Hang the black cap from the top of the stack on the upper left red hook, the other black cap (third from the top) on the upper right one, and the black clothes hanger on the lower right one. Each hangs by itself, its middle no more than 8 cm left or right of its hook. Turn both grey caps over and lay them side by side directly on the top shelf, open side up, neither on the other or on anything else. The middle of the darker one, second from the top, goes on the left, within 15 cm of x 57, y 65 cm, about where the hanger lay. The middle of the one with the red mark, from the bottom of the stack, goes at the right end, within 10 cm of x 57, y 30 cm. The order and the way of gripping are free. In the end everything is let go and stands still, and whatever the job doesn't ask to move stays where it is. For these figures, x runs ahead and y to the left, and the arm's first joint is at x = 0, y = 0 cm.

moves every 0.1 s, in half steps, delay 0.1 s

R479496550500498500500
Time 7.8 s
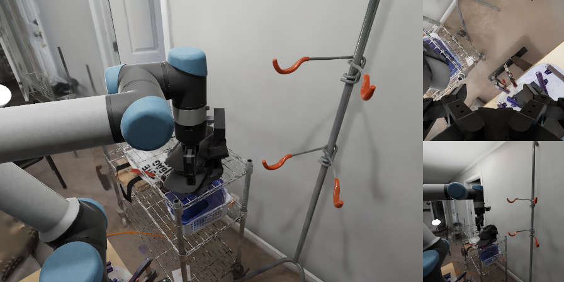C535 R489617382499600501500501400085

R456492598500496500500
R436488644500492500500
R421486675500492500500
R413486693500490500500
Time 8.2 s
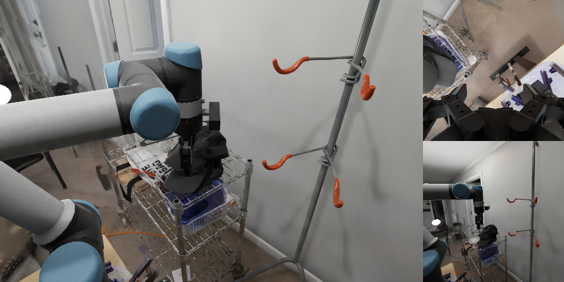C535 R485616391499600501502501400085

R408486700498490500500
R406486704498490500500
R406486706498490500500
R406486706498490500500
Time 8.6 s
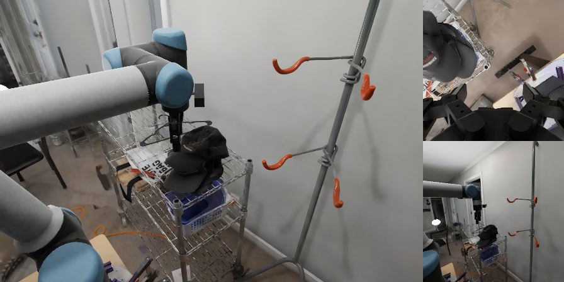C535 R475614415499600501506501400085

R406486706500490500500
R406486706500490500500
R406488706500490500500
R406488706498490500500
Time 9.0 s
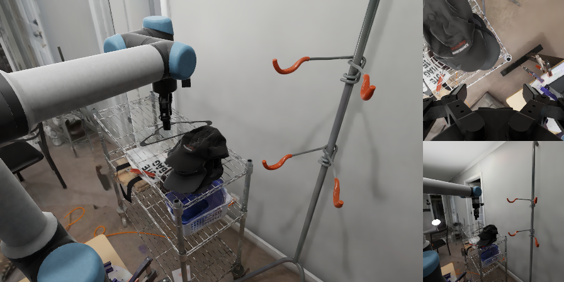C535 R464612439499600500510501400085

R404488706498490500500
R404488704498490500500
R404488704498490500500
R404490704498490500500
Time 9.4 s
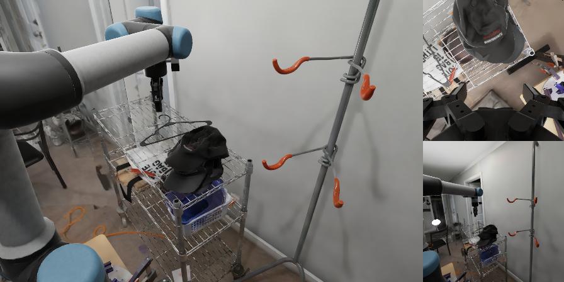C535 R454610464500600500514500401085

R406490704498490500500
R427494654498492500500
R450498604498494500500
R470502557
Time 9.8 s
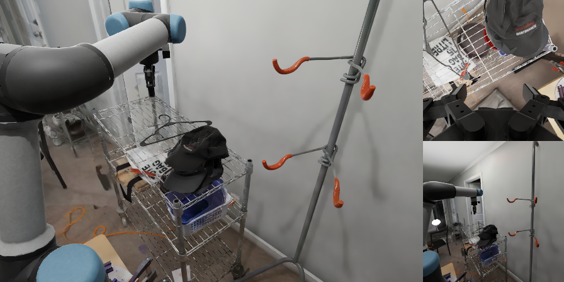C535 R443608487500600500518500402085

R483504529
R491506513
R495506506
R498506502
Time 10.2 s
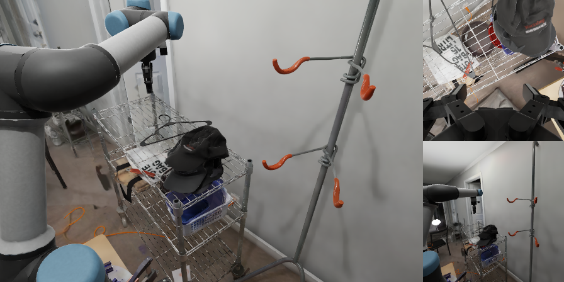C535 R441608493500600500519500402085

R500504500
hold
hold
hold
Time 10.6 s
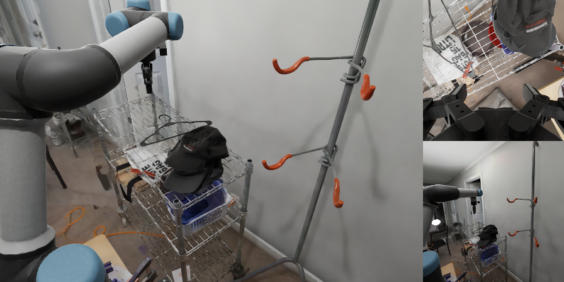C535 R440608493500600499519499402085

hold
R510528519500496500489
R518558542498490500489
R531598571498484500478
R541630594496480500478
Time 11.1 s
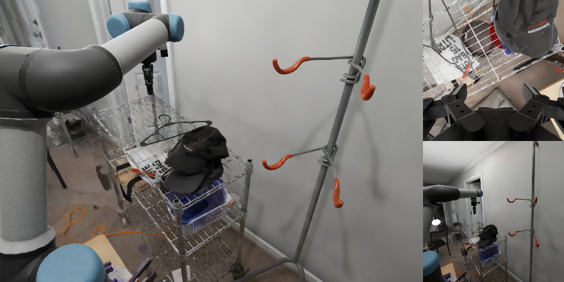C535 R441611495500600499521499402080

R547652611496476500478
R553666622498474502478
R554674628498474502478
R556680630500472500479
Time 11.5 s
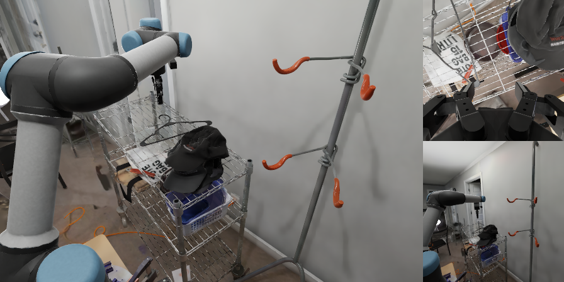C535 R446628507500600497530497405058

R556684630502472500477
R556686628504472500479
R553682622504472500484
R551678613504474500485
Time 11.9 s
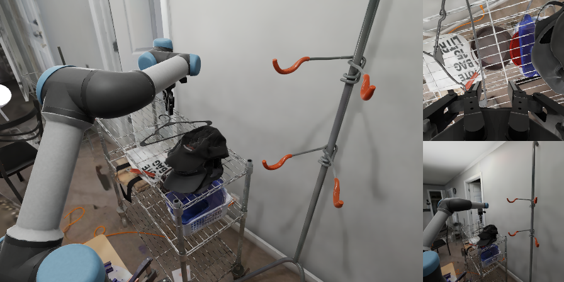C535 R452650523500600497541498409036

R543660597504476500500
R536644580504478500500
R525604555504484500500
R517568536502490500500
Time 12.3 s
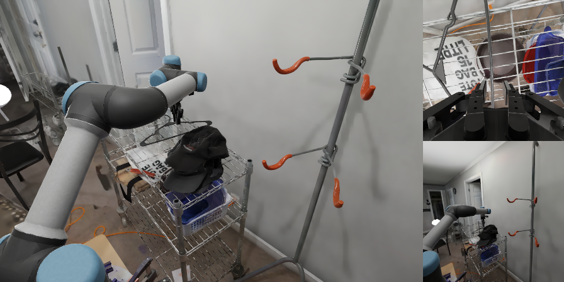C535 R458671536500600499551499414026

R510538521
R505518511
R503508506
R504504502
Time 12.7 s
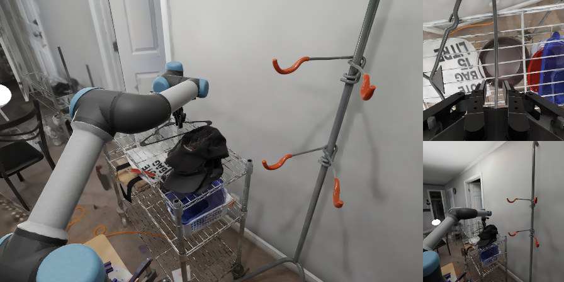C535 R459676538500600499553499415026

hold
hold
hold
hold
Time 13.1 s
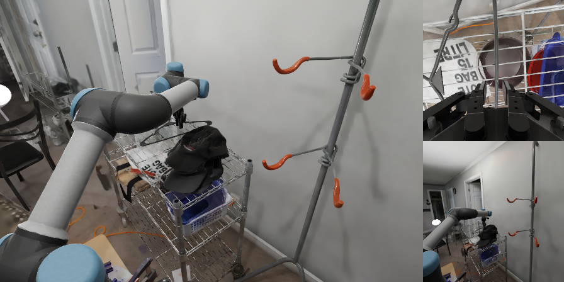C535 R459676538500600499553500415026

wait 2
R498522500
R498546500
R498560500
R498568498
R498560498
R498550498
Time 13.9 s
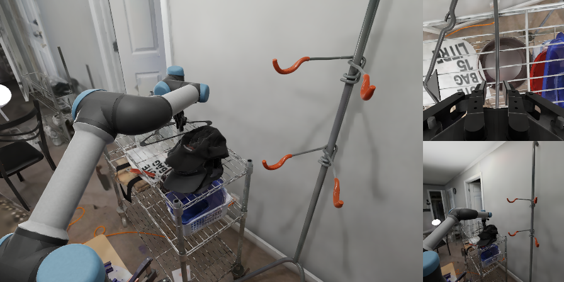C535 R459681539500600500553500415026

R498536498
R498524498
R498516498500500500474
R498510496500500500474
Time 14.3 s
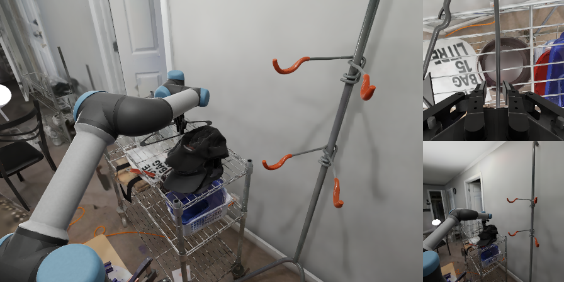C535 R459686539500600500553500415026

R498508496500500500474
R498504498
R498500498500500500490
R498500498498500500493
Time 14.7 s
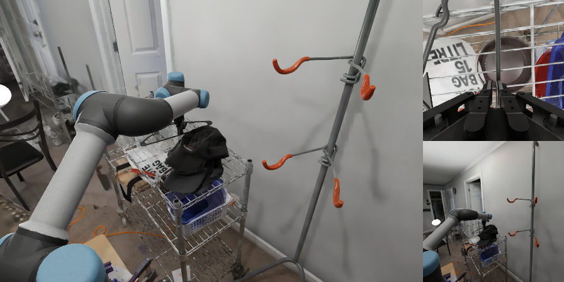C535 R459687538500600500553500415007

R498500498498500500493
R498498498498500500493
hold
hold
hold
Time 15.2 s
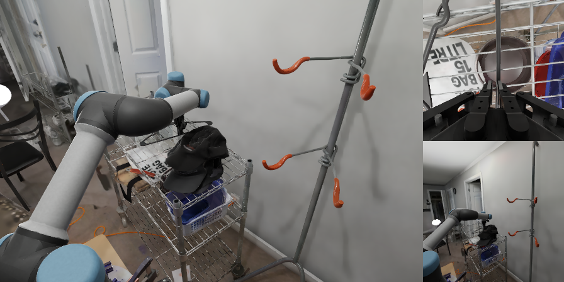C535 R459687538500600500553500415007

hold
R500470502
R500440502
R500410502
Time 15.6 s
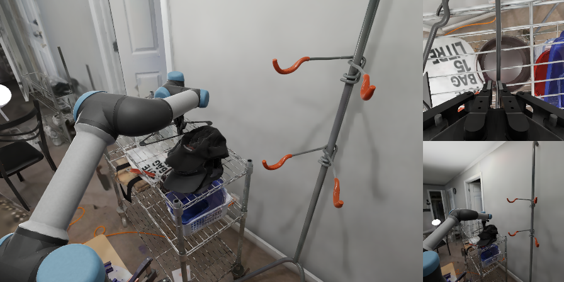C535 R459687538500600499553499415008

R500386502
R502370504
R502360504
R502386504
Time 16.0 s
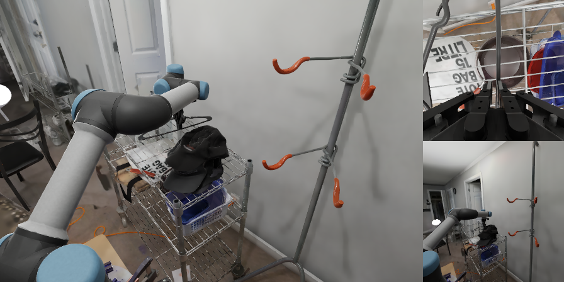C535 R459677538500600498553498415008

R502414504
R502442504
R502460504
R502470504
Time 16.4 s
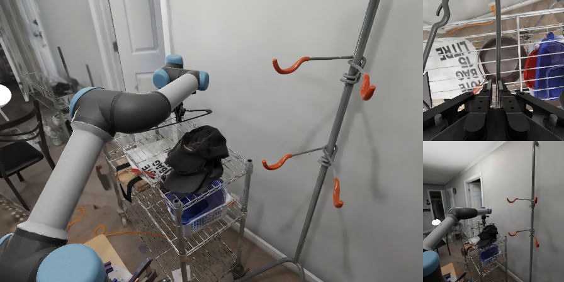C535 R459668538500600498553498415008

R502476504
R502484502
R500492502
hold
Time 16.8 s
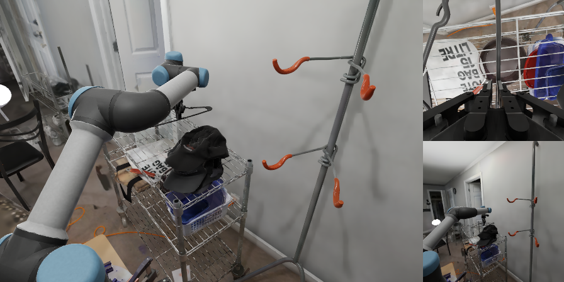C535 R459664538500600499553499415008

R500504500
R500508500
R500508498
R500508498
R500508498
R500508498
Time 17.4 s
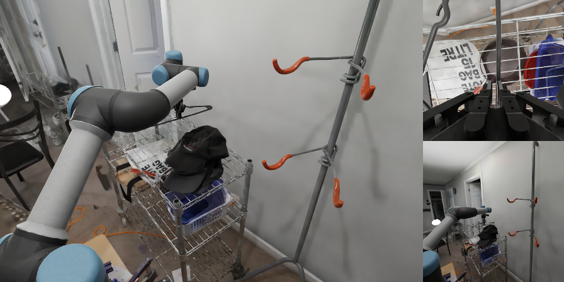C535 R459664538501600500553500415008

R500506498
R500506498
R500504500
hold
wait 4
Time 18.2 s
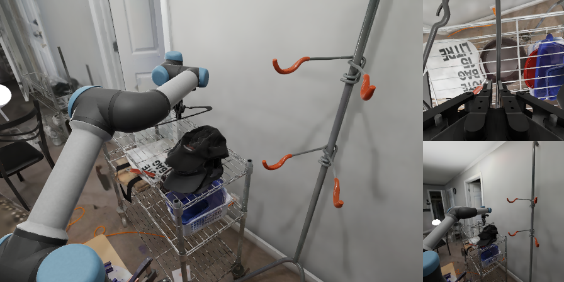C535 R459664538500600499553499415008

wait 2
R515474473502498502493
R529448445504498504493
R549414406505496509493
R564386376507496511493
R577368353511496511493
R582360337513496511493
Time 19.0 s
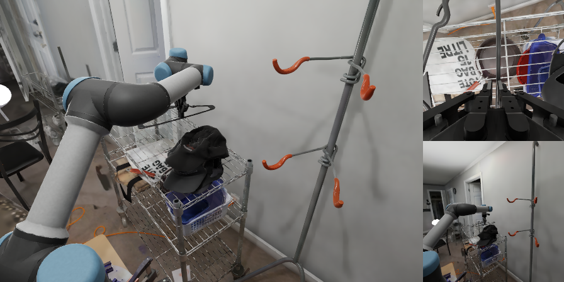C535 R464657529497600501554502416008

R587360328517496512493
R590364320519498514493
R595376312521498514493
R597388306523498516493
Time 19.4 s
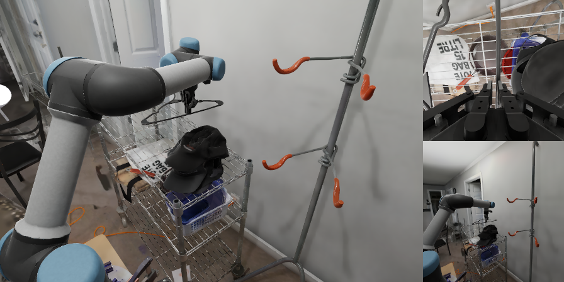C535 R475641510492599506555510417008

R602412299522498518493
R604432295524498520493
R605462291524498524493
R603488289525500529493
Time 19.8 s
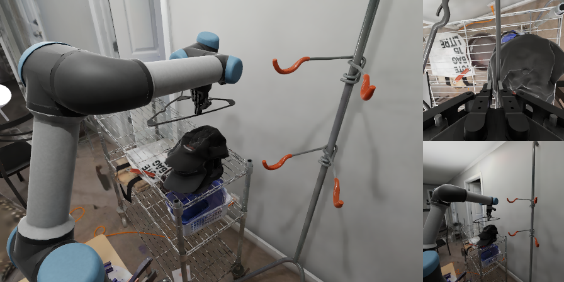C535 R488630486484598515554521419008

R601518291525500533493
R596542292525502537493
R590570298522502540493
R583590303520502542493
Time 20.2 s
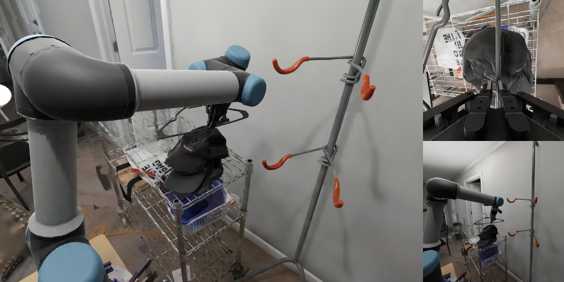C535 R501632461471593524550536422008

R577612311518504544493
R572626318516504544493
R569638324514506542493
R569646328512506539493
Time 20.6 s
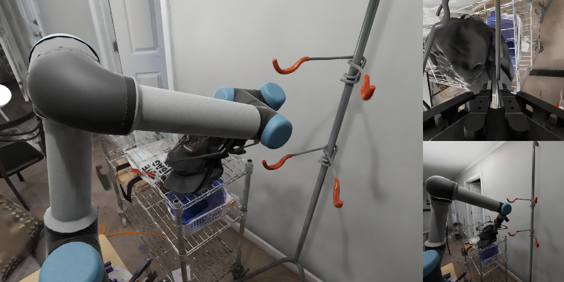C535 R512644438455584531542550424008

R575646330513510535493
R581644329515514530493
R593636330518520522493
R605628331521526516493
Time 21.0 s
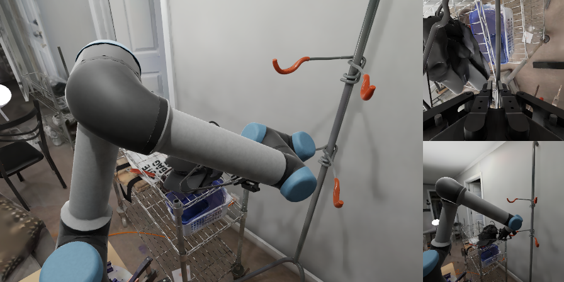C535 R521661418445575537531560426008

R617618332523532508493
R629610334526536503493
R638600337528540497493
R646594337529544491493
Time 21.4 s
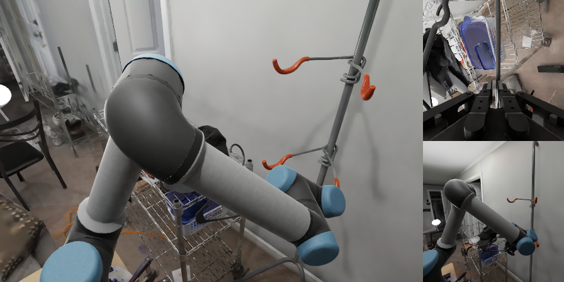C535 R536676398447568550519568429008

R654588340531548487493
R662582343534550483493
R668578345536554479493
R673574348538558478493
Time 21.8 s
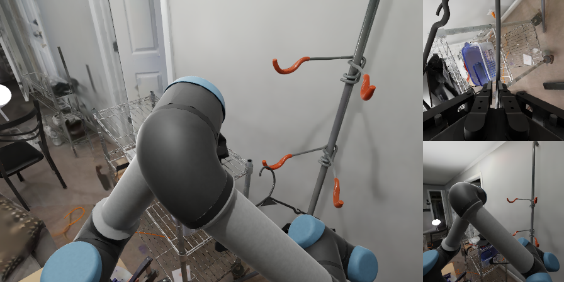C535 R554687379461562568509576436007

R677570354541562476493
R678568359545566474493
R664558379548566477493
R650550400550566477493
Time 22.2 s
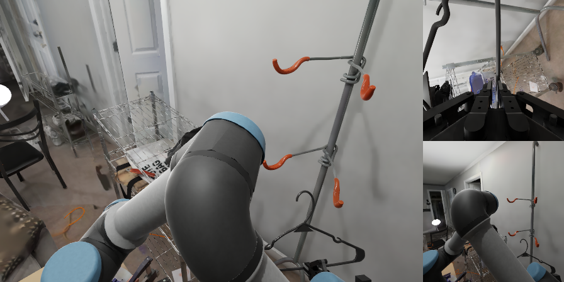C535 R576695362486551585502586448007

R607534430540550484493
R569522456527534489493
R537512475515520493493
R517504488508510497493
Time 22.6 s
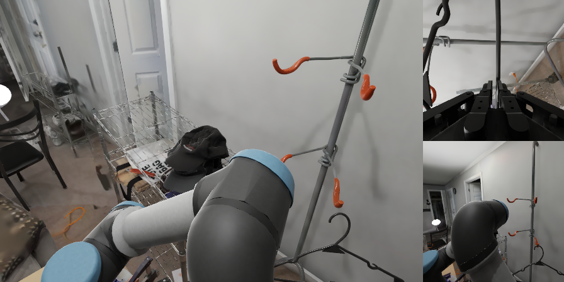C535 R590700353509536593499593464007

R509502493
R502500496
hold
hold
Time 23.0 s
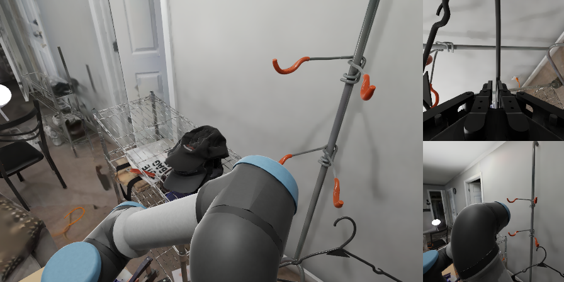C535 R592701351513533593499594467007

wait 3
R507504535
R514506568
R521510594
R523512611
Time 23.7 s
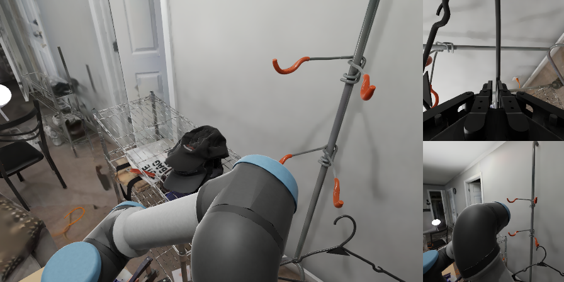C535 R593701354513534593499594466007

R525512617500498500493
R525512619
R522512605
R519510590
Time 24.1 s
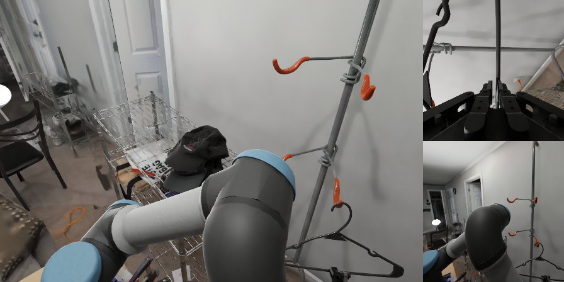C535 R596702367512534593499594466007

R517510574
R516510562
R515518552
R513526548
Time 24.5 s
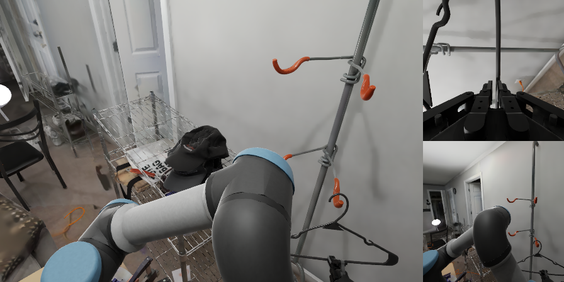C535 R598704377512534593499594466007

R512532541
R510536539
R510536541
R512536543
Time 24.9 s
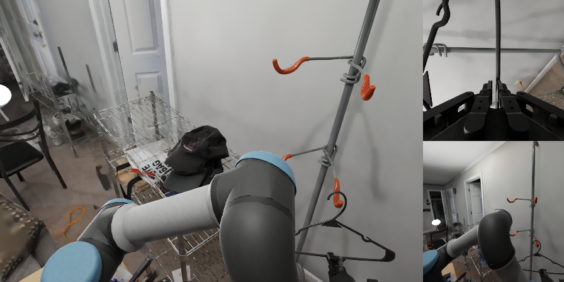C535 R599707381512534593499594466007

R513534548504500500493
R513532552
R513530550506500501493
R511530547508500499493
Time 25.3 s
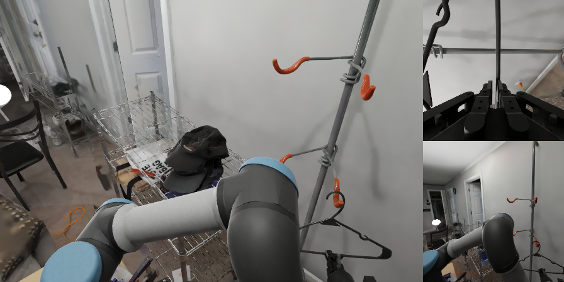C535 R601711387512533594499594467007

R508532539508500499493
R507534533508500499493
R504528522
R503520514
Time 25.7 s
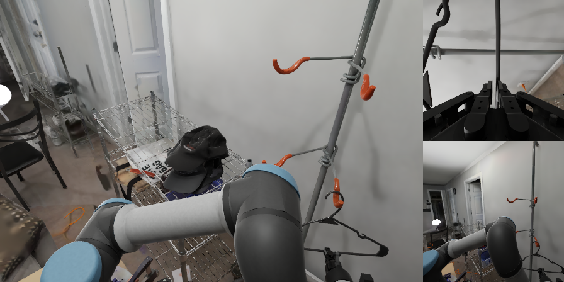C535 R602715391512530595499595470007

R501512510
R499506506
R499504506
R498502504
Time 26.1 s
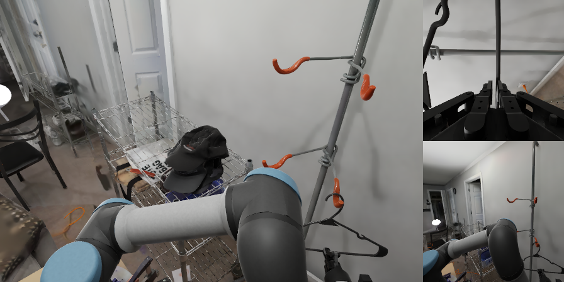C535 R602717392512529595499596471007

R498502504
hold
R500502502500498500527
R500500500500498500527
R500500500500500500527
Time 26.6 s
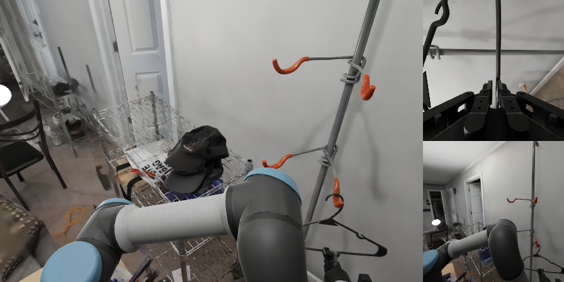C535 R602717393512529595499596471007

R500500500500500500527
R500498498500500500515
hold
R495490465
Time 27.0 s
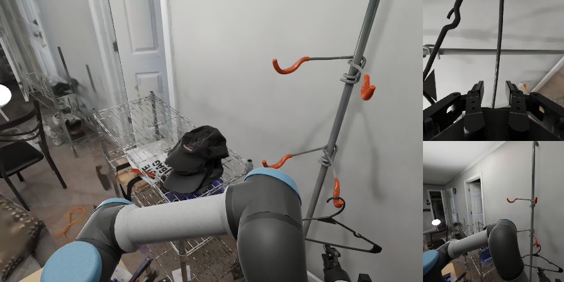C535 R602717393512529595499596471034

R492480433
R491470407
R489462388
R491466411
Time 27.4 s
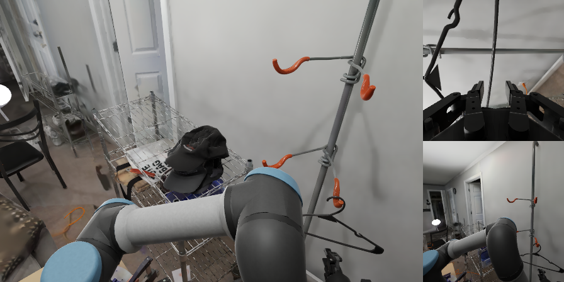C535 R601716387511529595499596471034

R494472437
R498480462
R500486480
R501488488
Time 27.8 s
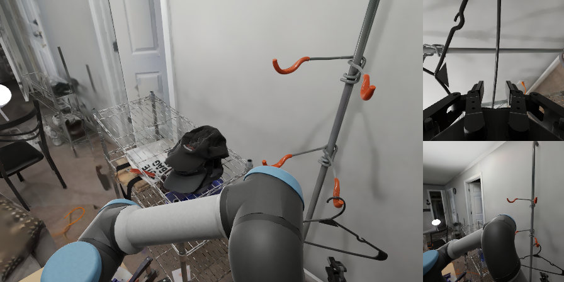C535 R600714378511529595499596471034

R503490492
R502492496
R502494498
hold
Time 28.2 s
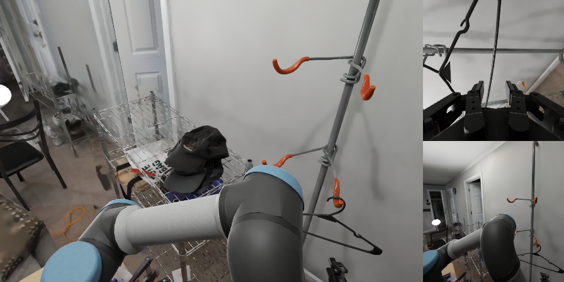C535 R600713377512529595499596471034

hold
hold
hold
hold
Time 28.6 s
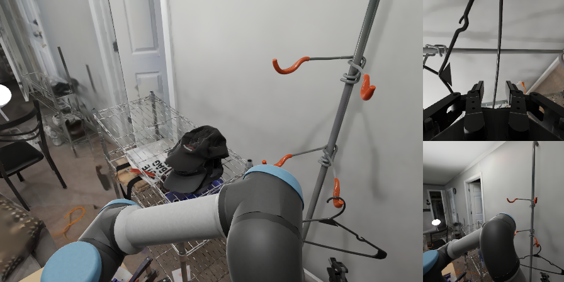C535 R600712377512529595499596471034

hold
hold
hold
hold
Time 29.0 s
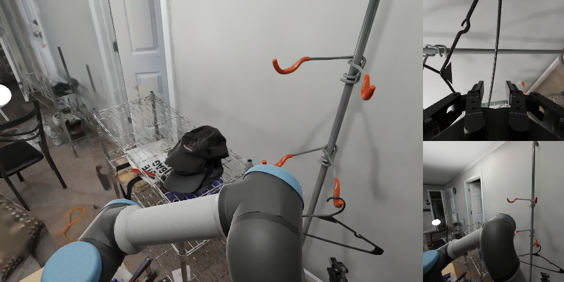C535 R600712377512529595499596471034

hold
hold
hold
hold
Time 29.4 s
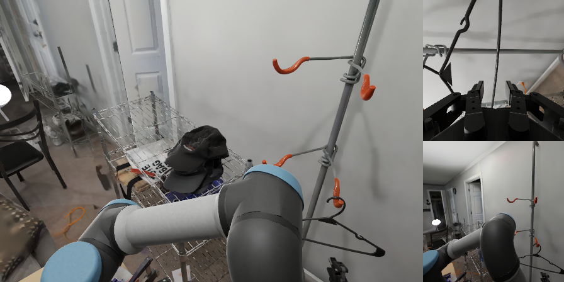C535 R600712377512529595499596471034

hold
hold
hold
hold
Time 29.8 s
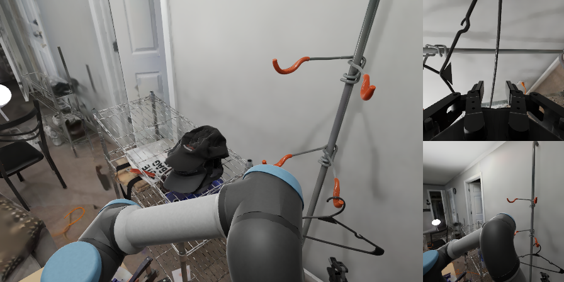C535 R600712377512529595499596471034

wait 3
R467480507512506519500
R434458514525514537500
R391430524540524562505
R358404532552532581505
R335390542559538594507
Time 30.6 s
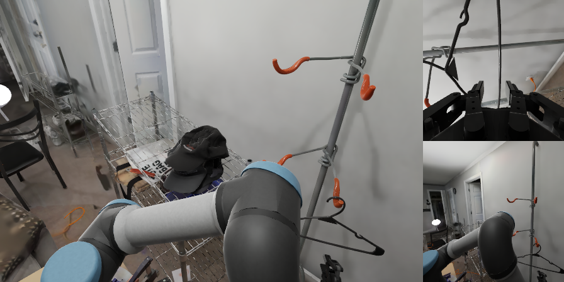C535 R593709379513522597485597480035

R322382553564542603507
R317382565564546607505
R314384576562548608505
R313390586558548610506
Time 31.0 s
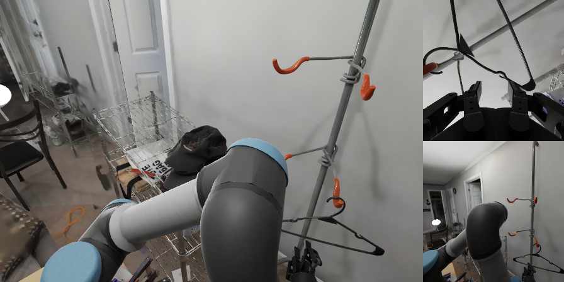C535 R572696386524504597446583510041

R312396594554548610505
R311404600549548611505
R309410604546548611505
R305416606543544613505
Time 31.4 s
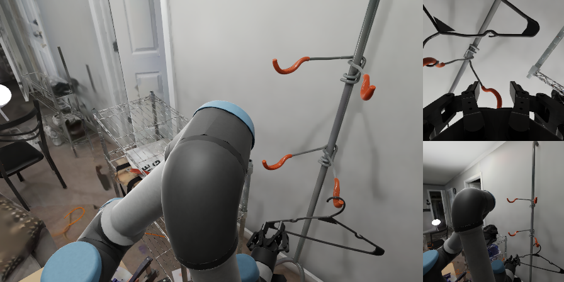C535 R550683397543497590420545540047

R303420605541542613505
R297426601542538611506
R296428599544536611506
R290430594546534609506
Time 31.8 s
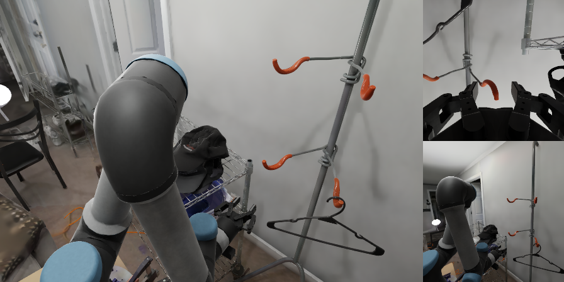C535 R528673411558505581419497558052

R288430590548532609506
R285430586548530609505
R283430583550528609505
R283428581551528611500
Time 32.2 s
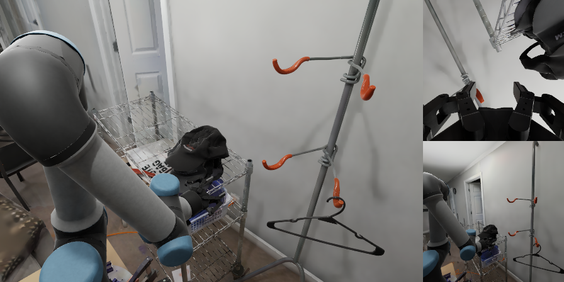C535 R500664424563521575444446562058

R283426581553530614500
R297432579553534612500
R310438576553536612500
R347452568547536599500
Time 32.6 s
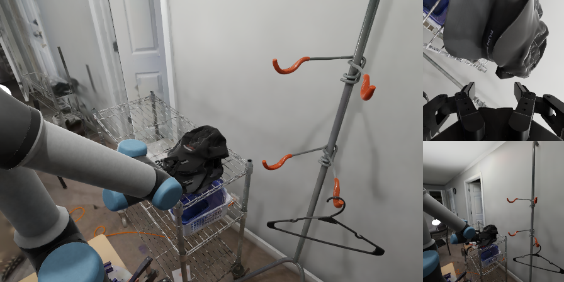C535 R478658433560533573480418554060

R378464558542536588500
R420476542530528563500
R451486527520520540500
R474490516512512523500
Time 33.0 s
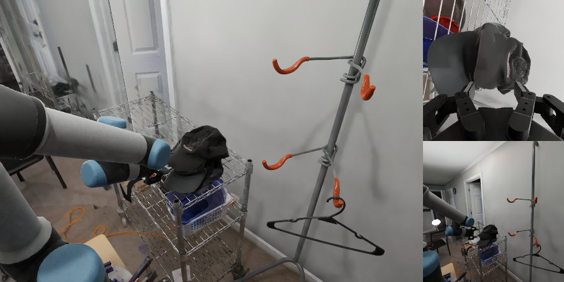C535 R462654440556542571519410539060

R487494507505506511500
R496496504504502504500
R498496502
hold
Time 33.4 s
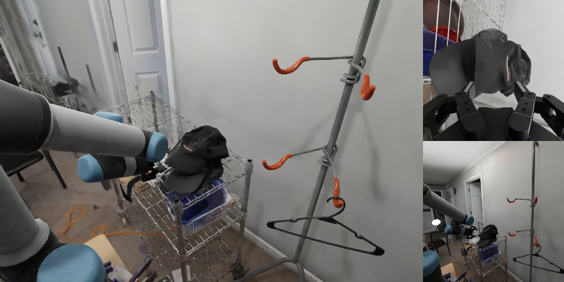C535 R460653441556544571527410535060

hold
hold
R494516503513500489491
R489534505528500477491
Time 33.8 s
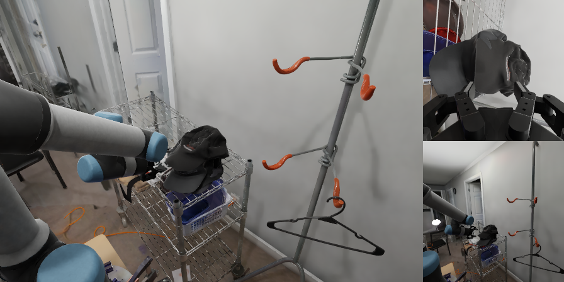C535 R460653442556543571527410534060

R483548504539500470483
R480558502544500464483
R478562500546500462484
R476562498548500462485
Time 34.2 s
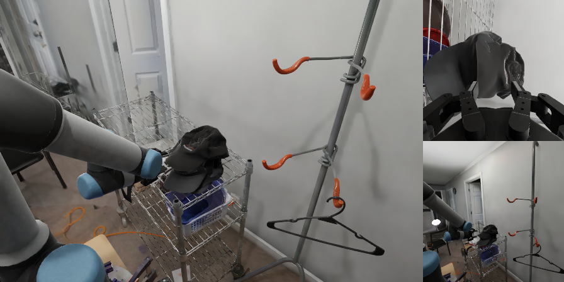C535 R458657443559526576516403520047

R480556498546500464486
R484550498543500466487
R495540508533500473492
R506532517522500480493
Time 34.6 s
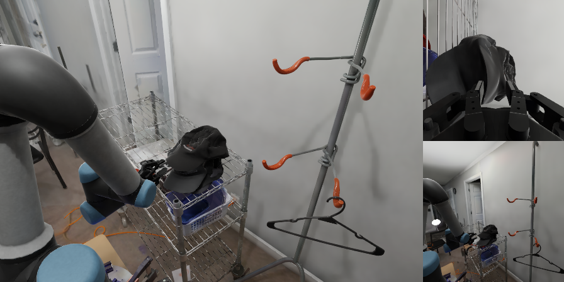C535 R456664444561501579501400501032

R519522530513502487500
R530514541507502495500
R534508541
R533504537
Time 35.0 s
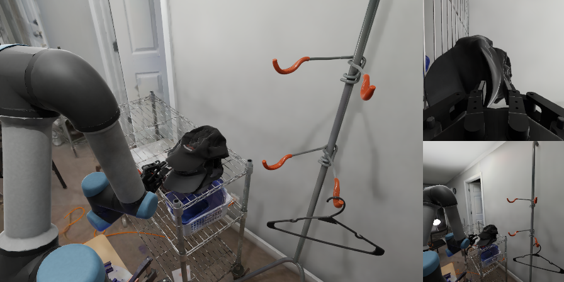C535 R458666448561491579495400493028

R524502526
R517502516
R509504509498500500472
R506504505498500500472
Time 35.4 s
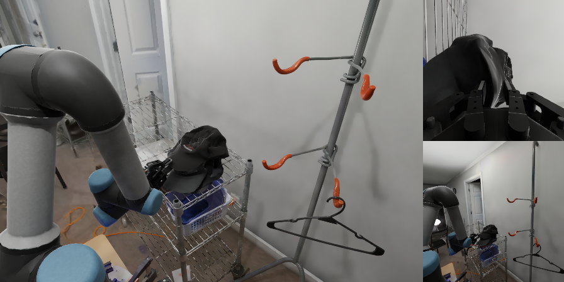C535 R461666451561491578495400492028

R504504500498500500472
R502504500
R502504498498500500488
R500504498498500500490
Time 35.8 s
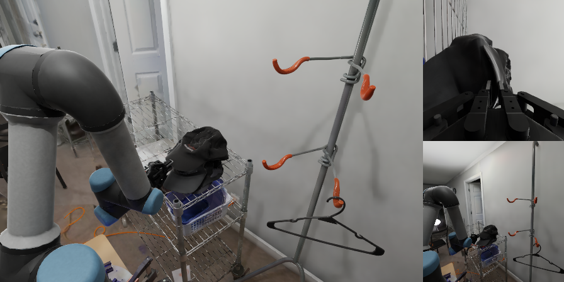C535 R461666452561491578495400493010

R500504498498500500490
R500504498500500500491
hold
R474502495
R448500493
R423500490
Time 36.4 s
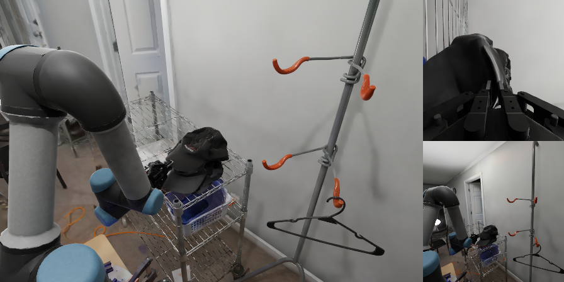C535 R461667452561491578494400493010

R405500489
R395500488
R391500487
R401486488
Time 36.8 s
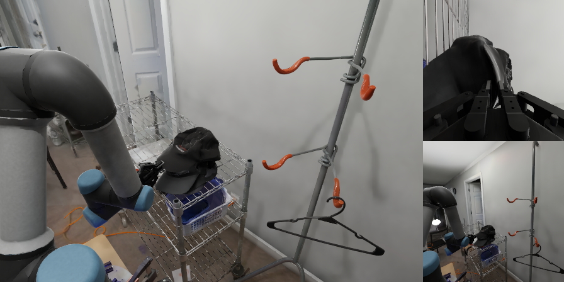C535 R451667450562491578494400493010

R410472491
R434444494
R456418498
R476382502504498496491
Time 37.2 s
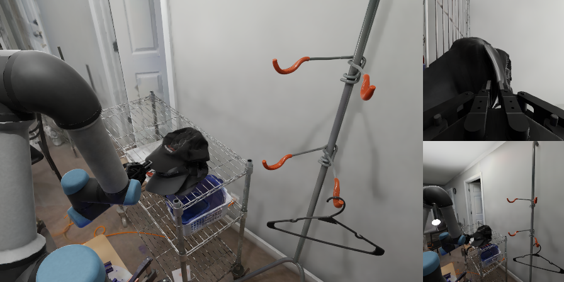C535 R441664449562492578495400494009

R491356505511500493491
R503332512519500486491
R508316517528500479492
R509352515526500482493
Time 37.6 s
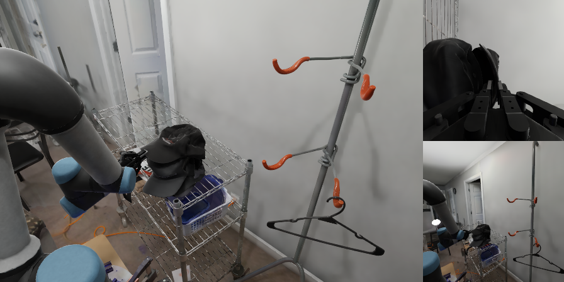C535 R439650449561488578492401491007

R507394513519500486493
R503434506513500491493
R502460504509500495493
R500476502506500499493
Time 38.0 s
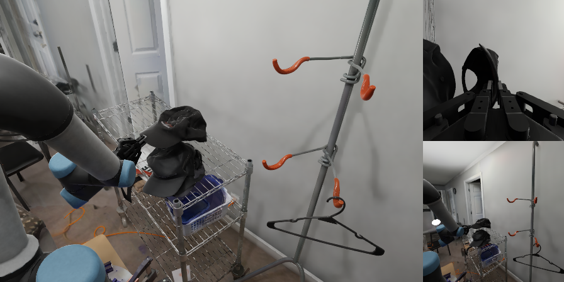C535 R440636451560478577486402483007

R500482502
R500486502
R500490502
R500496502
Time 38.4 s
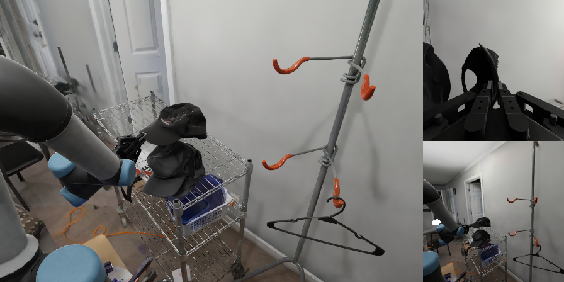C535 R440634451560476576485403481007

hold
hold
R500504500
R500504498
R498504498
R498504498
R498504500
R500504500
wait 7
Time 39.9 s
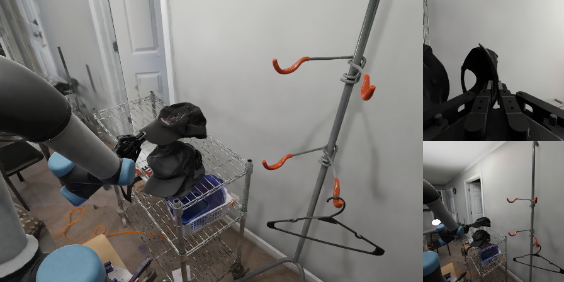C535 R440634451560476576485403481007

hold
R507478491481502486493
R514456483463504472493
R525424472438506454493
R534398463419508440493
R541378454404508430493
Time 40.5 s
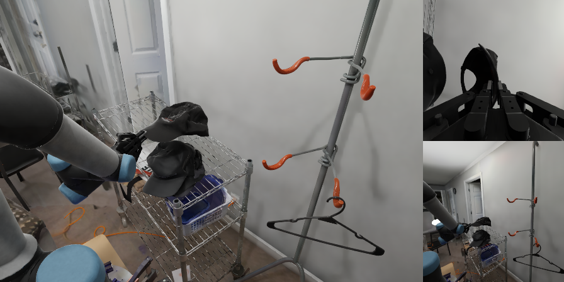C535 R442630450559481578475403495007

R545366446397508426493
R550360439391504423493
R553356431389502423493
R555354425387498423493
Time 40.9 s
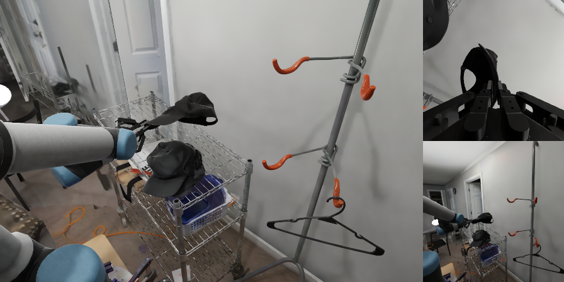C535 R447616445558498581449421535007

R558352419385494425493
R559350413383492426493
R561348409382488428493
R563348406382486430493
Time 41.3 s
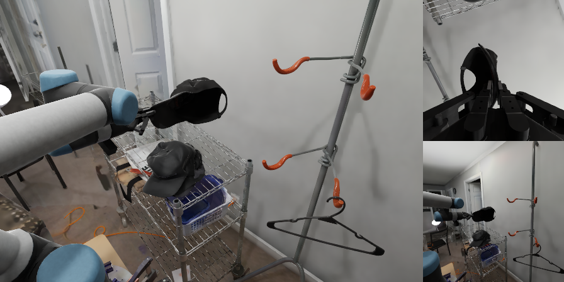C535 R454600436560519578430466562007

R566346402382482430493
R568344398380480432493
R570344396380476434493
R572344396380474436493
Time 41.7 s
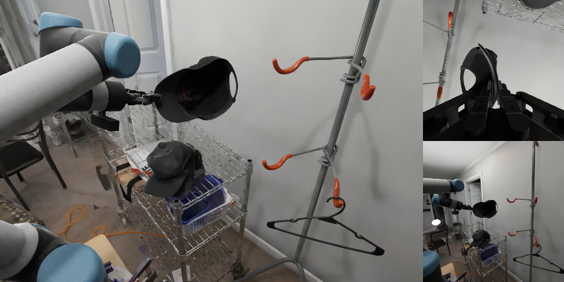C535 R463582425564538567423520561007

R574346397379472438493
R576348399377470440493
R578350399377468442493
R579360407381468446493
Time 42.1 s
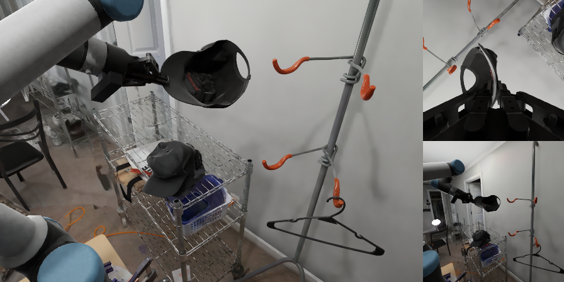C535 R472564413569551552430564530007

R579370415384468449493
R571392433398470456493
R561410448409474461493
R544438464434482472493
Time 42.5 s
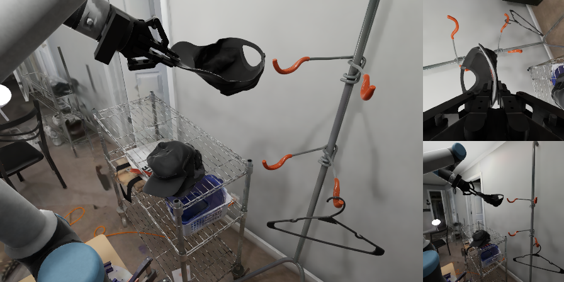C535 R481549403575557535445582485007

R528460479458488482493
R515476487477494490493
R509486493488498495493
R504490496
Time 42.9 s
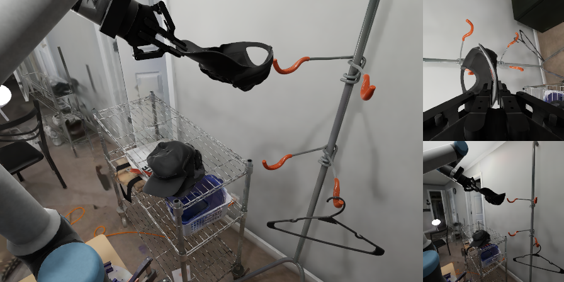C535 R485544400578557527454581464007

R502492498
R500494498
hold
hold
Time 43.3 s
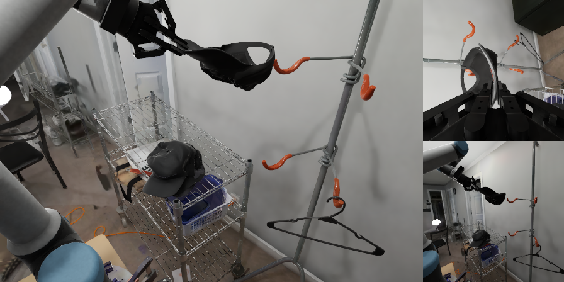C535 R486543399578556526454581462007

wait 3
R511502507
R525502512500502502493
R536506518
R544510522
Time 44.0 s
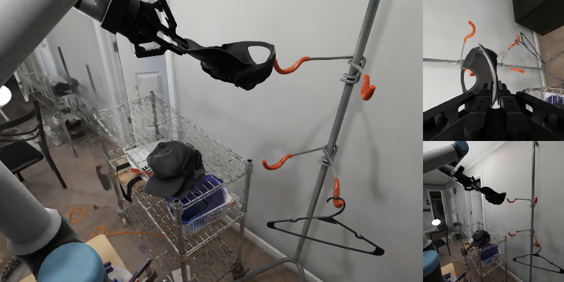C535 R487543400578556526454581463007

R548516523
R550524523500504500493
R546536521502502496493
R544548518503502492493
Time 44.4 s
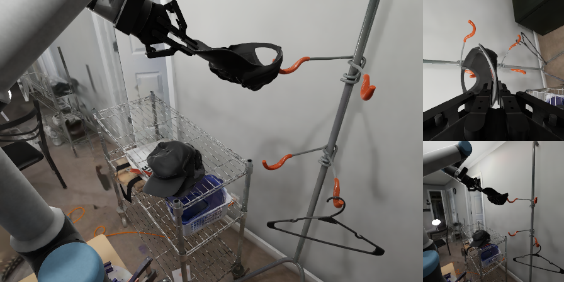C535 R492544403578557525454581463007

R533582513510502483493
R523608510515502473493
R515632508521502466493
R511646507526502460493
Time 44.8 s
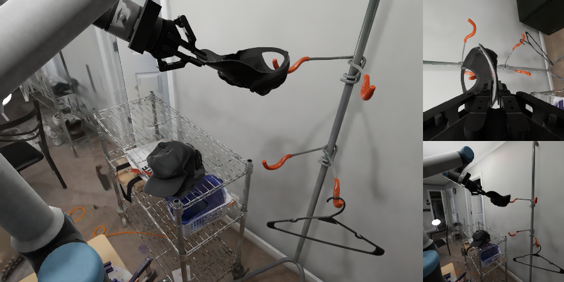C535 R496553405582551527458585466007

R511650509528504459493
R513648511528504457493
R519644516528504457493
R522640518528504457493
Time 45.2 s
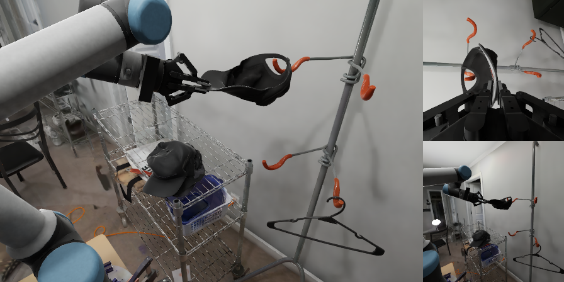C535 R498570407589533530473594477007

R528634521528504457493
R532630523528504459493
R538620526526504460493
R540612526526504462493
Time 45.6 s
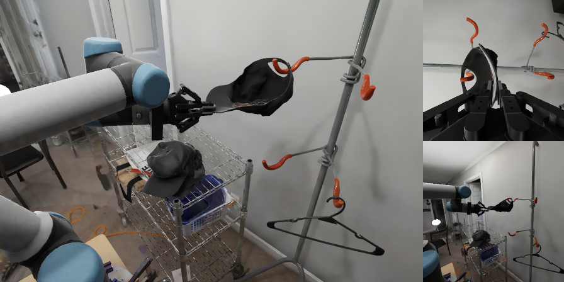C535 R502586410594512532491599489007

R543606530526504462493
R547606533526504462493
R549598531524504464493
R549592529522504464493
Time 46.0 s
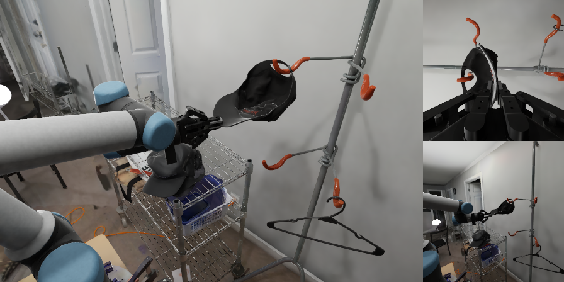C535 R507599414595494531507600501007

R551588531521504466493
R555586533522504464493
R565586538522504464493
R572586543524504462493
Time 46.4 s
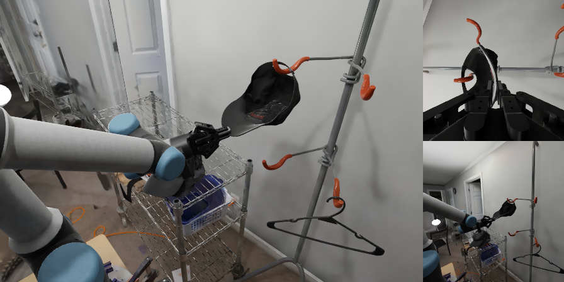C535 R514609419593477528521597510007

R574576541522502464493
R573568539519502468493
R561556530515502473493
R552544525510502479493
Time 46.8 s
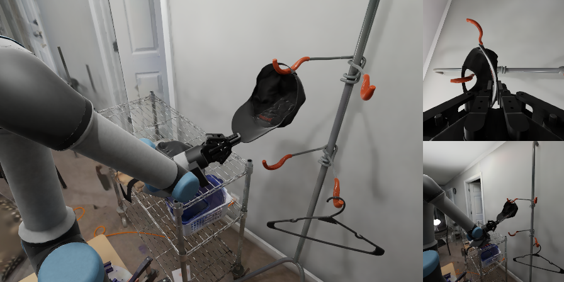C535 R523618424589460524536591519007

R537530516505500486493
R523518510503500490493
R514510503
R508506501
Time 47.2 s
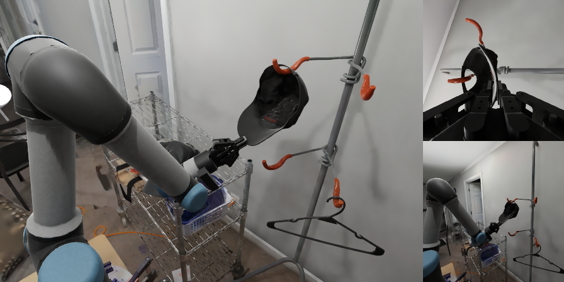C535 R527622426586453522542588522007

R506504501
R504502500
hold
hold
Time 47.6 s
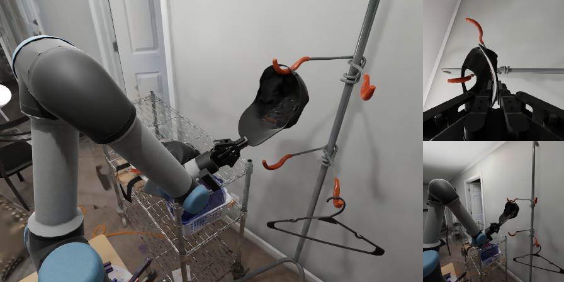C535 R528622427585452522543587522007

R500500500500500500540
R500500500500500500540
R500500500500500502540
R500500500500500502540
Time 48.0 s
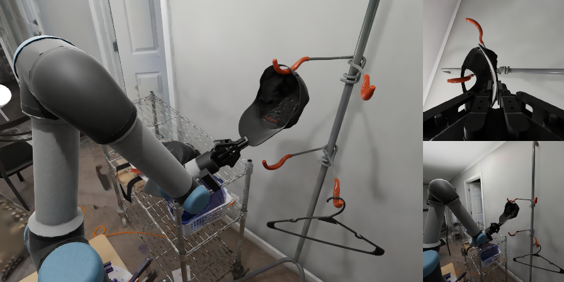C535 R528622427585452522543587522014

R500500500500500500529
R498498498500500500514
R469512491
R439530484
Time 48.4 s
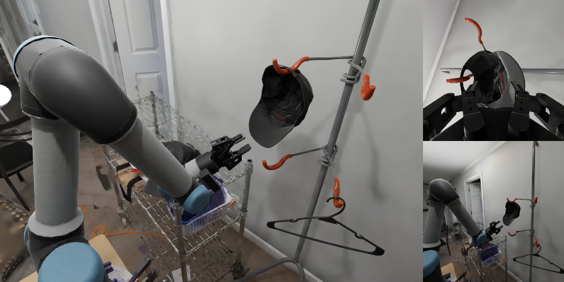C535 R528623427585453523543588522048

R416544478
R400556474
R420546478
R443534484
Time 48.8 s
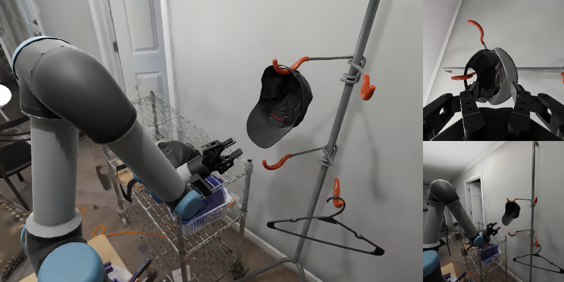C535 R518627424585452522543587522050

R467522491
R482514494
R490510497
R494508497
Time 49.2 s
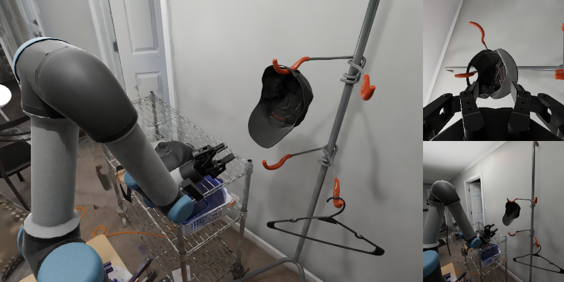C535 R515629423585452522543587522050

R498506500
hold
hold
hold
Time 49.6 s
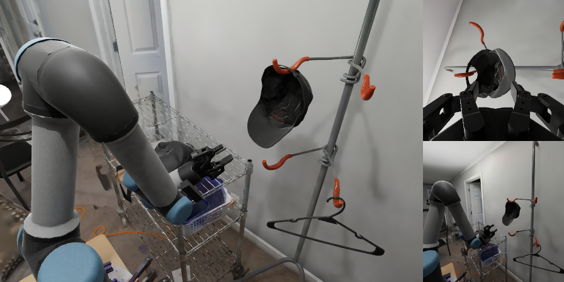C535 R514630423585453522543588522050

hold
R502496500
R502496500
R502496500
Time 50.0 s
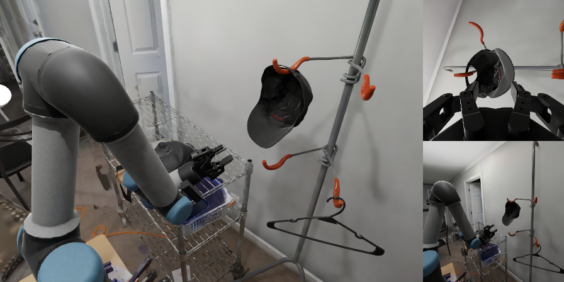C535 R514631423585453523543588522050

R502496500
R502496500
R500496500
R500496500
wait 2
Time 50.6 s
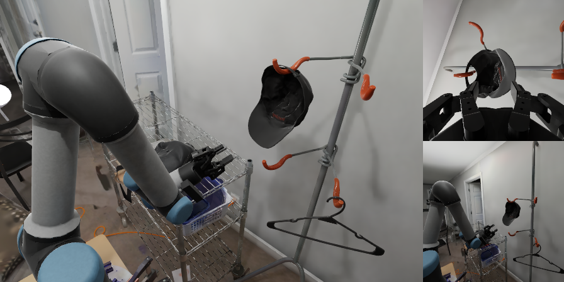C535 R514630423585453523543588522050

hold
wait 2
R459518506493492511500
R421534510486484523500
R366558517476472538500
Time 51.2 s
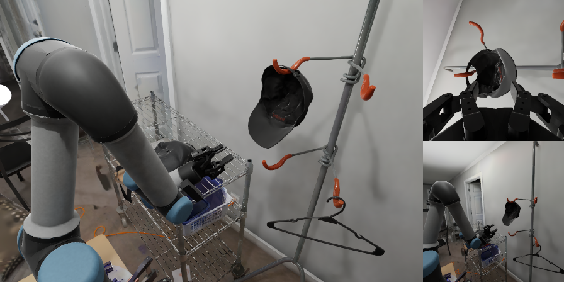C535 R513630423585454523542588522050

R323576521467464549500
R293590520460456556505
R275598518456452560505
R263602515454450560507
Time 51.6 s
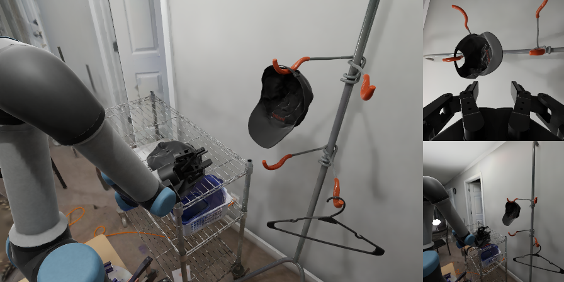C535 R491639427587477543519597514050

R258604513452450560507
R256604510450450557500
R256602508448450557500
R262602509444452555500
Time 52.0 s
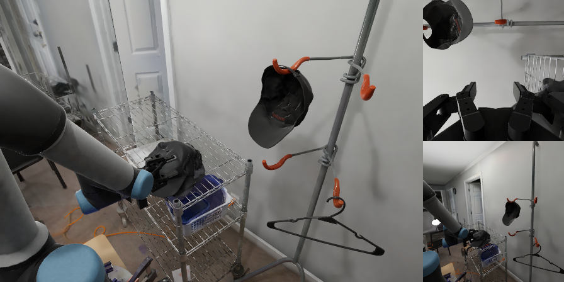C535 R466651430580505560495600498057

R268604510442454555500
R304608515443462551500
R335610520445470547500
R388586515459480532500
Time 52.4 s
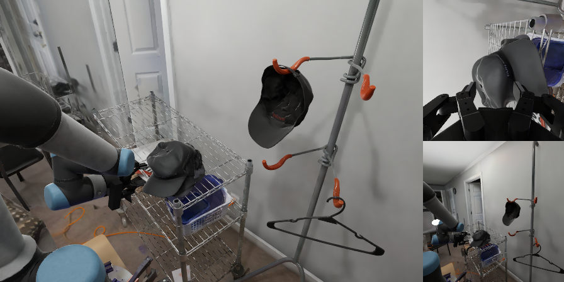C535 R439663432562536570475593474057

R431560511472488521500
R461536504483494510500
R482522502489498505500
R490514499494498501500
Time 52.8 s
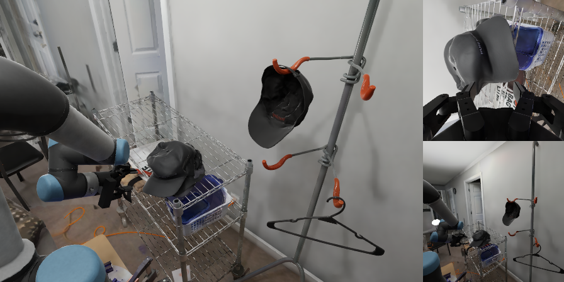C535 R428671434553551567468586460057

R496510500
R498506498
R498504498
hold
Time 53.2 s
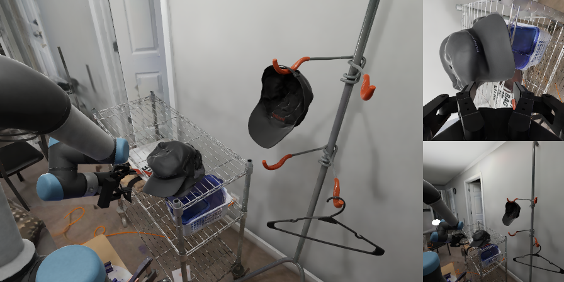C535 R428672434552553567467585458057

hold
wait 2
R507514491515502489494
R514530483528502479494
R518542476539502470486
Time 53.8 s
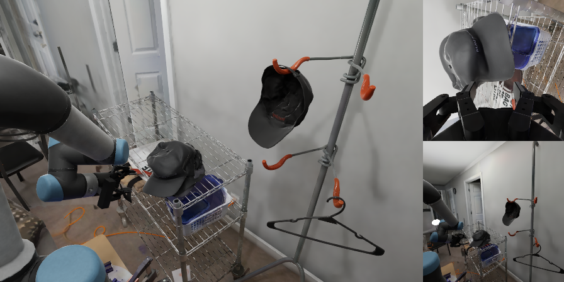C535 R428673433553551568469586459057

R519550470545500466486
R519550468548500464485
R519550466548500462485
R519544468546500464486
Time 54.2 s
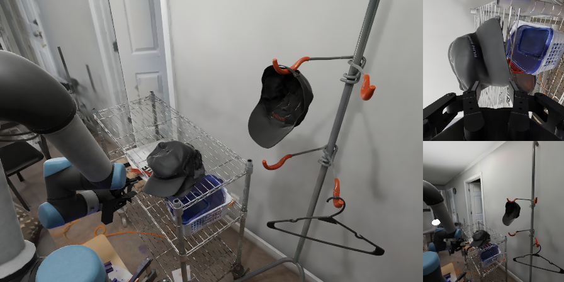C535 R430679431559528576483596478043

R519540472543502466487
R526534484535502471491
R530528497528502479492
R538520518519502486500
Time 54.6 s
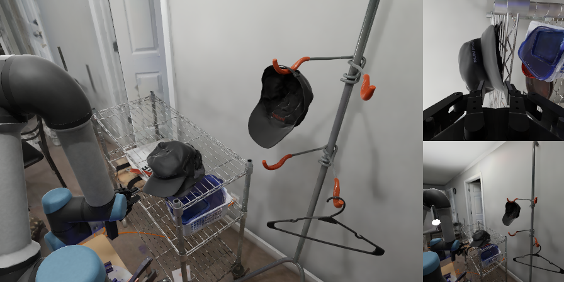C535 R432684429561509579495600493030

R545512534511500491500
R543508538507500495500
R539504538
R527502529
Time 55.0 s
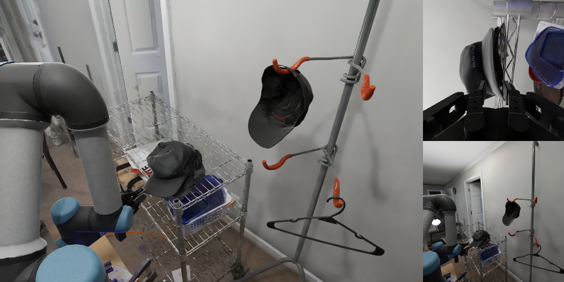C535 R437686431562501579500600499028

R518502520
R511500511500500500472
R505500507500500500472
R504500504500500500472
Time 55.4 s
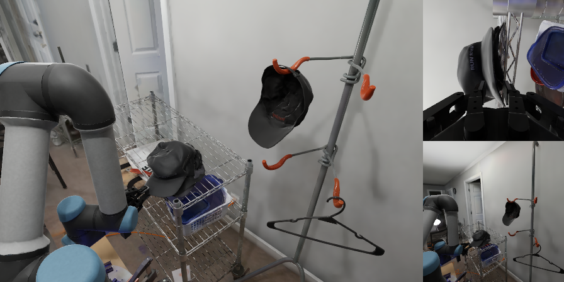C535 R439686434562500579500600500027

R502500504
R502500504500500500487
R502500502500500500487
R500474502500500500487
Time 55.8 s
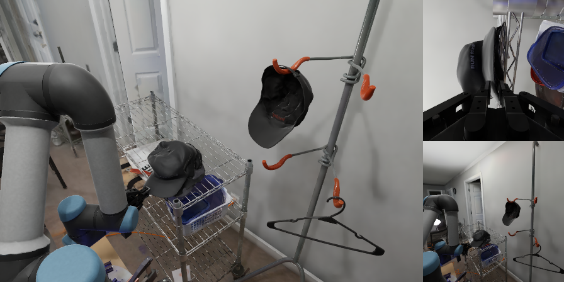C535 R439686434562500579500600500013

R500448500
R500414500
R500388500
R504362502506500497489
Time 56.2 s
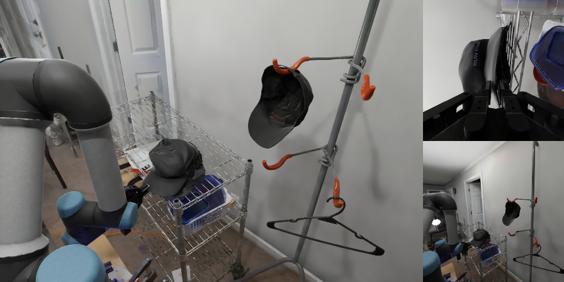C535 R439681435561500579500600500011

R507342507513500491490
R511326509517500486492
R513318511522500482493
R511358509517500486494
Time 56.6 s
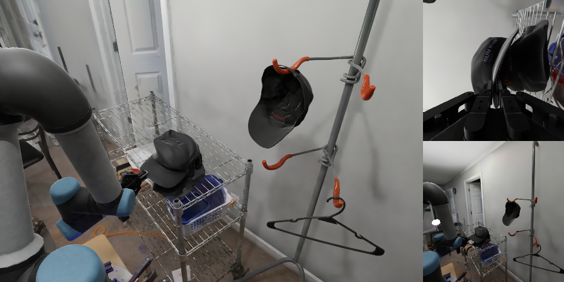C535 R440663436561495579503600504007

R508402505513500489494
R504444500509500495494
R502470500
R500484498
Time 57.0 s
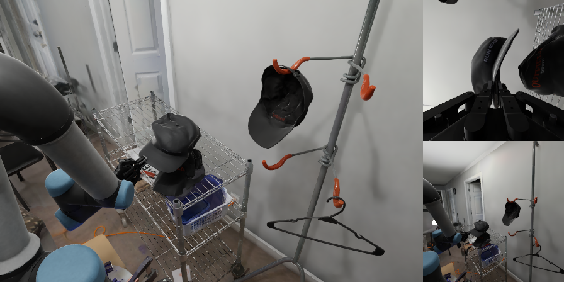C535 R441649437561487578508599510006

R500492498
R500496498
hold
hold
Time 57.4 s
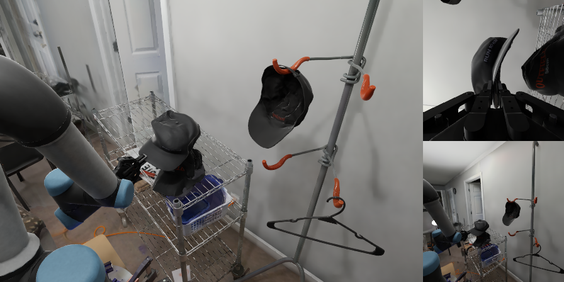C535 R441648437561486578508599511006

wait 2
R486482517515496515494
R472464536529490531494
R454442562547484555494
R440428581561478572494
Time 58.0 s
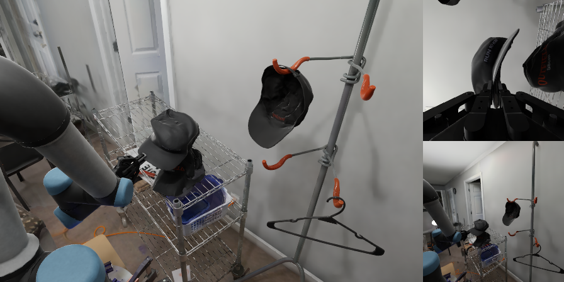C535 R440646438560486578503599516006

R432430598570476589494
R431438606573474599494
R437460612572474607494
R442482617570474611494
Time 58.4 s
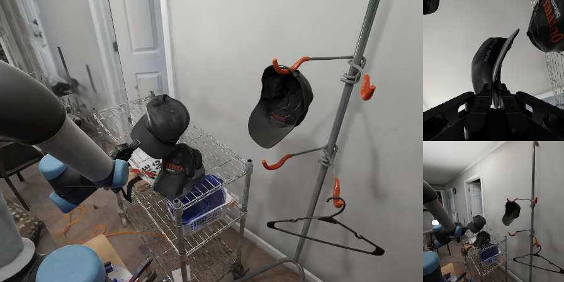C535 R433638449558484580468586540006

R448508620567476615494
R454524620565476617494
R458540623563478619494
R460550623561480620494
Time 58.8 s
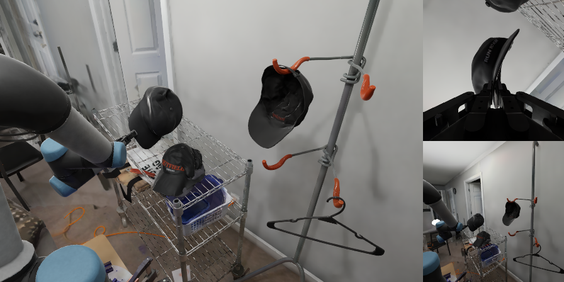C535 R427638463556488582430547554006

R462556623561480620494
R462562623558482622494
R462564621558482622494
R462566621556482622494
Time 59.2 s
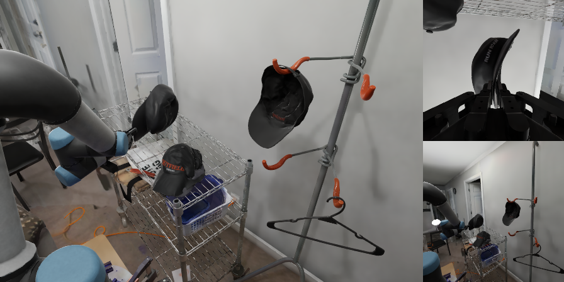C535 R423644477553494584415493553006

R462568619556484624494
R463570617554484624494
R465570611552484624494
R465568607552484624494
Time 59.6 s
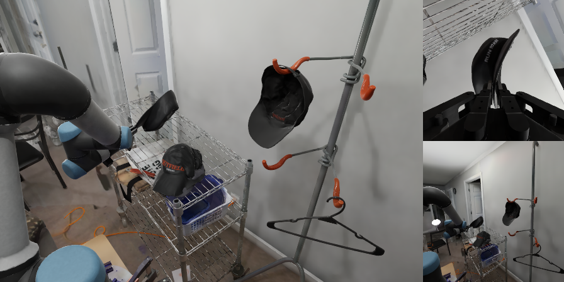C535 R418651491548500588430440539006

R471564592547486615494
R474560578542488609494
R483564555530490579494
R489570535519494552494
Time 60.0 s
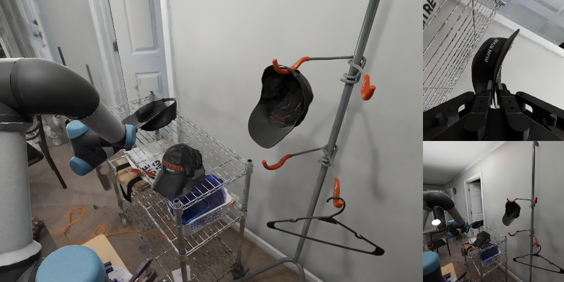C535 R415659502542504591466408520006

R494572522509496529494
R497572512505498515494
R499562508501500506494
R500552504
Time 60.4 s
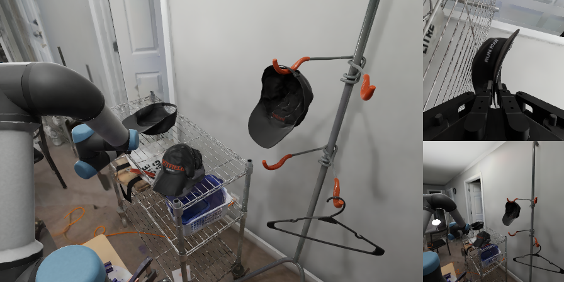C535 R414667505539505592481403513006

R500538504
R500526502
R500516502
R500510502
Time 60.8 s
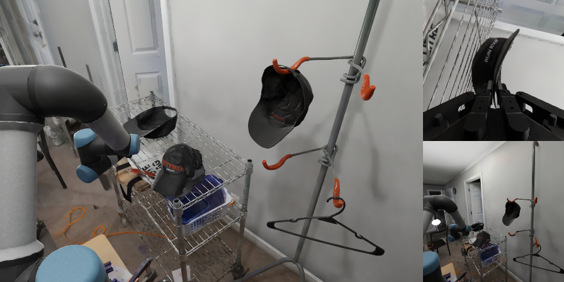C535 R414671505539505592482403513006

R500506502
R500506502
R500504502
hold
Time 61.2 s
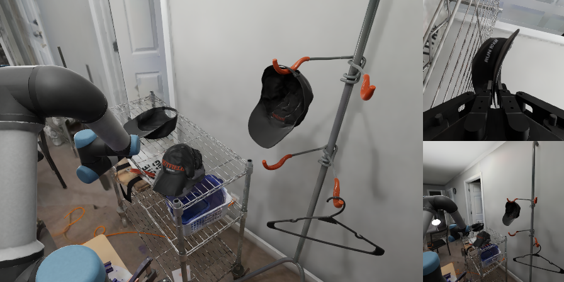C535 R414672505539505592482403513006

hold
R498500502500500500534
R498500500500500500534
R498500500500500500534
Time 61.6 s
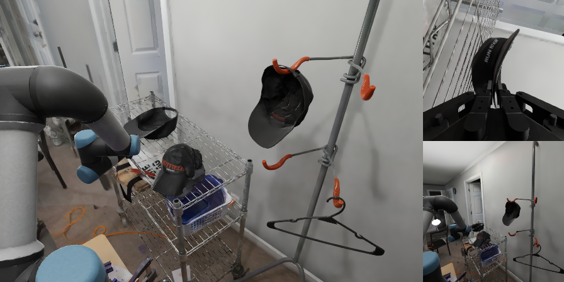C535 R414672506539505592482403513006

R498500500500500500534
R500500500500500500520
hold
R487498469
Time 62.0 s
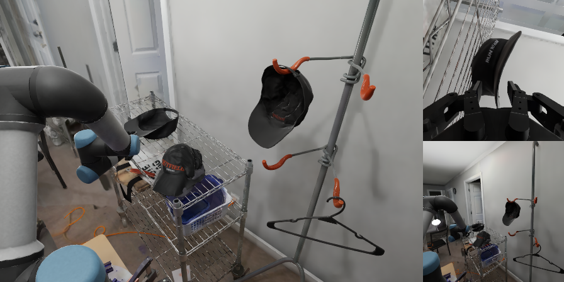C535 R414672506539505592482403513040

R474496435
R463494410
R454490393
R464490414
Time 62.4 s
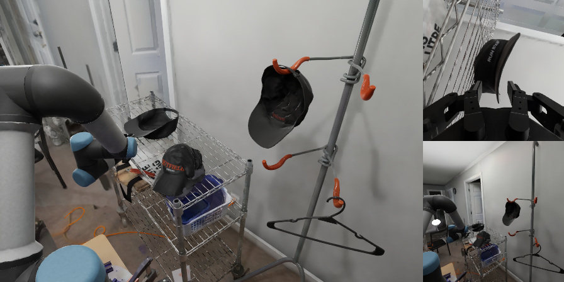C535 R411673500539506592482403514040

R476490439
R487492465
R494492481
R499494492
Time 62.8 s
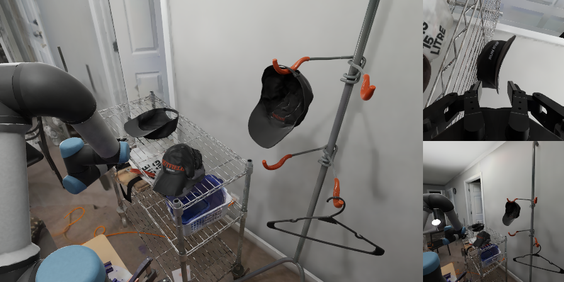C535 R407672491539506592482403514040

R500496498
R502498504
R501498506
R501500506
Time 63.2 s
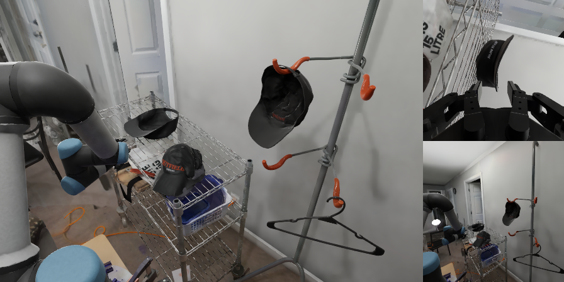C535 R407671490539505592482403513040

R501500506
R501500506
R502502504
hold
R502504500
R500504498
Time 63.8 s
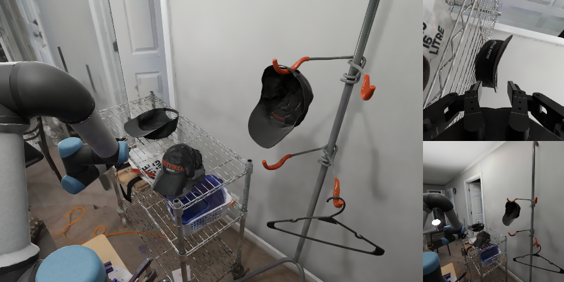C535 R407671491539505592482402513040

R500504498
R500504498
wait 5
R515494465495508508500
R533488431490516517500
R555484385485528527500
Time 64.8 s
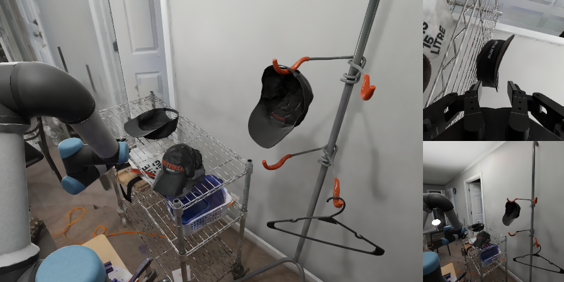C535 R408672490540506591483402514040

R571478350482538536500
R583478323480546540500
R591478306478550542500
R596478296478554542494
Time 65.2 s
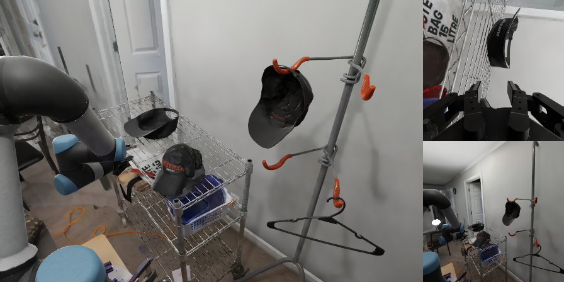C535 R416671474551519584499403523040

R599480291478556542494
R600486295480560540494
R602490301480562540490
R601504333483560534500
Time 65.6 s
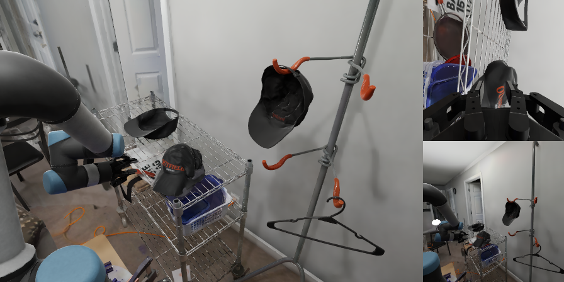C535 R427670449563537568522407530035

R598514361483558530500
R573512407488542521500
R550508441493528513500
R527502468497516508500
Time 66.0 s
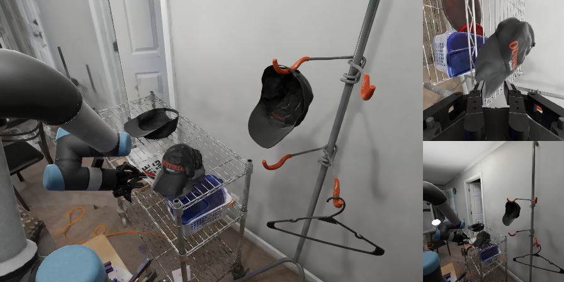C535 R439671432571551549541414530030

R513498485500508504500
R507496493
R504496496
R502496498
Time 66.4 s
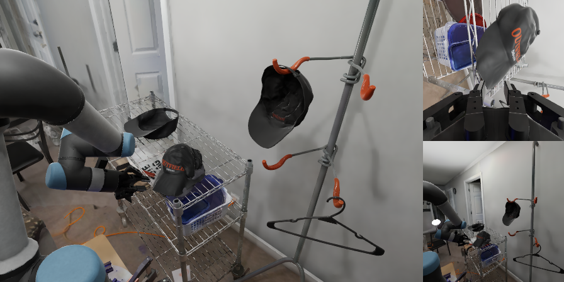C535 R441672429572553545544415529030

hold
hold
hold
hold
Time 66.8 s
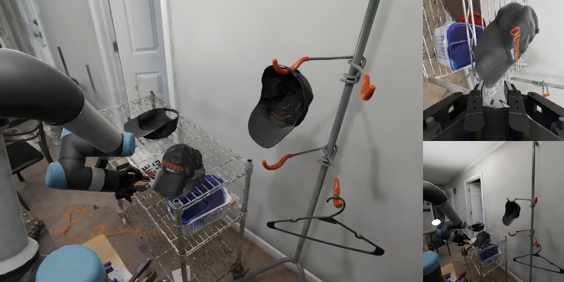C535 R441671429572553545545415528030

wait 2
R495516506500494480500
R491532511502488460500
R489544513501484444500
R487552513502482434500
R487552511502484434500
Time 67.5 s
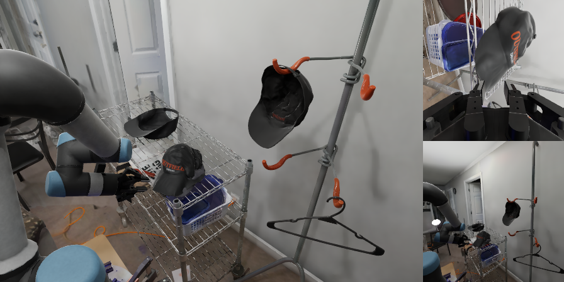C535 R441674430576542549532410529030

R487552509502484436500
R487548507502486440500
R489546505501486444500
R489542505501488448500
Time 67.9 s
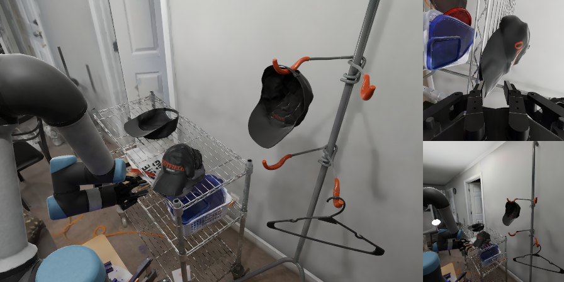C535 R439680432581520555504404528030

R489540505501488450500
R492530501499492464500
R494520499500494476500
R496512498499498486500
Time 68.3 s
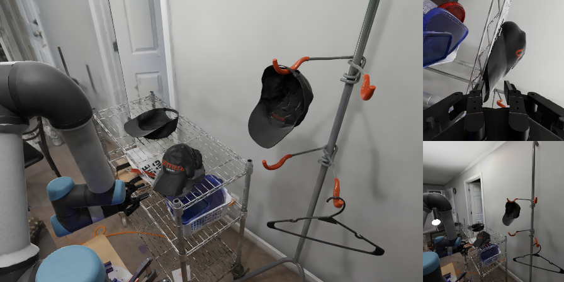C535 R438684433580503560484405527030

R498508498499498492500
R498506498
R500506498
R500506498
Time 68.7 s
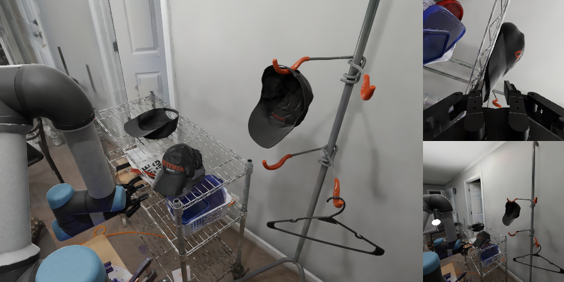C535 R438685433580500560479406527030

R500504498
hold
hold
hold
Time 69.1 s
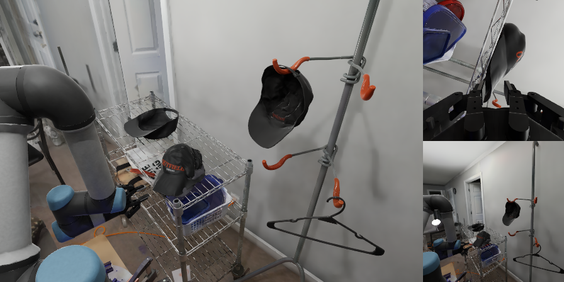C535 R438686433580499561478406527030

hold
R515500511
R530502523
R536502528
R535502530
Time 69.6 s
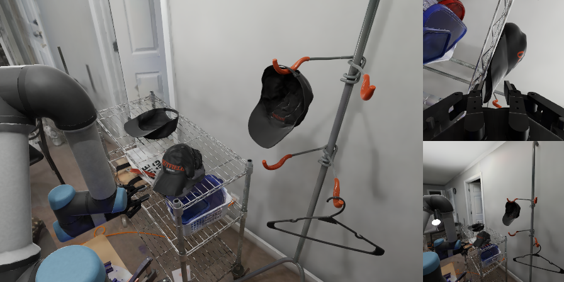C535 R440686434580500561479406528030

R532500527
R528500525
R526500523
R524500522
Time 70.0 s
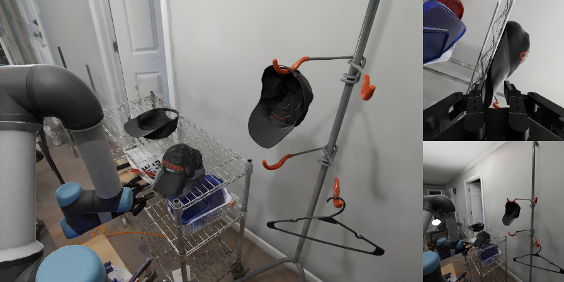C535 R443686437580500561479406528030

R518500518
R513498513
R507498509502500500470
R505498507502500500470
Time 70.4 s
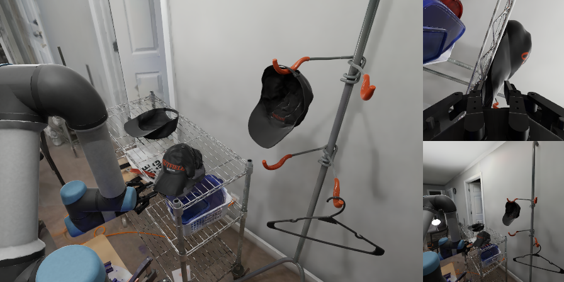C535 R445686438580500561479406528030

R504498504502500500470
R502498504
R502498502500500500486
R500498502500500500493
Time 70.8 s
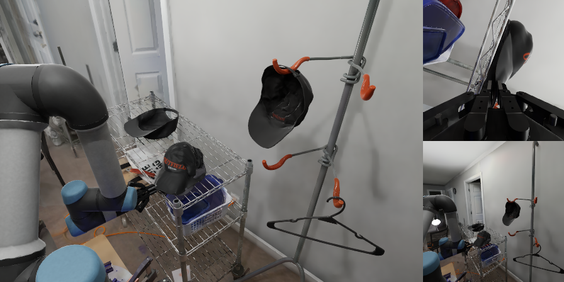C535 R446686439580500561479406527007

R500500502500500500493
R500500502500500500494
R482494502500508500494
R463490504500516500494
R449490505500524500494
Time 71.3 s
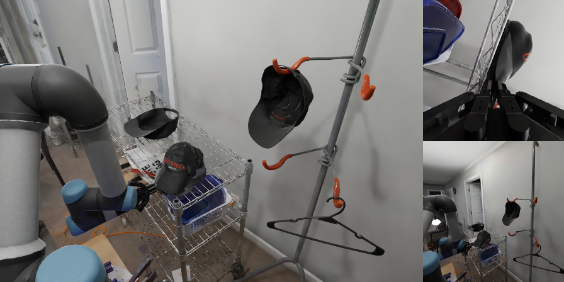C535 R445686439580500560479406527007

R441490506500528500494
R433498508500530500494
R429506507500532500494
R443508505500524500494
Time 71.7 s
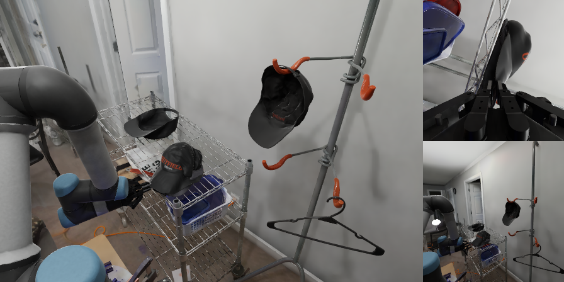C535 R439685441586500551482406529007

R460506502498516500494
R476504500498510500494
R488504499
R494502497
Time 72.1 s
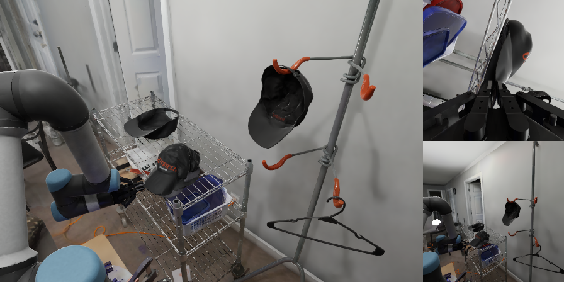C535 R434685441590500544485406530007

R496502498
R498502498
hold
hold
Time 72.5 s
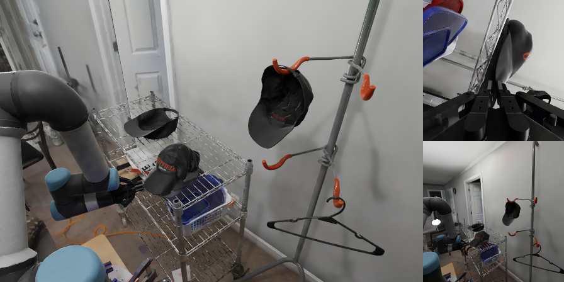C535 R433685441590500543485406531006

hold
hold
R500500500500498500528
R500500500500498500528
R500500498500498500528
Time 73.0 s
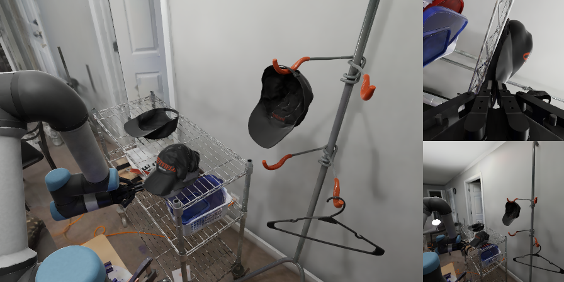C535 R433686441590500543485406531006

R500500498500500500528
R504498500500492500514
R508496503502486500500
R512496505502478500500
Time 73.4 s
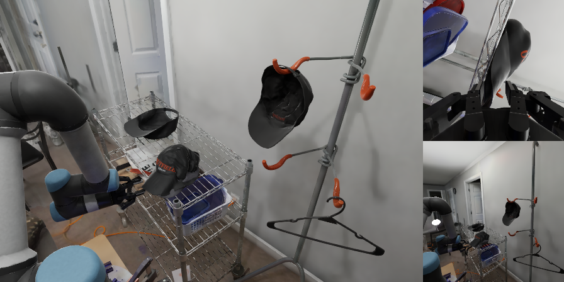C535 R433686441590500544484406531034

R515494508502472500500
R515492510502470500500
R515490510500470500500
R511492507500478500500
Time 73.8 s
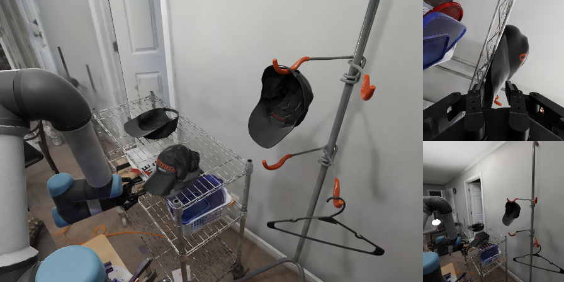C535 R435686442585500553481406529034

R507492507502484500500
R506492505502492500466
R504494502502496500466
R504494502502498500466
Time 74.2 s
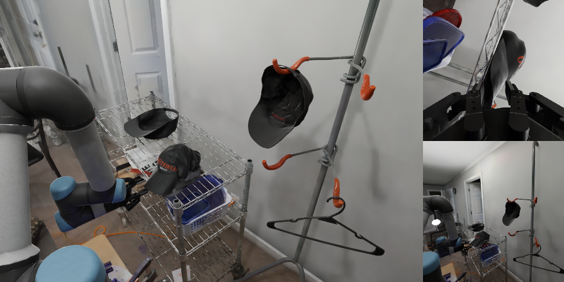C535 R436686442580500560479406528034

R502494502502500500467
R502494502502500500482
R500496502500500500493
R500496502500500500493
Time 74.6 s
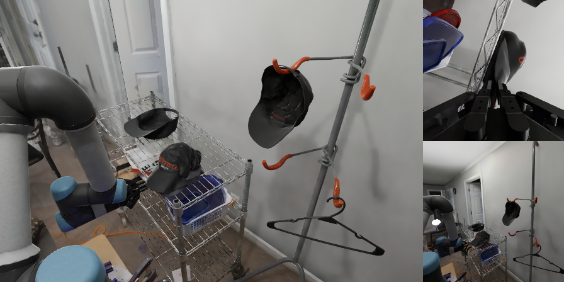C535 R436685442580500560479406527007

R500498500500500500493
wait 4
R500492500
R500482500
R500472500500500500517
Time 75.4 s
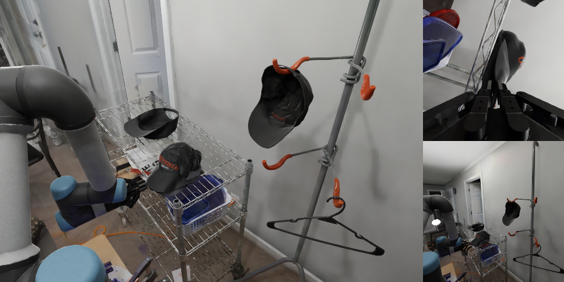C535 R436684442580499560479406527007

R500464500500500500517
R502466502500500500527
R506468503500500500527
R513478509500500500516
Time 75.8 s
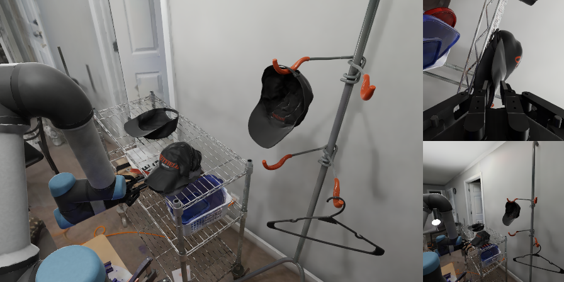C535 R436681443580499560479406527021

R519486514500500500510
R525492516
R528496521
R522498518
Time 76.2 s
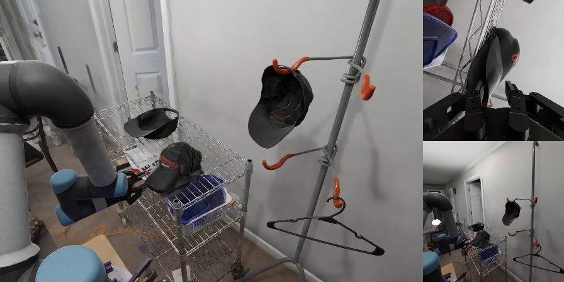C535 R438679444580499560479406527034

R515498513
R509498509
R503498506
R502498504
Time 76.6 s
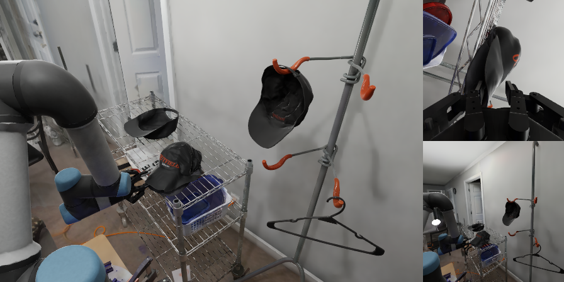C535 R440679445580500560479406527034

R500498504
hold
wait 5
R500500500500500500466
R500500500500500500466
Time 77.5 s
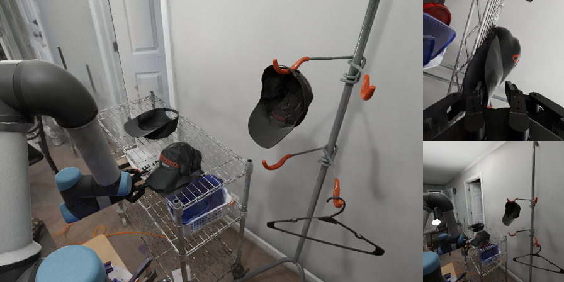C535 R440678446580499560479406527034

R500500500500500500466
hold
R500500500500500500482
R500500498498500500486
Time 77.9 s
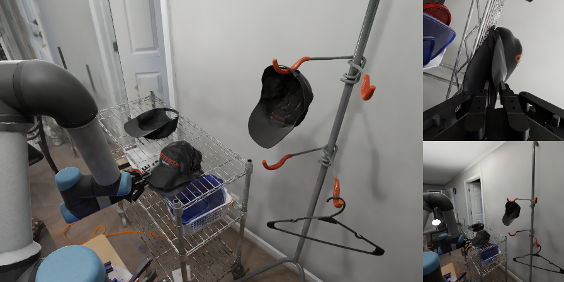C535 R440678446580499560479406527014

R500500498498500500486
R500500498498500500486
hold
hold
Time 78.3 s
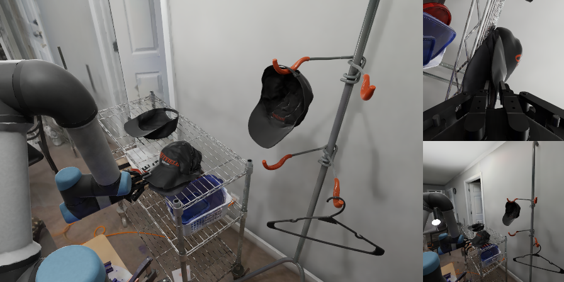C535 R440678446580500560479406527014

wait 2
R489498489
R476494480
R474474477
R476452480
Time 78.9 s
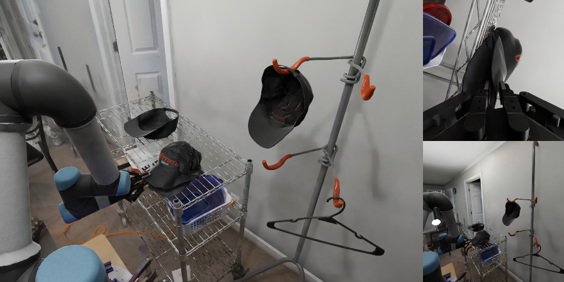C535 R439678445580500560479406527014

R483424484
R489400489
R498376498517490508490
R504360502535482513488
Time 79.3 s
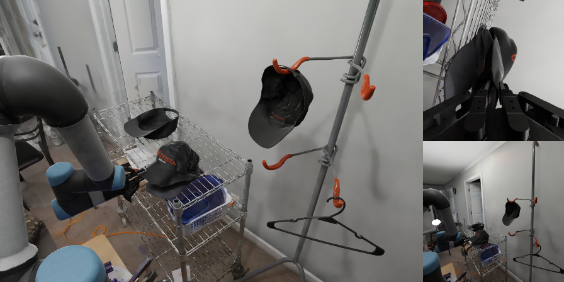C535 R437670443580500561479406527011

R509350509558468522490
R515344511574460527491
R511380509562466522492
R508416505545476516492
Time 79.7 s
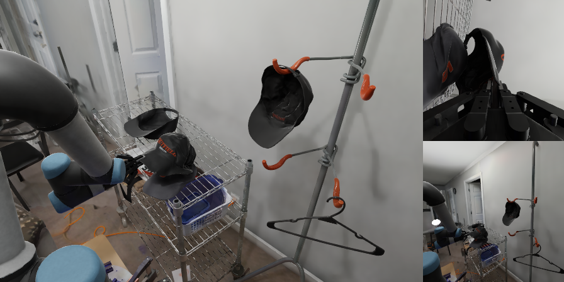C535 R438653444573493568485401506008

R504450502527486509492
R502474500514492505493
R502488500506496503493
R502494500
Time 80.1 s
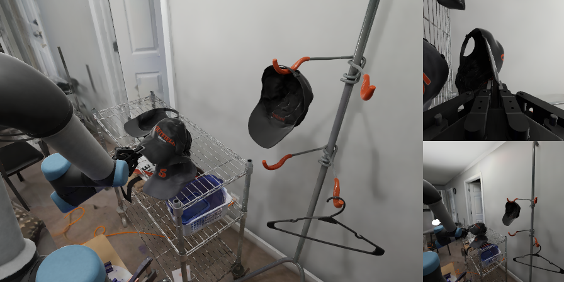C535 R439645445568487572490401491008

hold
hold
hold
hold
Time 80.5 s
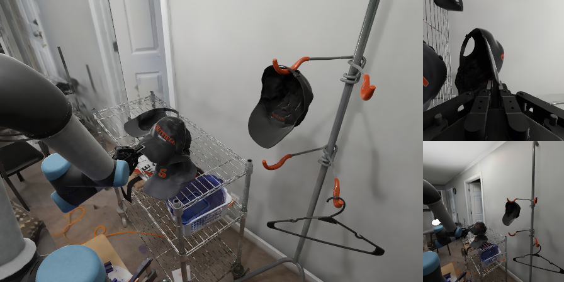C535 R439644445567486573491401490008

hold
R511466485492504481493
R525430470482510462493
R543382448470518437493
R559344431462524418493
R570318418455532401493
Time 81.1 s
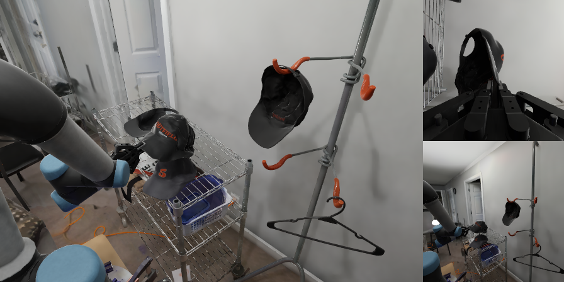C535 R442637442568482571477403497008

R577304409450536391493
R584302404449544385493
R588304400447550382493
R596314397447558382493
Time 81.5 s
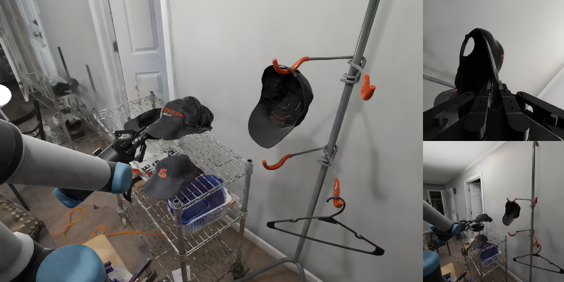C535 R451614432566466567440423520008

R603324395447562384493
R613340390443568388493
R623354387440574392493
R638374383435578399493
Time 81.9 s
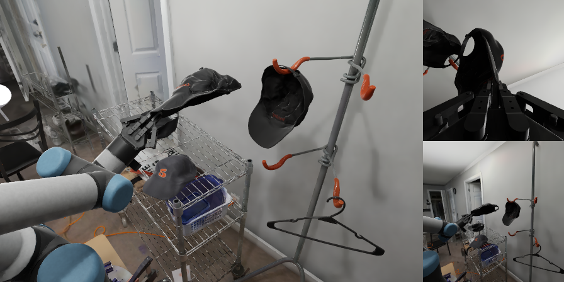C535 R464592419561449560421466551008

R650390382431582405493
R666410380422582416493
R677424376415582425493
R685436373405578439493
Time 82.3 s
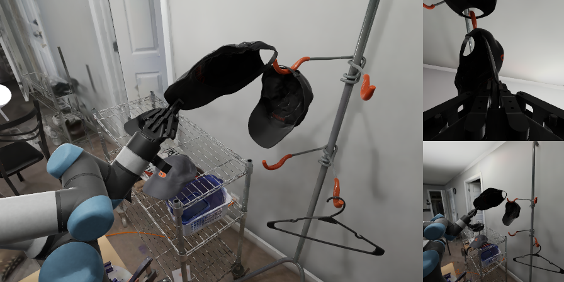C535 R482577405558440556439513578008

R690444368396576450493
R689452358389570461493
R684456347382566469493
R673460334376558476493
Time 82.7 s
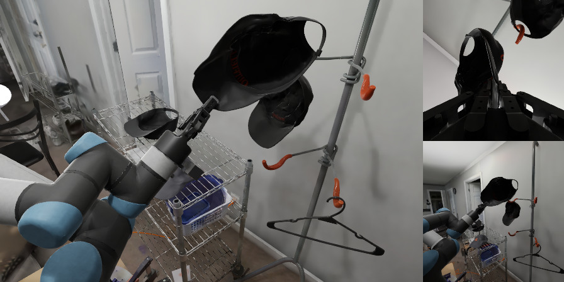C535 R505570390563450559473557577008

R664464321371552481493
R649468308367538483493
R638470296365526485493
R620474299369510487493
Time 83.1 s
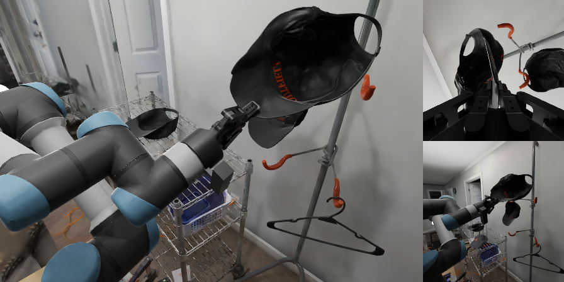C535 R525565371573476564494591541008

R588482336394502490493
R580484333394490490493
R568486354399474488493
R563488367395460486493
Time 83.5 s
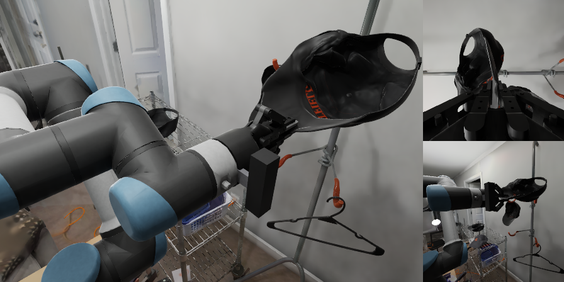C535 R537562350574506567499600493008

R556492395403452487493
R550498418413450488493
R537500447438462492493
R525500468460474494493
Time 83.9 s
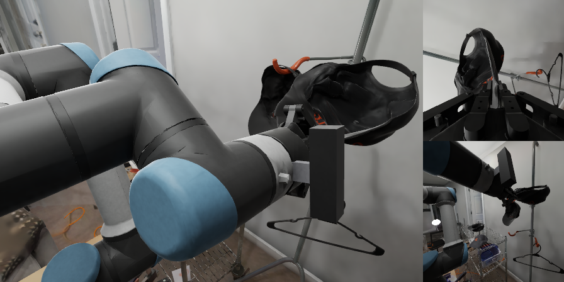C535 R544561337563530572509589455008

R516500481478486498493
R509500491490492499493
R507500495496496500493
R504500496
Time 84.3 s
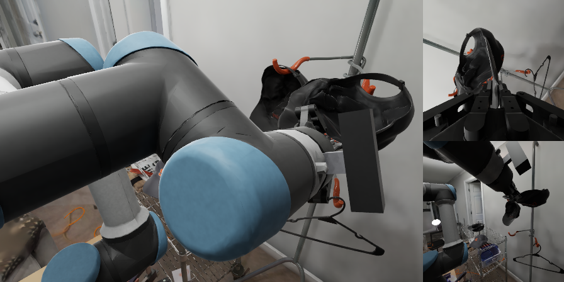C535 R546562334557539572514582445008

hold
hold
hold
hold
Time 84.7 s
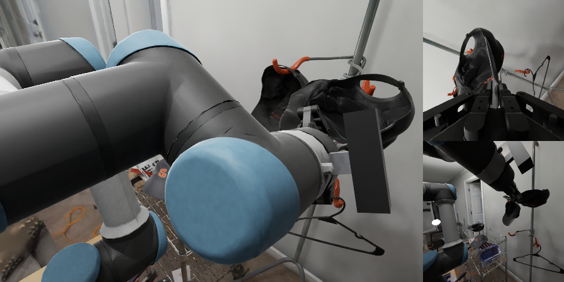C535 R547562334557539573515582444008

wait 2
R509502509500498500493
R519504516502494502493
R526508525502490500493
R531512531502488500493
R533514535498488498493
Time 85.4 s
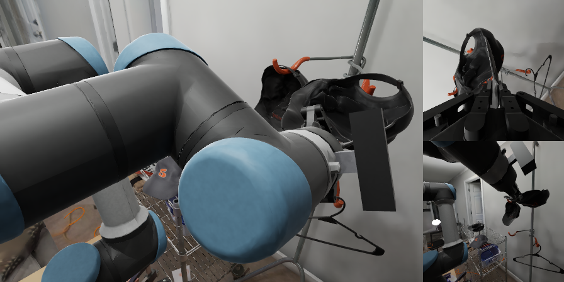C535 R548562335555539574516582445008

R533516537496490496493
R530522541498492496493
R526528543498496496493
R518552542505498490493
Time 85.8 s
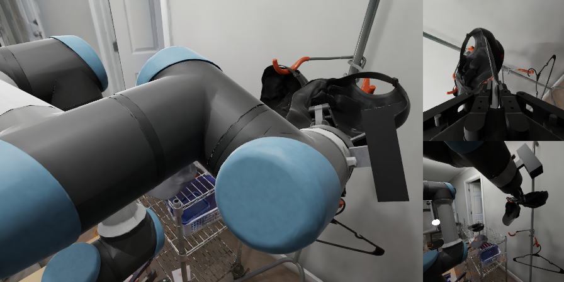C535 R552564340552539576519581445008

R510576539509502487493
R510604539516502479493
R512628539521502472493
R524650546528500463493
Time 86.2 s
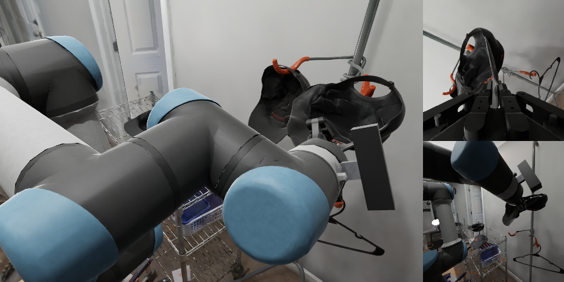C535 R554572344554533577524582448008

R533668551534498455493
R548676561541494452493
R560680568545492448493
R573674575547490448493
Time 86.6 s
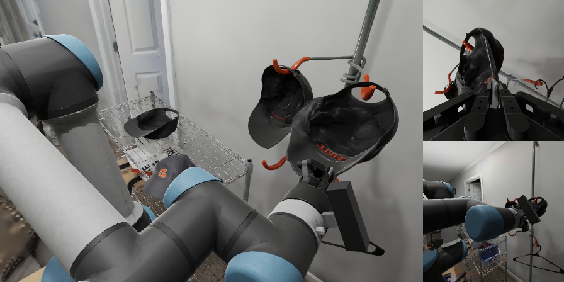C535 R559591350557513581538583459008

R582668582549488447493
R588660591553488449493
R589652597555488451493
R585636595553488455493
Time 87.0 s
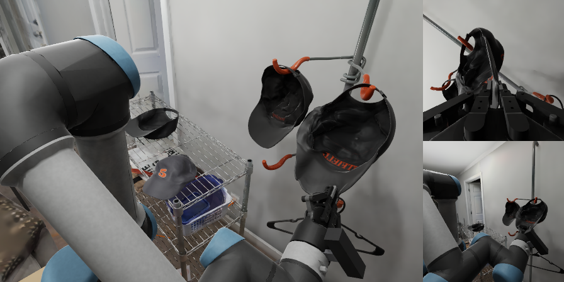C535 R570611359553484583558578478008

R584624590548488458493
R571598575540490466493
R558578562533492471493
R538552542522494480493
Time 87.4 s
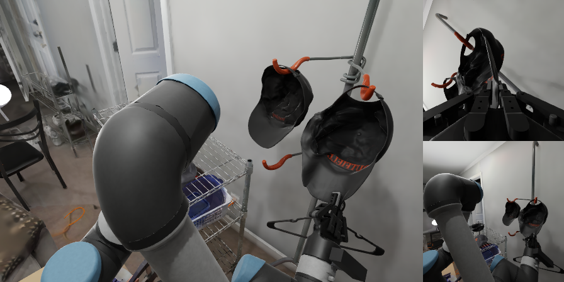C535 R580625369544459580572570497008

R524532526513496487493
R513518515507498493493
R505510507
R502504504
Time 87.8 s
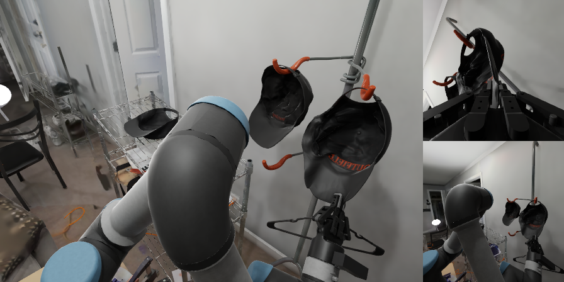C535 R584630373539450577576565503008

hold
hold
R500500500500500500540
R500500500500500500540
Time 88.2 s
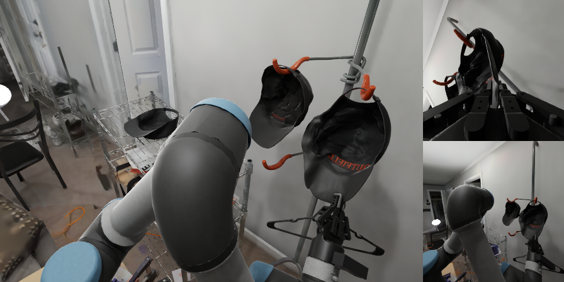C535 R584630374539450577577564503008

R500500498500500500540
R500500498500500500540
R500500500500500500529
R500500500500500500513
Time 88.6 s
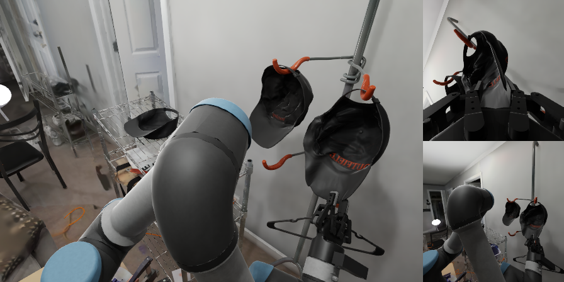C535 R584630374539449577577564503042

R487518473
R473536445
R463550424
R454560411
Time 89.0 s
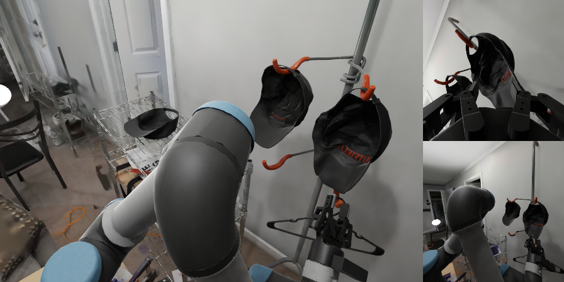C535 R583632371539449577577564503050

R463548430
R473536451
R483522472
R491512487
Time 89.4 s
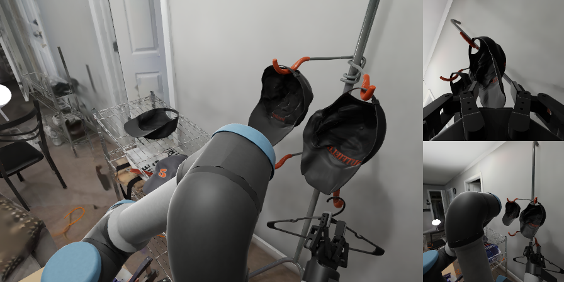C535 R579637362538449577577564503050

R495508493
R498504498
R498504500
hold
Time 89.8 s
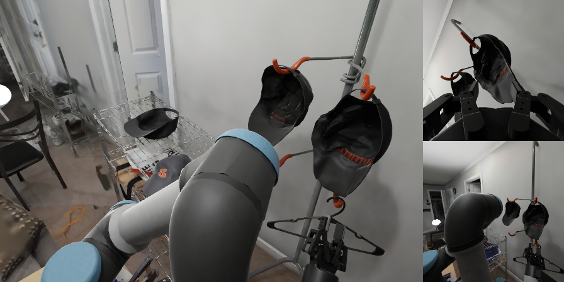C535 R578638361539449577577564503050

hold
hold
hold
hold
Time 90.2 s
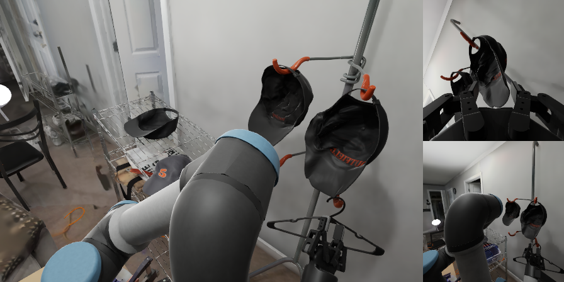C535 R578639361539450577577564503050

hold
hold
hold
hold
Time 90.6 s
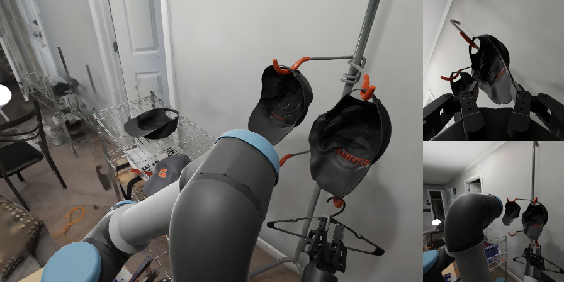C535 R578639361539450577577564503050

hold
hold
hold
hold
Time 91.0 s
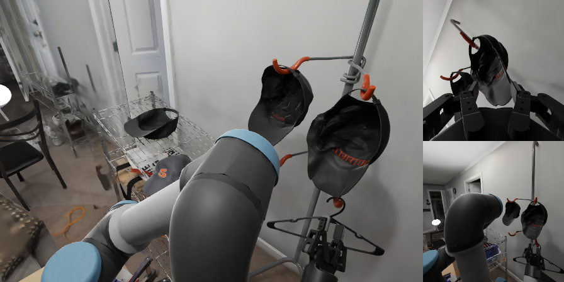C535 R578639361539450577577564503050

hold
hold
hold
hold
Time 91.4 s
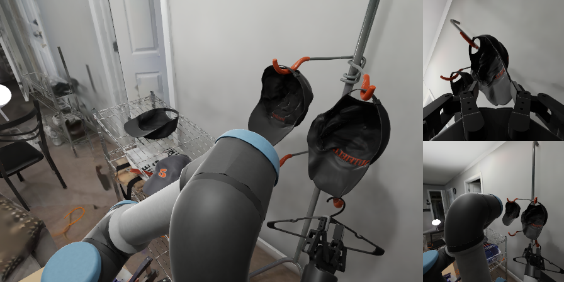C535 R578639361539450577577564503050

hold
hold
R483508512514500519500
R465516527526498539500
R441528549546498565500
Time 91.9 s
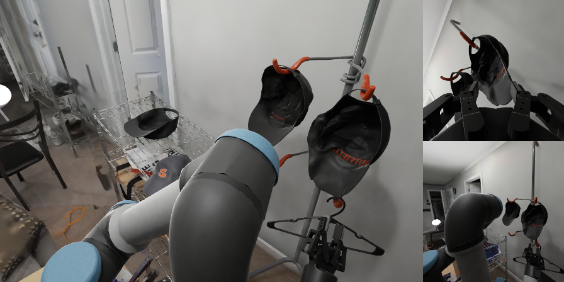C535 R577639362541449576574567505050

R419536567558498584500
R404542583569498597500
R392546594574500606500
R384548601576500610500
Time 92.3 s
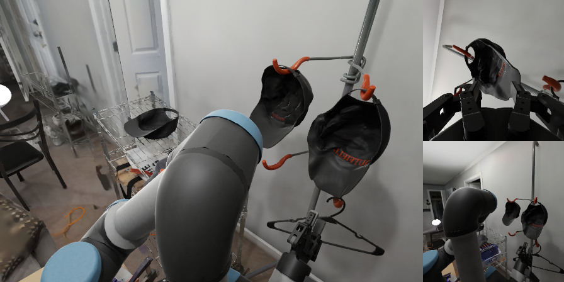C535 R569642369555448565552583522050

R377550605577500614500
R369552606577498616505
R363552607577498616505
R351554606579498616506
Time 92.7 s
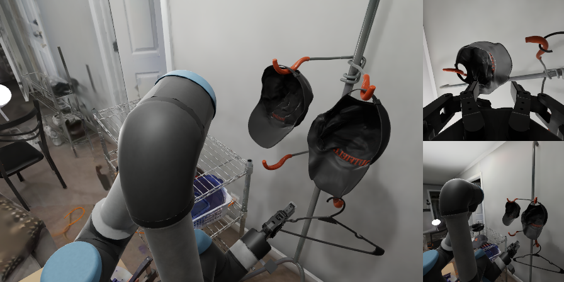C535 R554647383579462549506583555050

R341554603579498614506
R324556597581498614500
R310556590582498612500
R295556583584498611500
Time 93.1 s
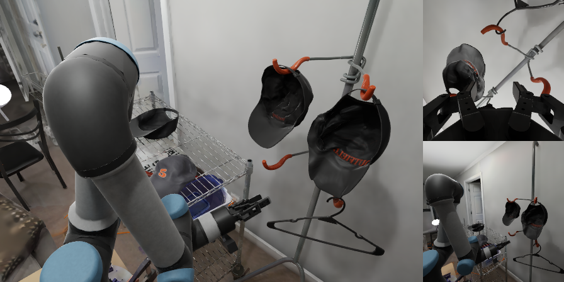C535 R538652395590485542474559577056

R284554575584498609500
R275552567584498607500
R269548562582500602500
R268544556582502602500
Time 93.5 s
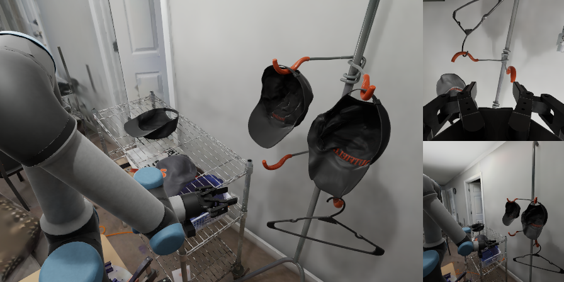C535 R513659405590512543456512589056

R266542554581502600500
R266538552581506602500
R266538552581506602500
R270536550580510604500
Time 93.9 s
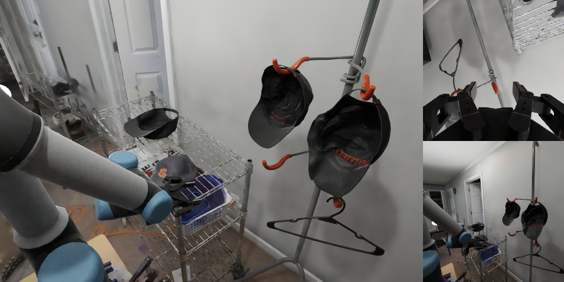C535 R486664412580532550462463585056

R274536550578514606500
R292536548576518606500
R308536548572522605500
R343536543563526595500
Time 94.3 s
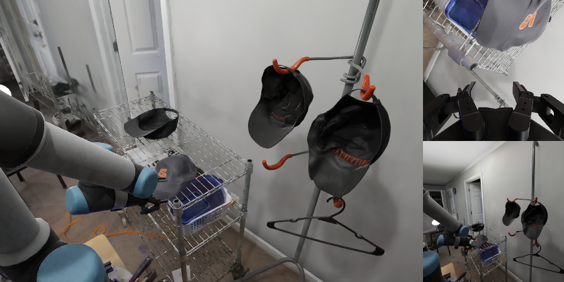C535 R459668419565546560491426566056

R374534538554526586500
R415526526538520560500
R448518517524514539500
R471512509512508521500
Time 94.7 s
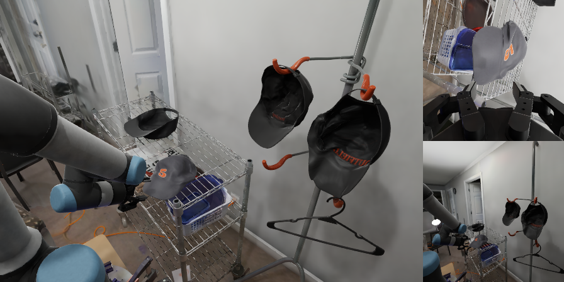C535 R443672423554552566525415546056

R486508503505504511500
R494506501501502506500
R496506500
R498504500
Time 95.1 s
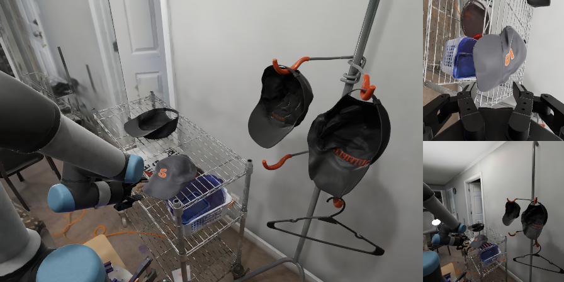C535 R440673424552552567532415541056

hold
hold
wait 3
R496514502513500485500
R490526503525498472500
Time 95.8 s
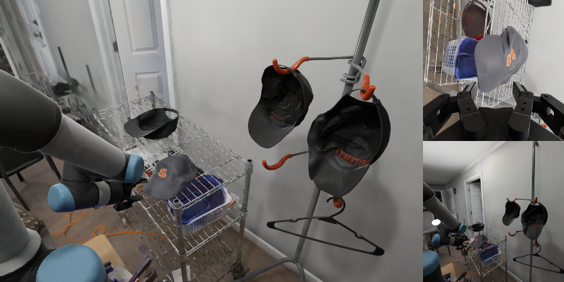C535 R440673424552553567533415542056

R486538503534498463491
R482544500540498458491
R482546498542498456484
R480546496542500456485
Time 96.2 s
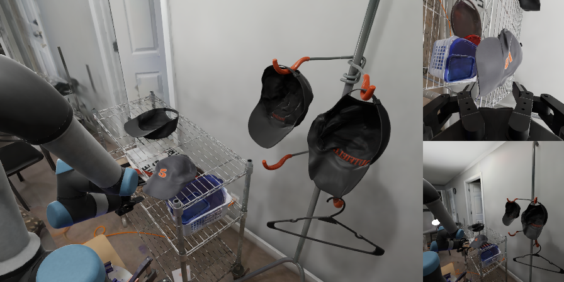C535 R438677426557537573520407531051

R480542496540500460488
R482540494538500461489
R484536496538500461489
R488534499540500460489
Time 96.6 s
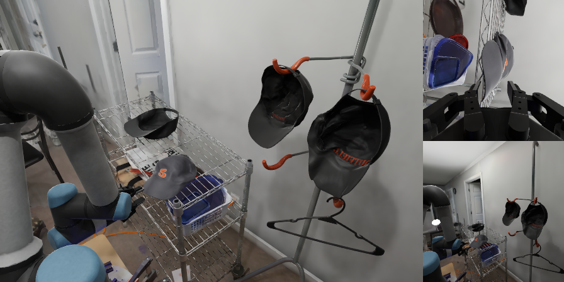C535 R436683427561513578503401514038

R499528508531500467492
R508524517525500474493
R521514528513500485500
R532506539507500491500
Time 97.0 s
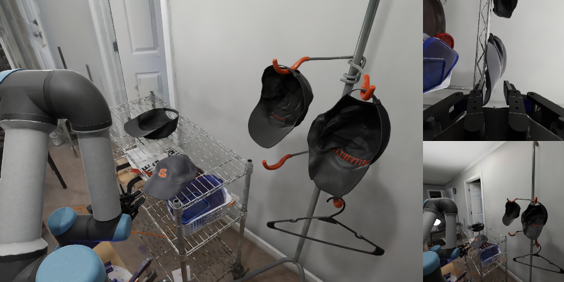C535 R436686428561493579489401500028

R534500541
R532498539
R524498526
R516498518
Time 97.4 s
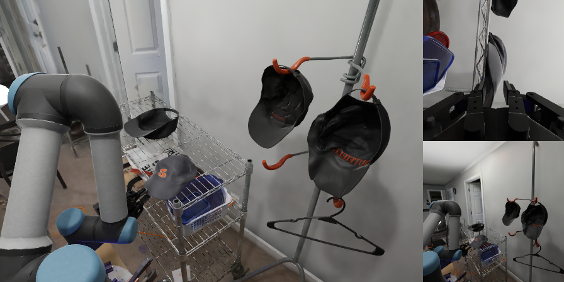C535 R439687433561490579486401498028

R509484509
R506472505
R504472502502500500472
R502476500502500500472
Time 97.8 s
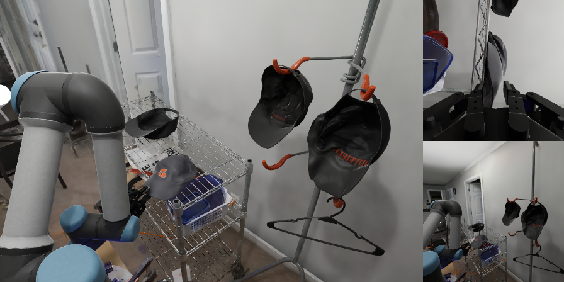C535 R440686434561490579486401498028

R502484500502500500472
R502490498
R502492498502500500488
R502494498500500502489
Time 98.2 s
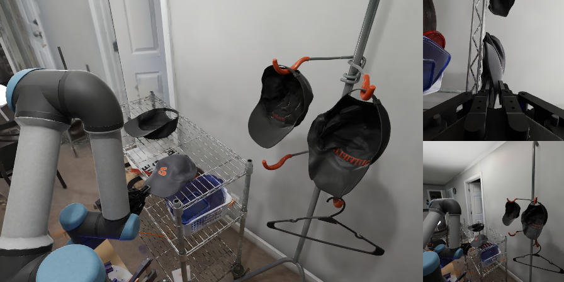C535 R440684435561489579485401498011

R502468498500500502489
R500442498500500500489
R502410500502500502490
R502386502504500502490
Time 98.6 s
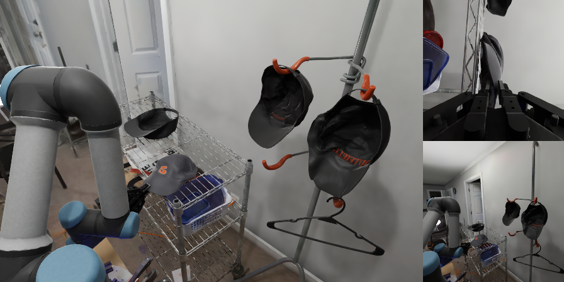C535 R441679435561489579486401498011

R509360509511500507490
R515342515519498512490
R513374513517498510491
R509412511513498507491
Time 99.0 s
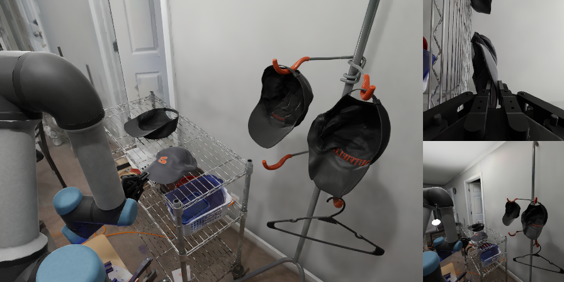C535 R442665436561488578488401494009

R505448507508498505491
R502474504
R502488504
R500494504
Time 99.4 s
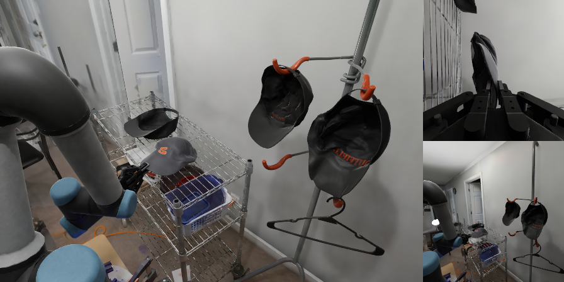C535 R442657436561486578491401490009

R500498504
hold
hold
hold
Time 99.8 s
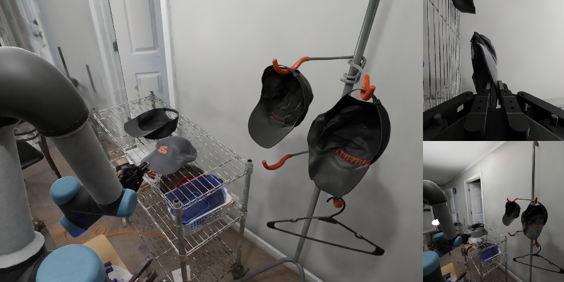C535 R442656437561486578491401489009

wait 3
R502498504486502481491
R505492509471504463491
R509488515452506437491
R512482521436508417491
R514480525425510402491
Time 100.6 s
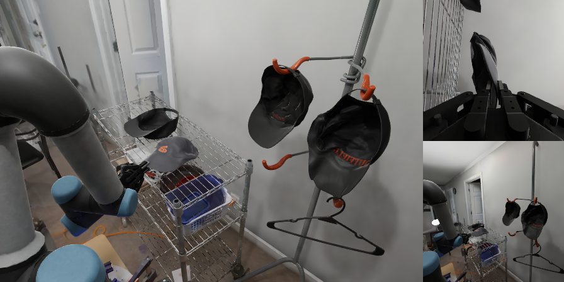C535 R443656438560486579478402500009

R515480528418510396491
R517484528414510391491
R519486528412508389491
R524492526410506389491
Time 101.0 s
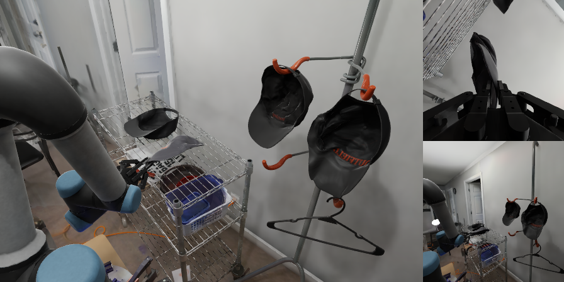C535 R444654441557488581441425531009

R526498525410506389491
R528506523408504389491
R530514519406502390491
R532522517404500392491
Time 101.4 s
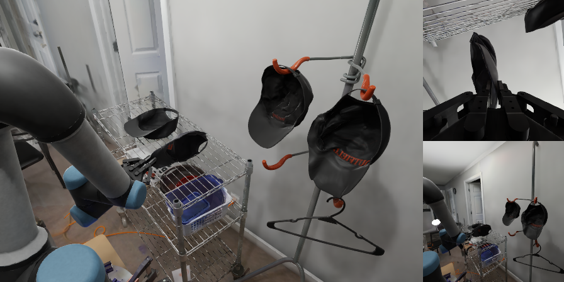C535 R447654444555494583418475552009

R533528515404498394491
R537534512402496396491
R537536510402496396491
R539538508399494398491
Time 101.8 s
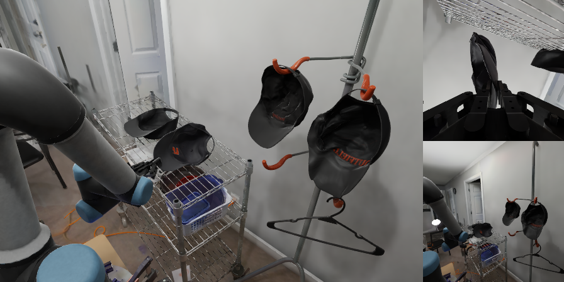C535 R451658446554504584420534550009

R542538506399492398491
R542538504399490400491
R542538502399488400491
R538534500404486408491
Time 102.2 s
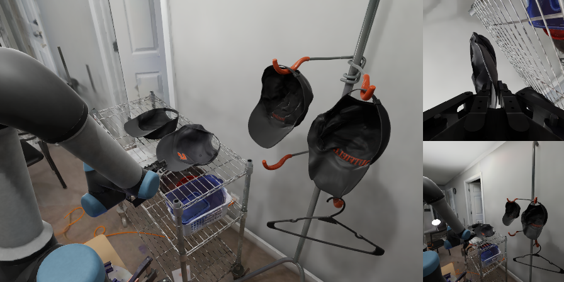C535 R455663447556515582445580523009

R534532499410486415491
R524542498434490439491
R516554498456494460491
R510562497476496478491
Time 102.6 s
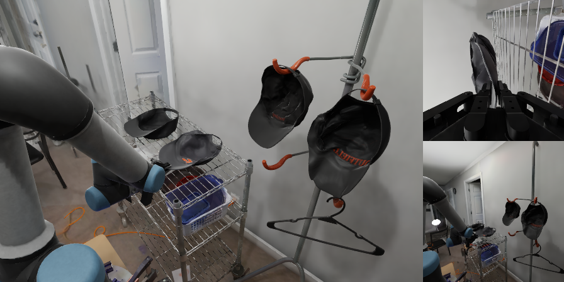C535 R459667447559524577476596488009

R506566499487498489491
R504558498494500495491
R502550496
R500534496
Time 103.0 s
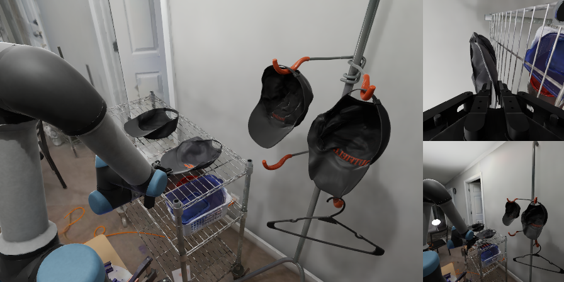C535 R460674448559526576483597481009

R500522496
R500514496
R498508496
R498506496
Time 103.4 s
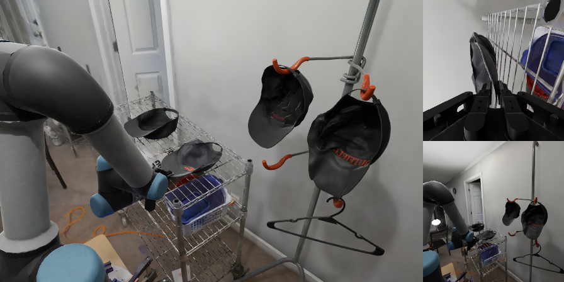C535 R460677448560526576483597481009

R498504496
R498502496
hold
hold
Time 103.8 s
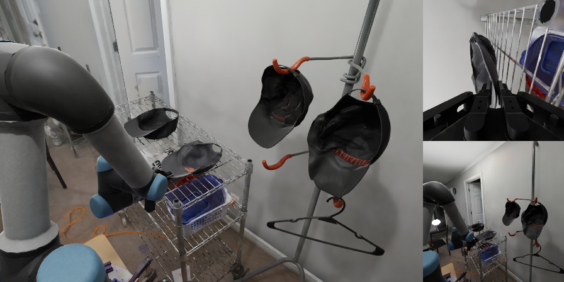C535 R460678447560526576483597480009

hold
R500498500500500500531
R502496500500500500531
R502496502500500500531
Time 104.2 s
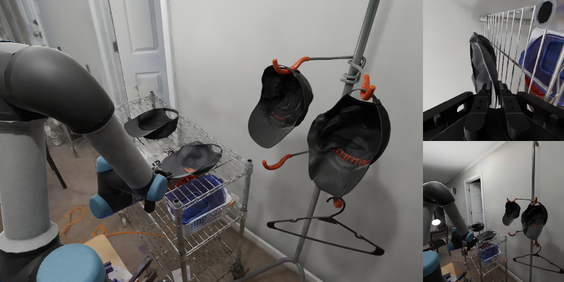C535 R460678447560526576483596480009

R502496502500500500531
R502496502500500500519
R502496502
R480488476
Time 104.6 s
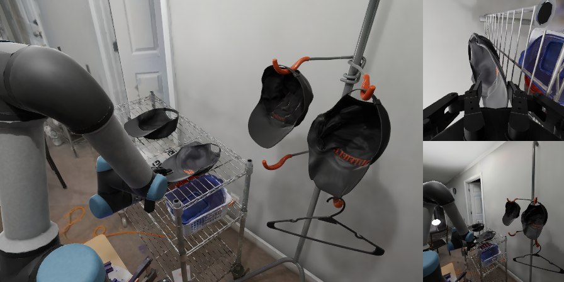C535 R460678447560527576483596480040

R461480450
R443474428
R432472411
R445480428
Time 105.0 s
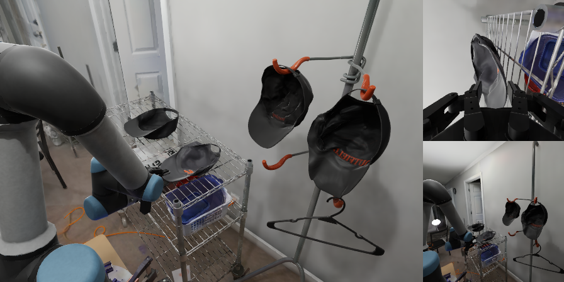C535 R456676442560526576483596480040

R461488448
R477494468
R488498483
R493502489
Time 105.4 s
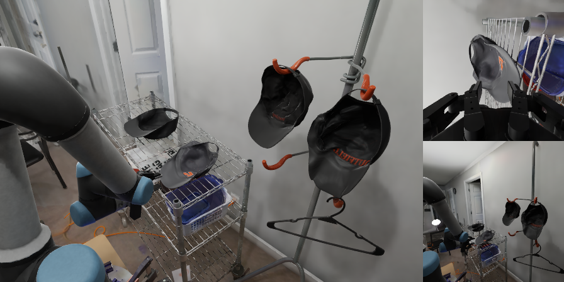C535 R451673435560526576483596480040

R497502494
hold
hold
hold
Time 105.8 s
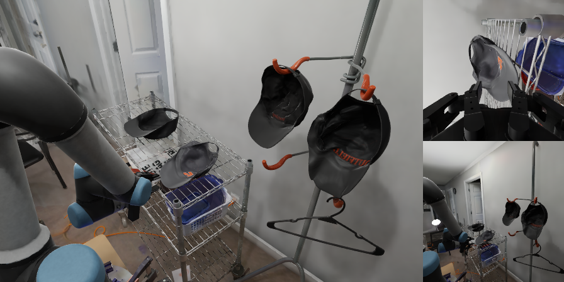C535 R450674434560527576483596480040

hold
hold
hold
hold
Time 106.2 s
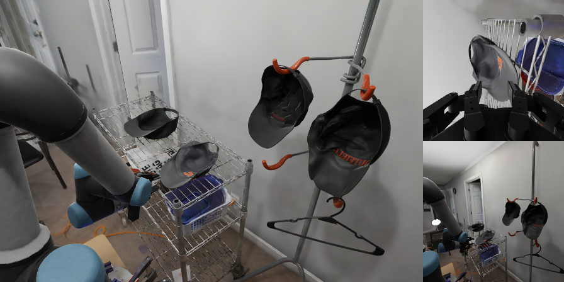C535 R450674434560527576483596480040

hold
hold
hold
hold
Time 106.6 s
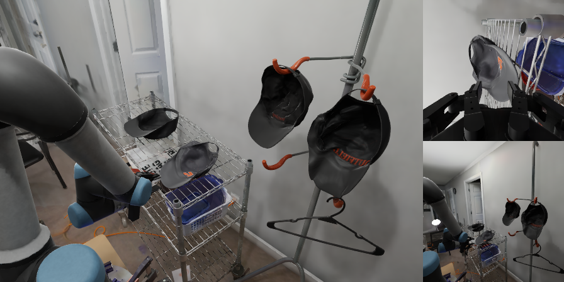C535 R451674434560526576483596480040

hold
hold
hold
hold
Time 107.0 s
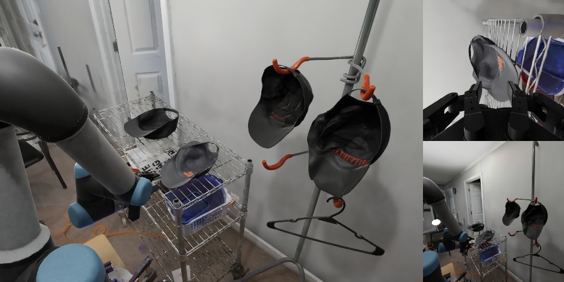C535 R451674435560526576483596480040

done
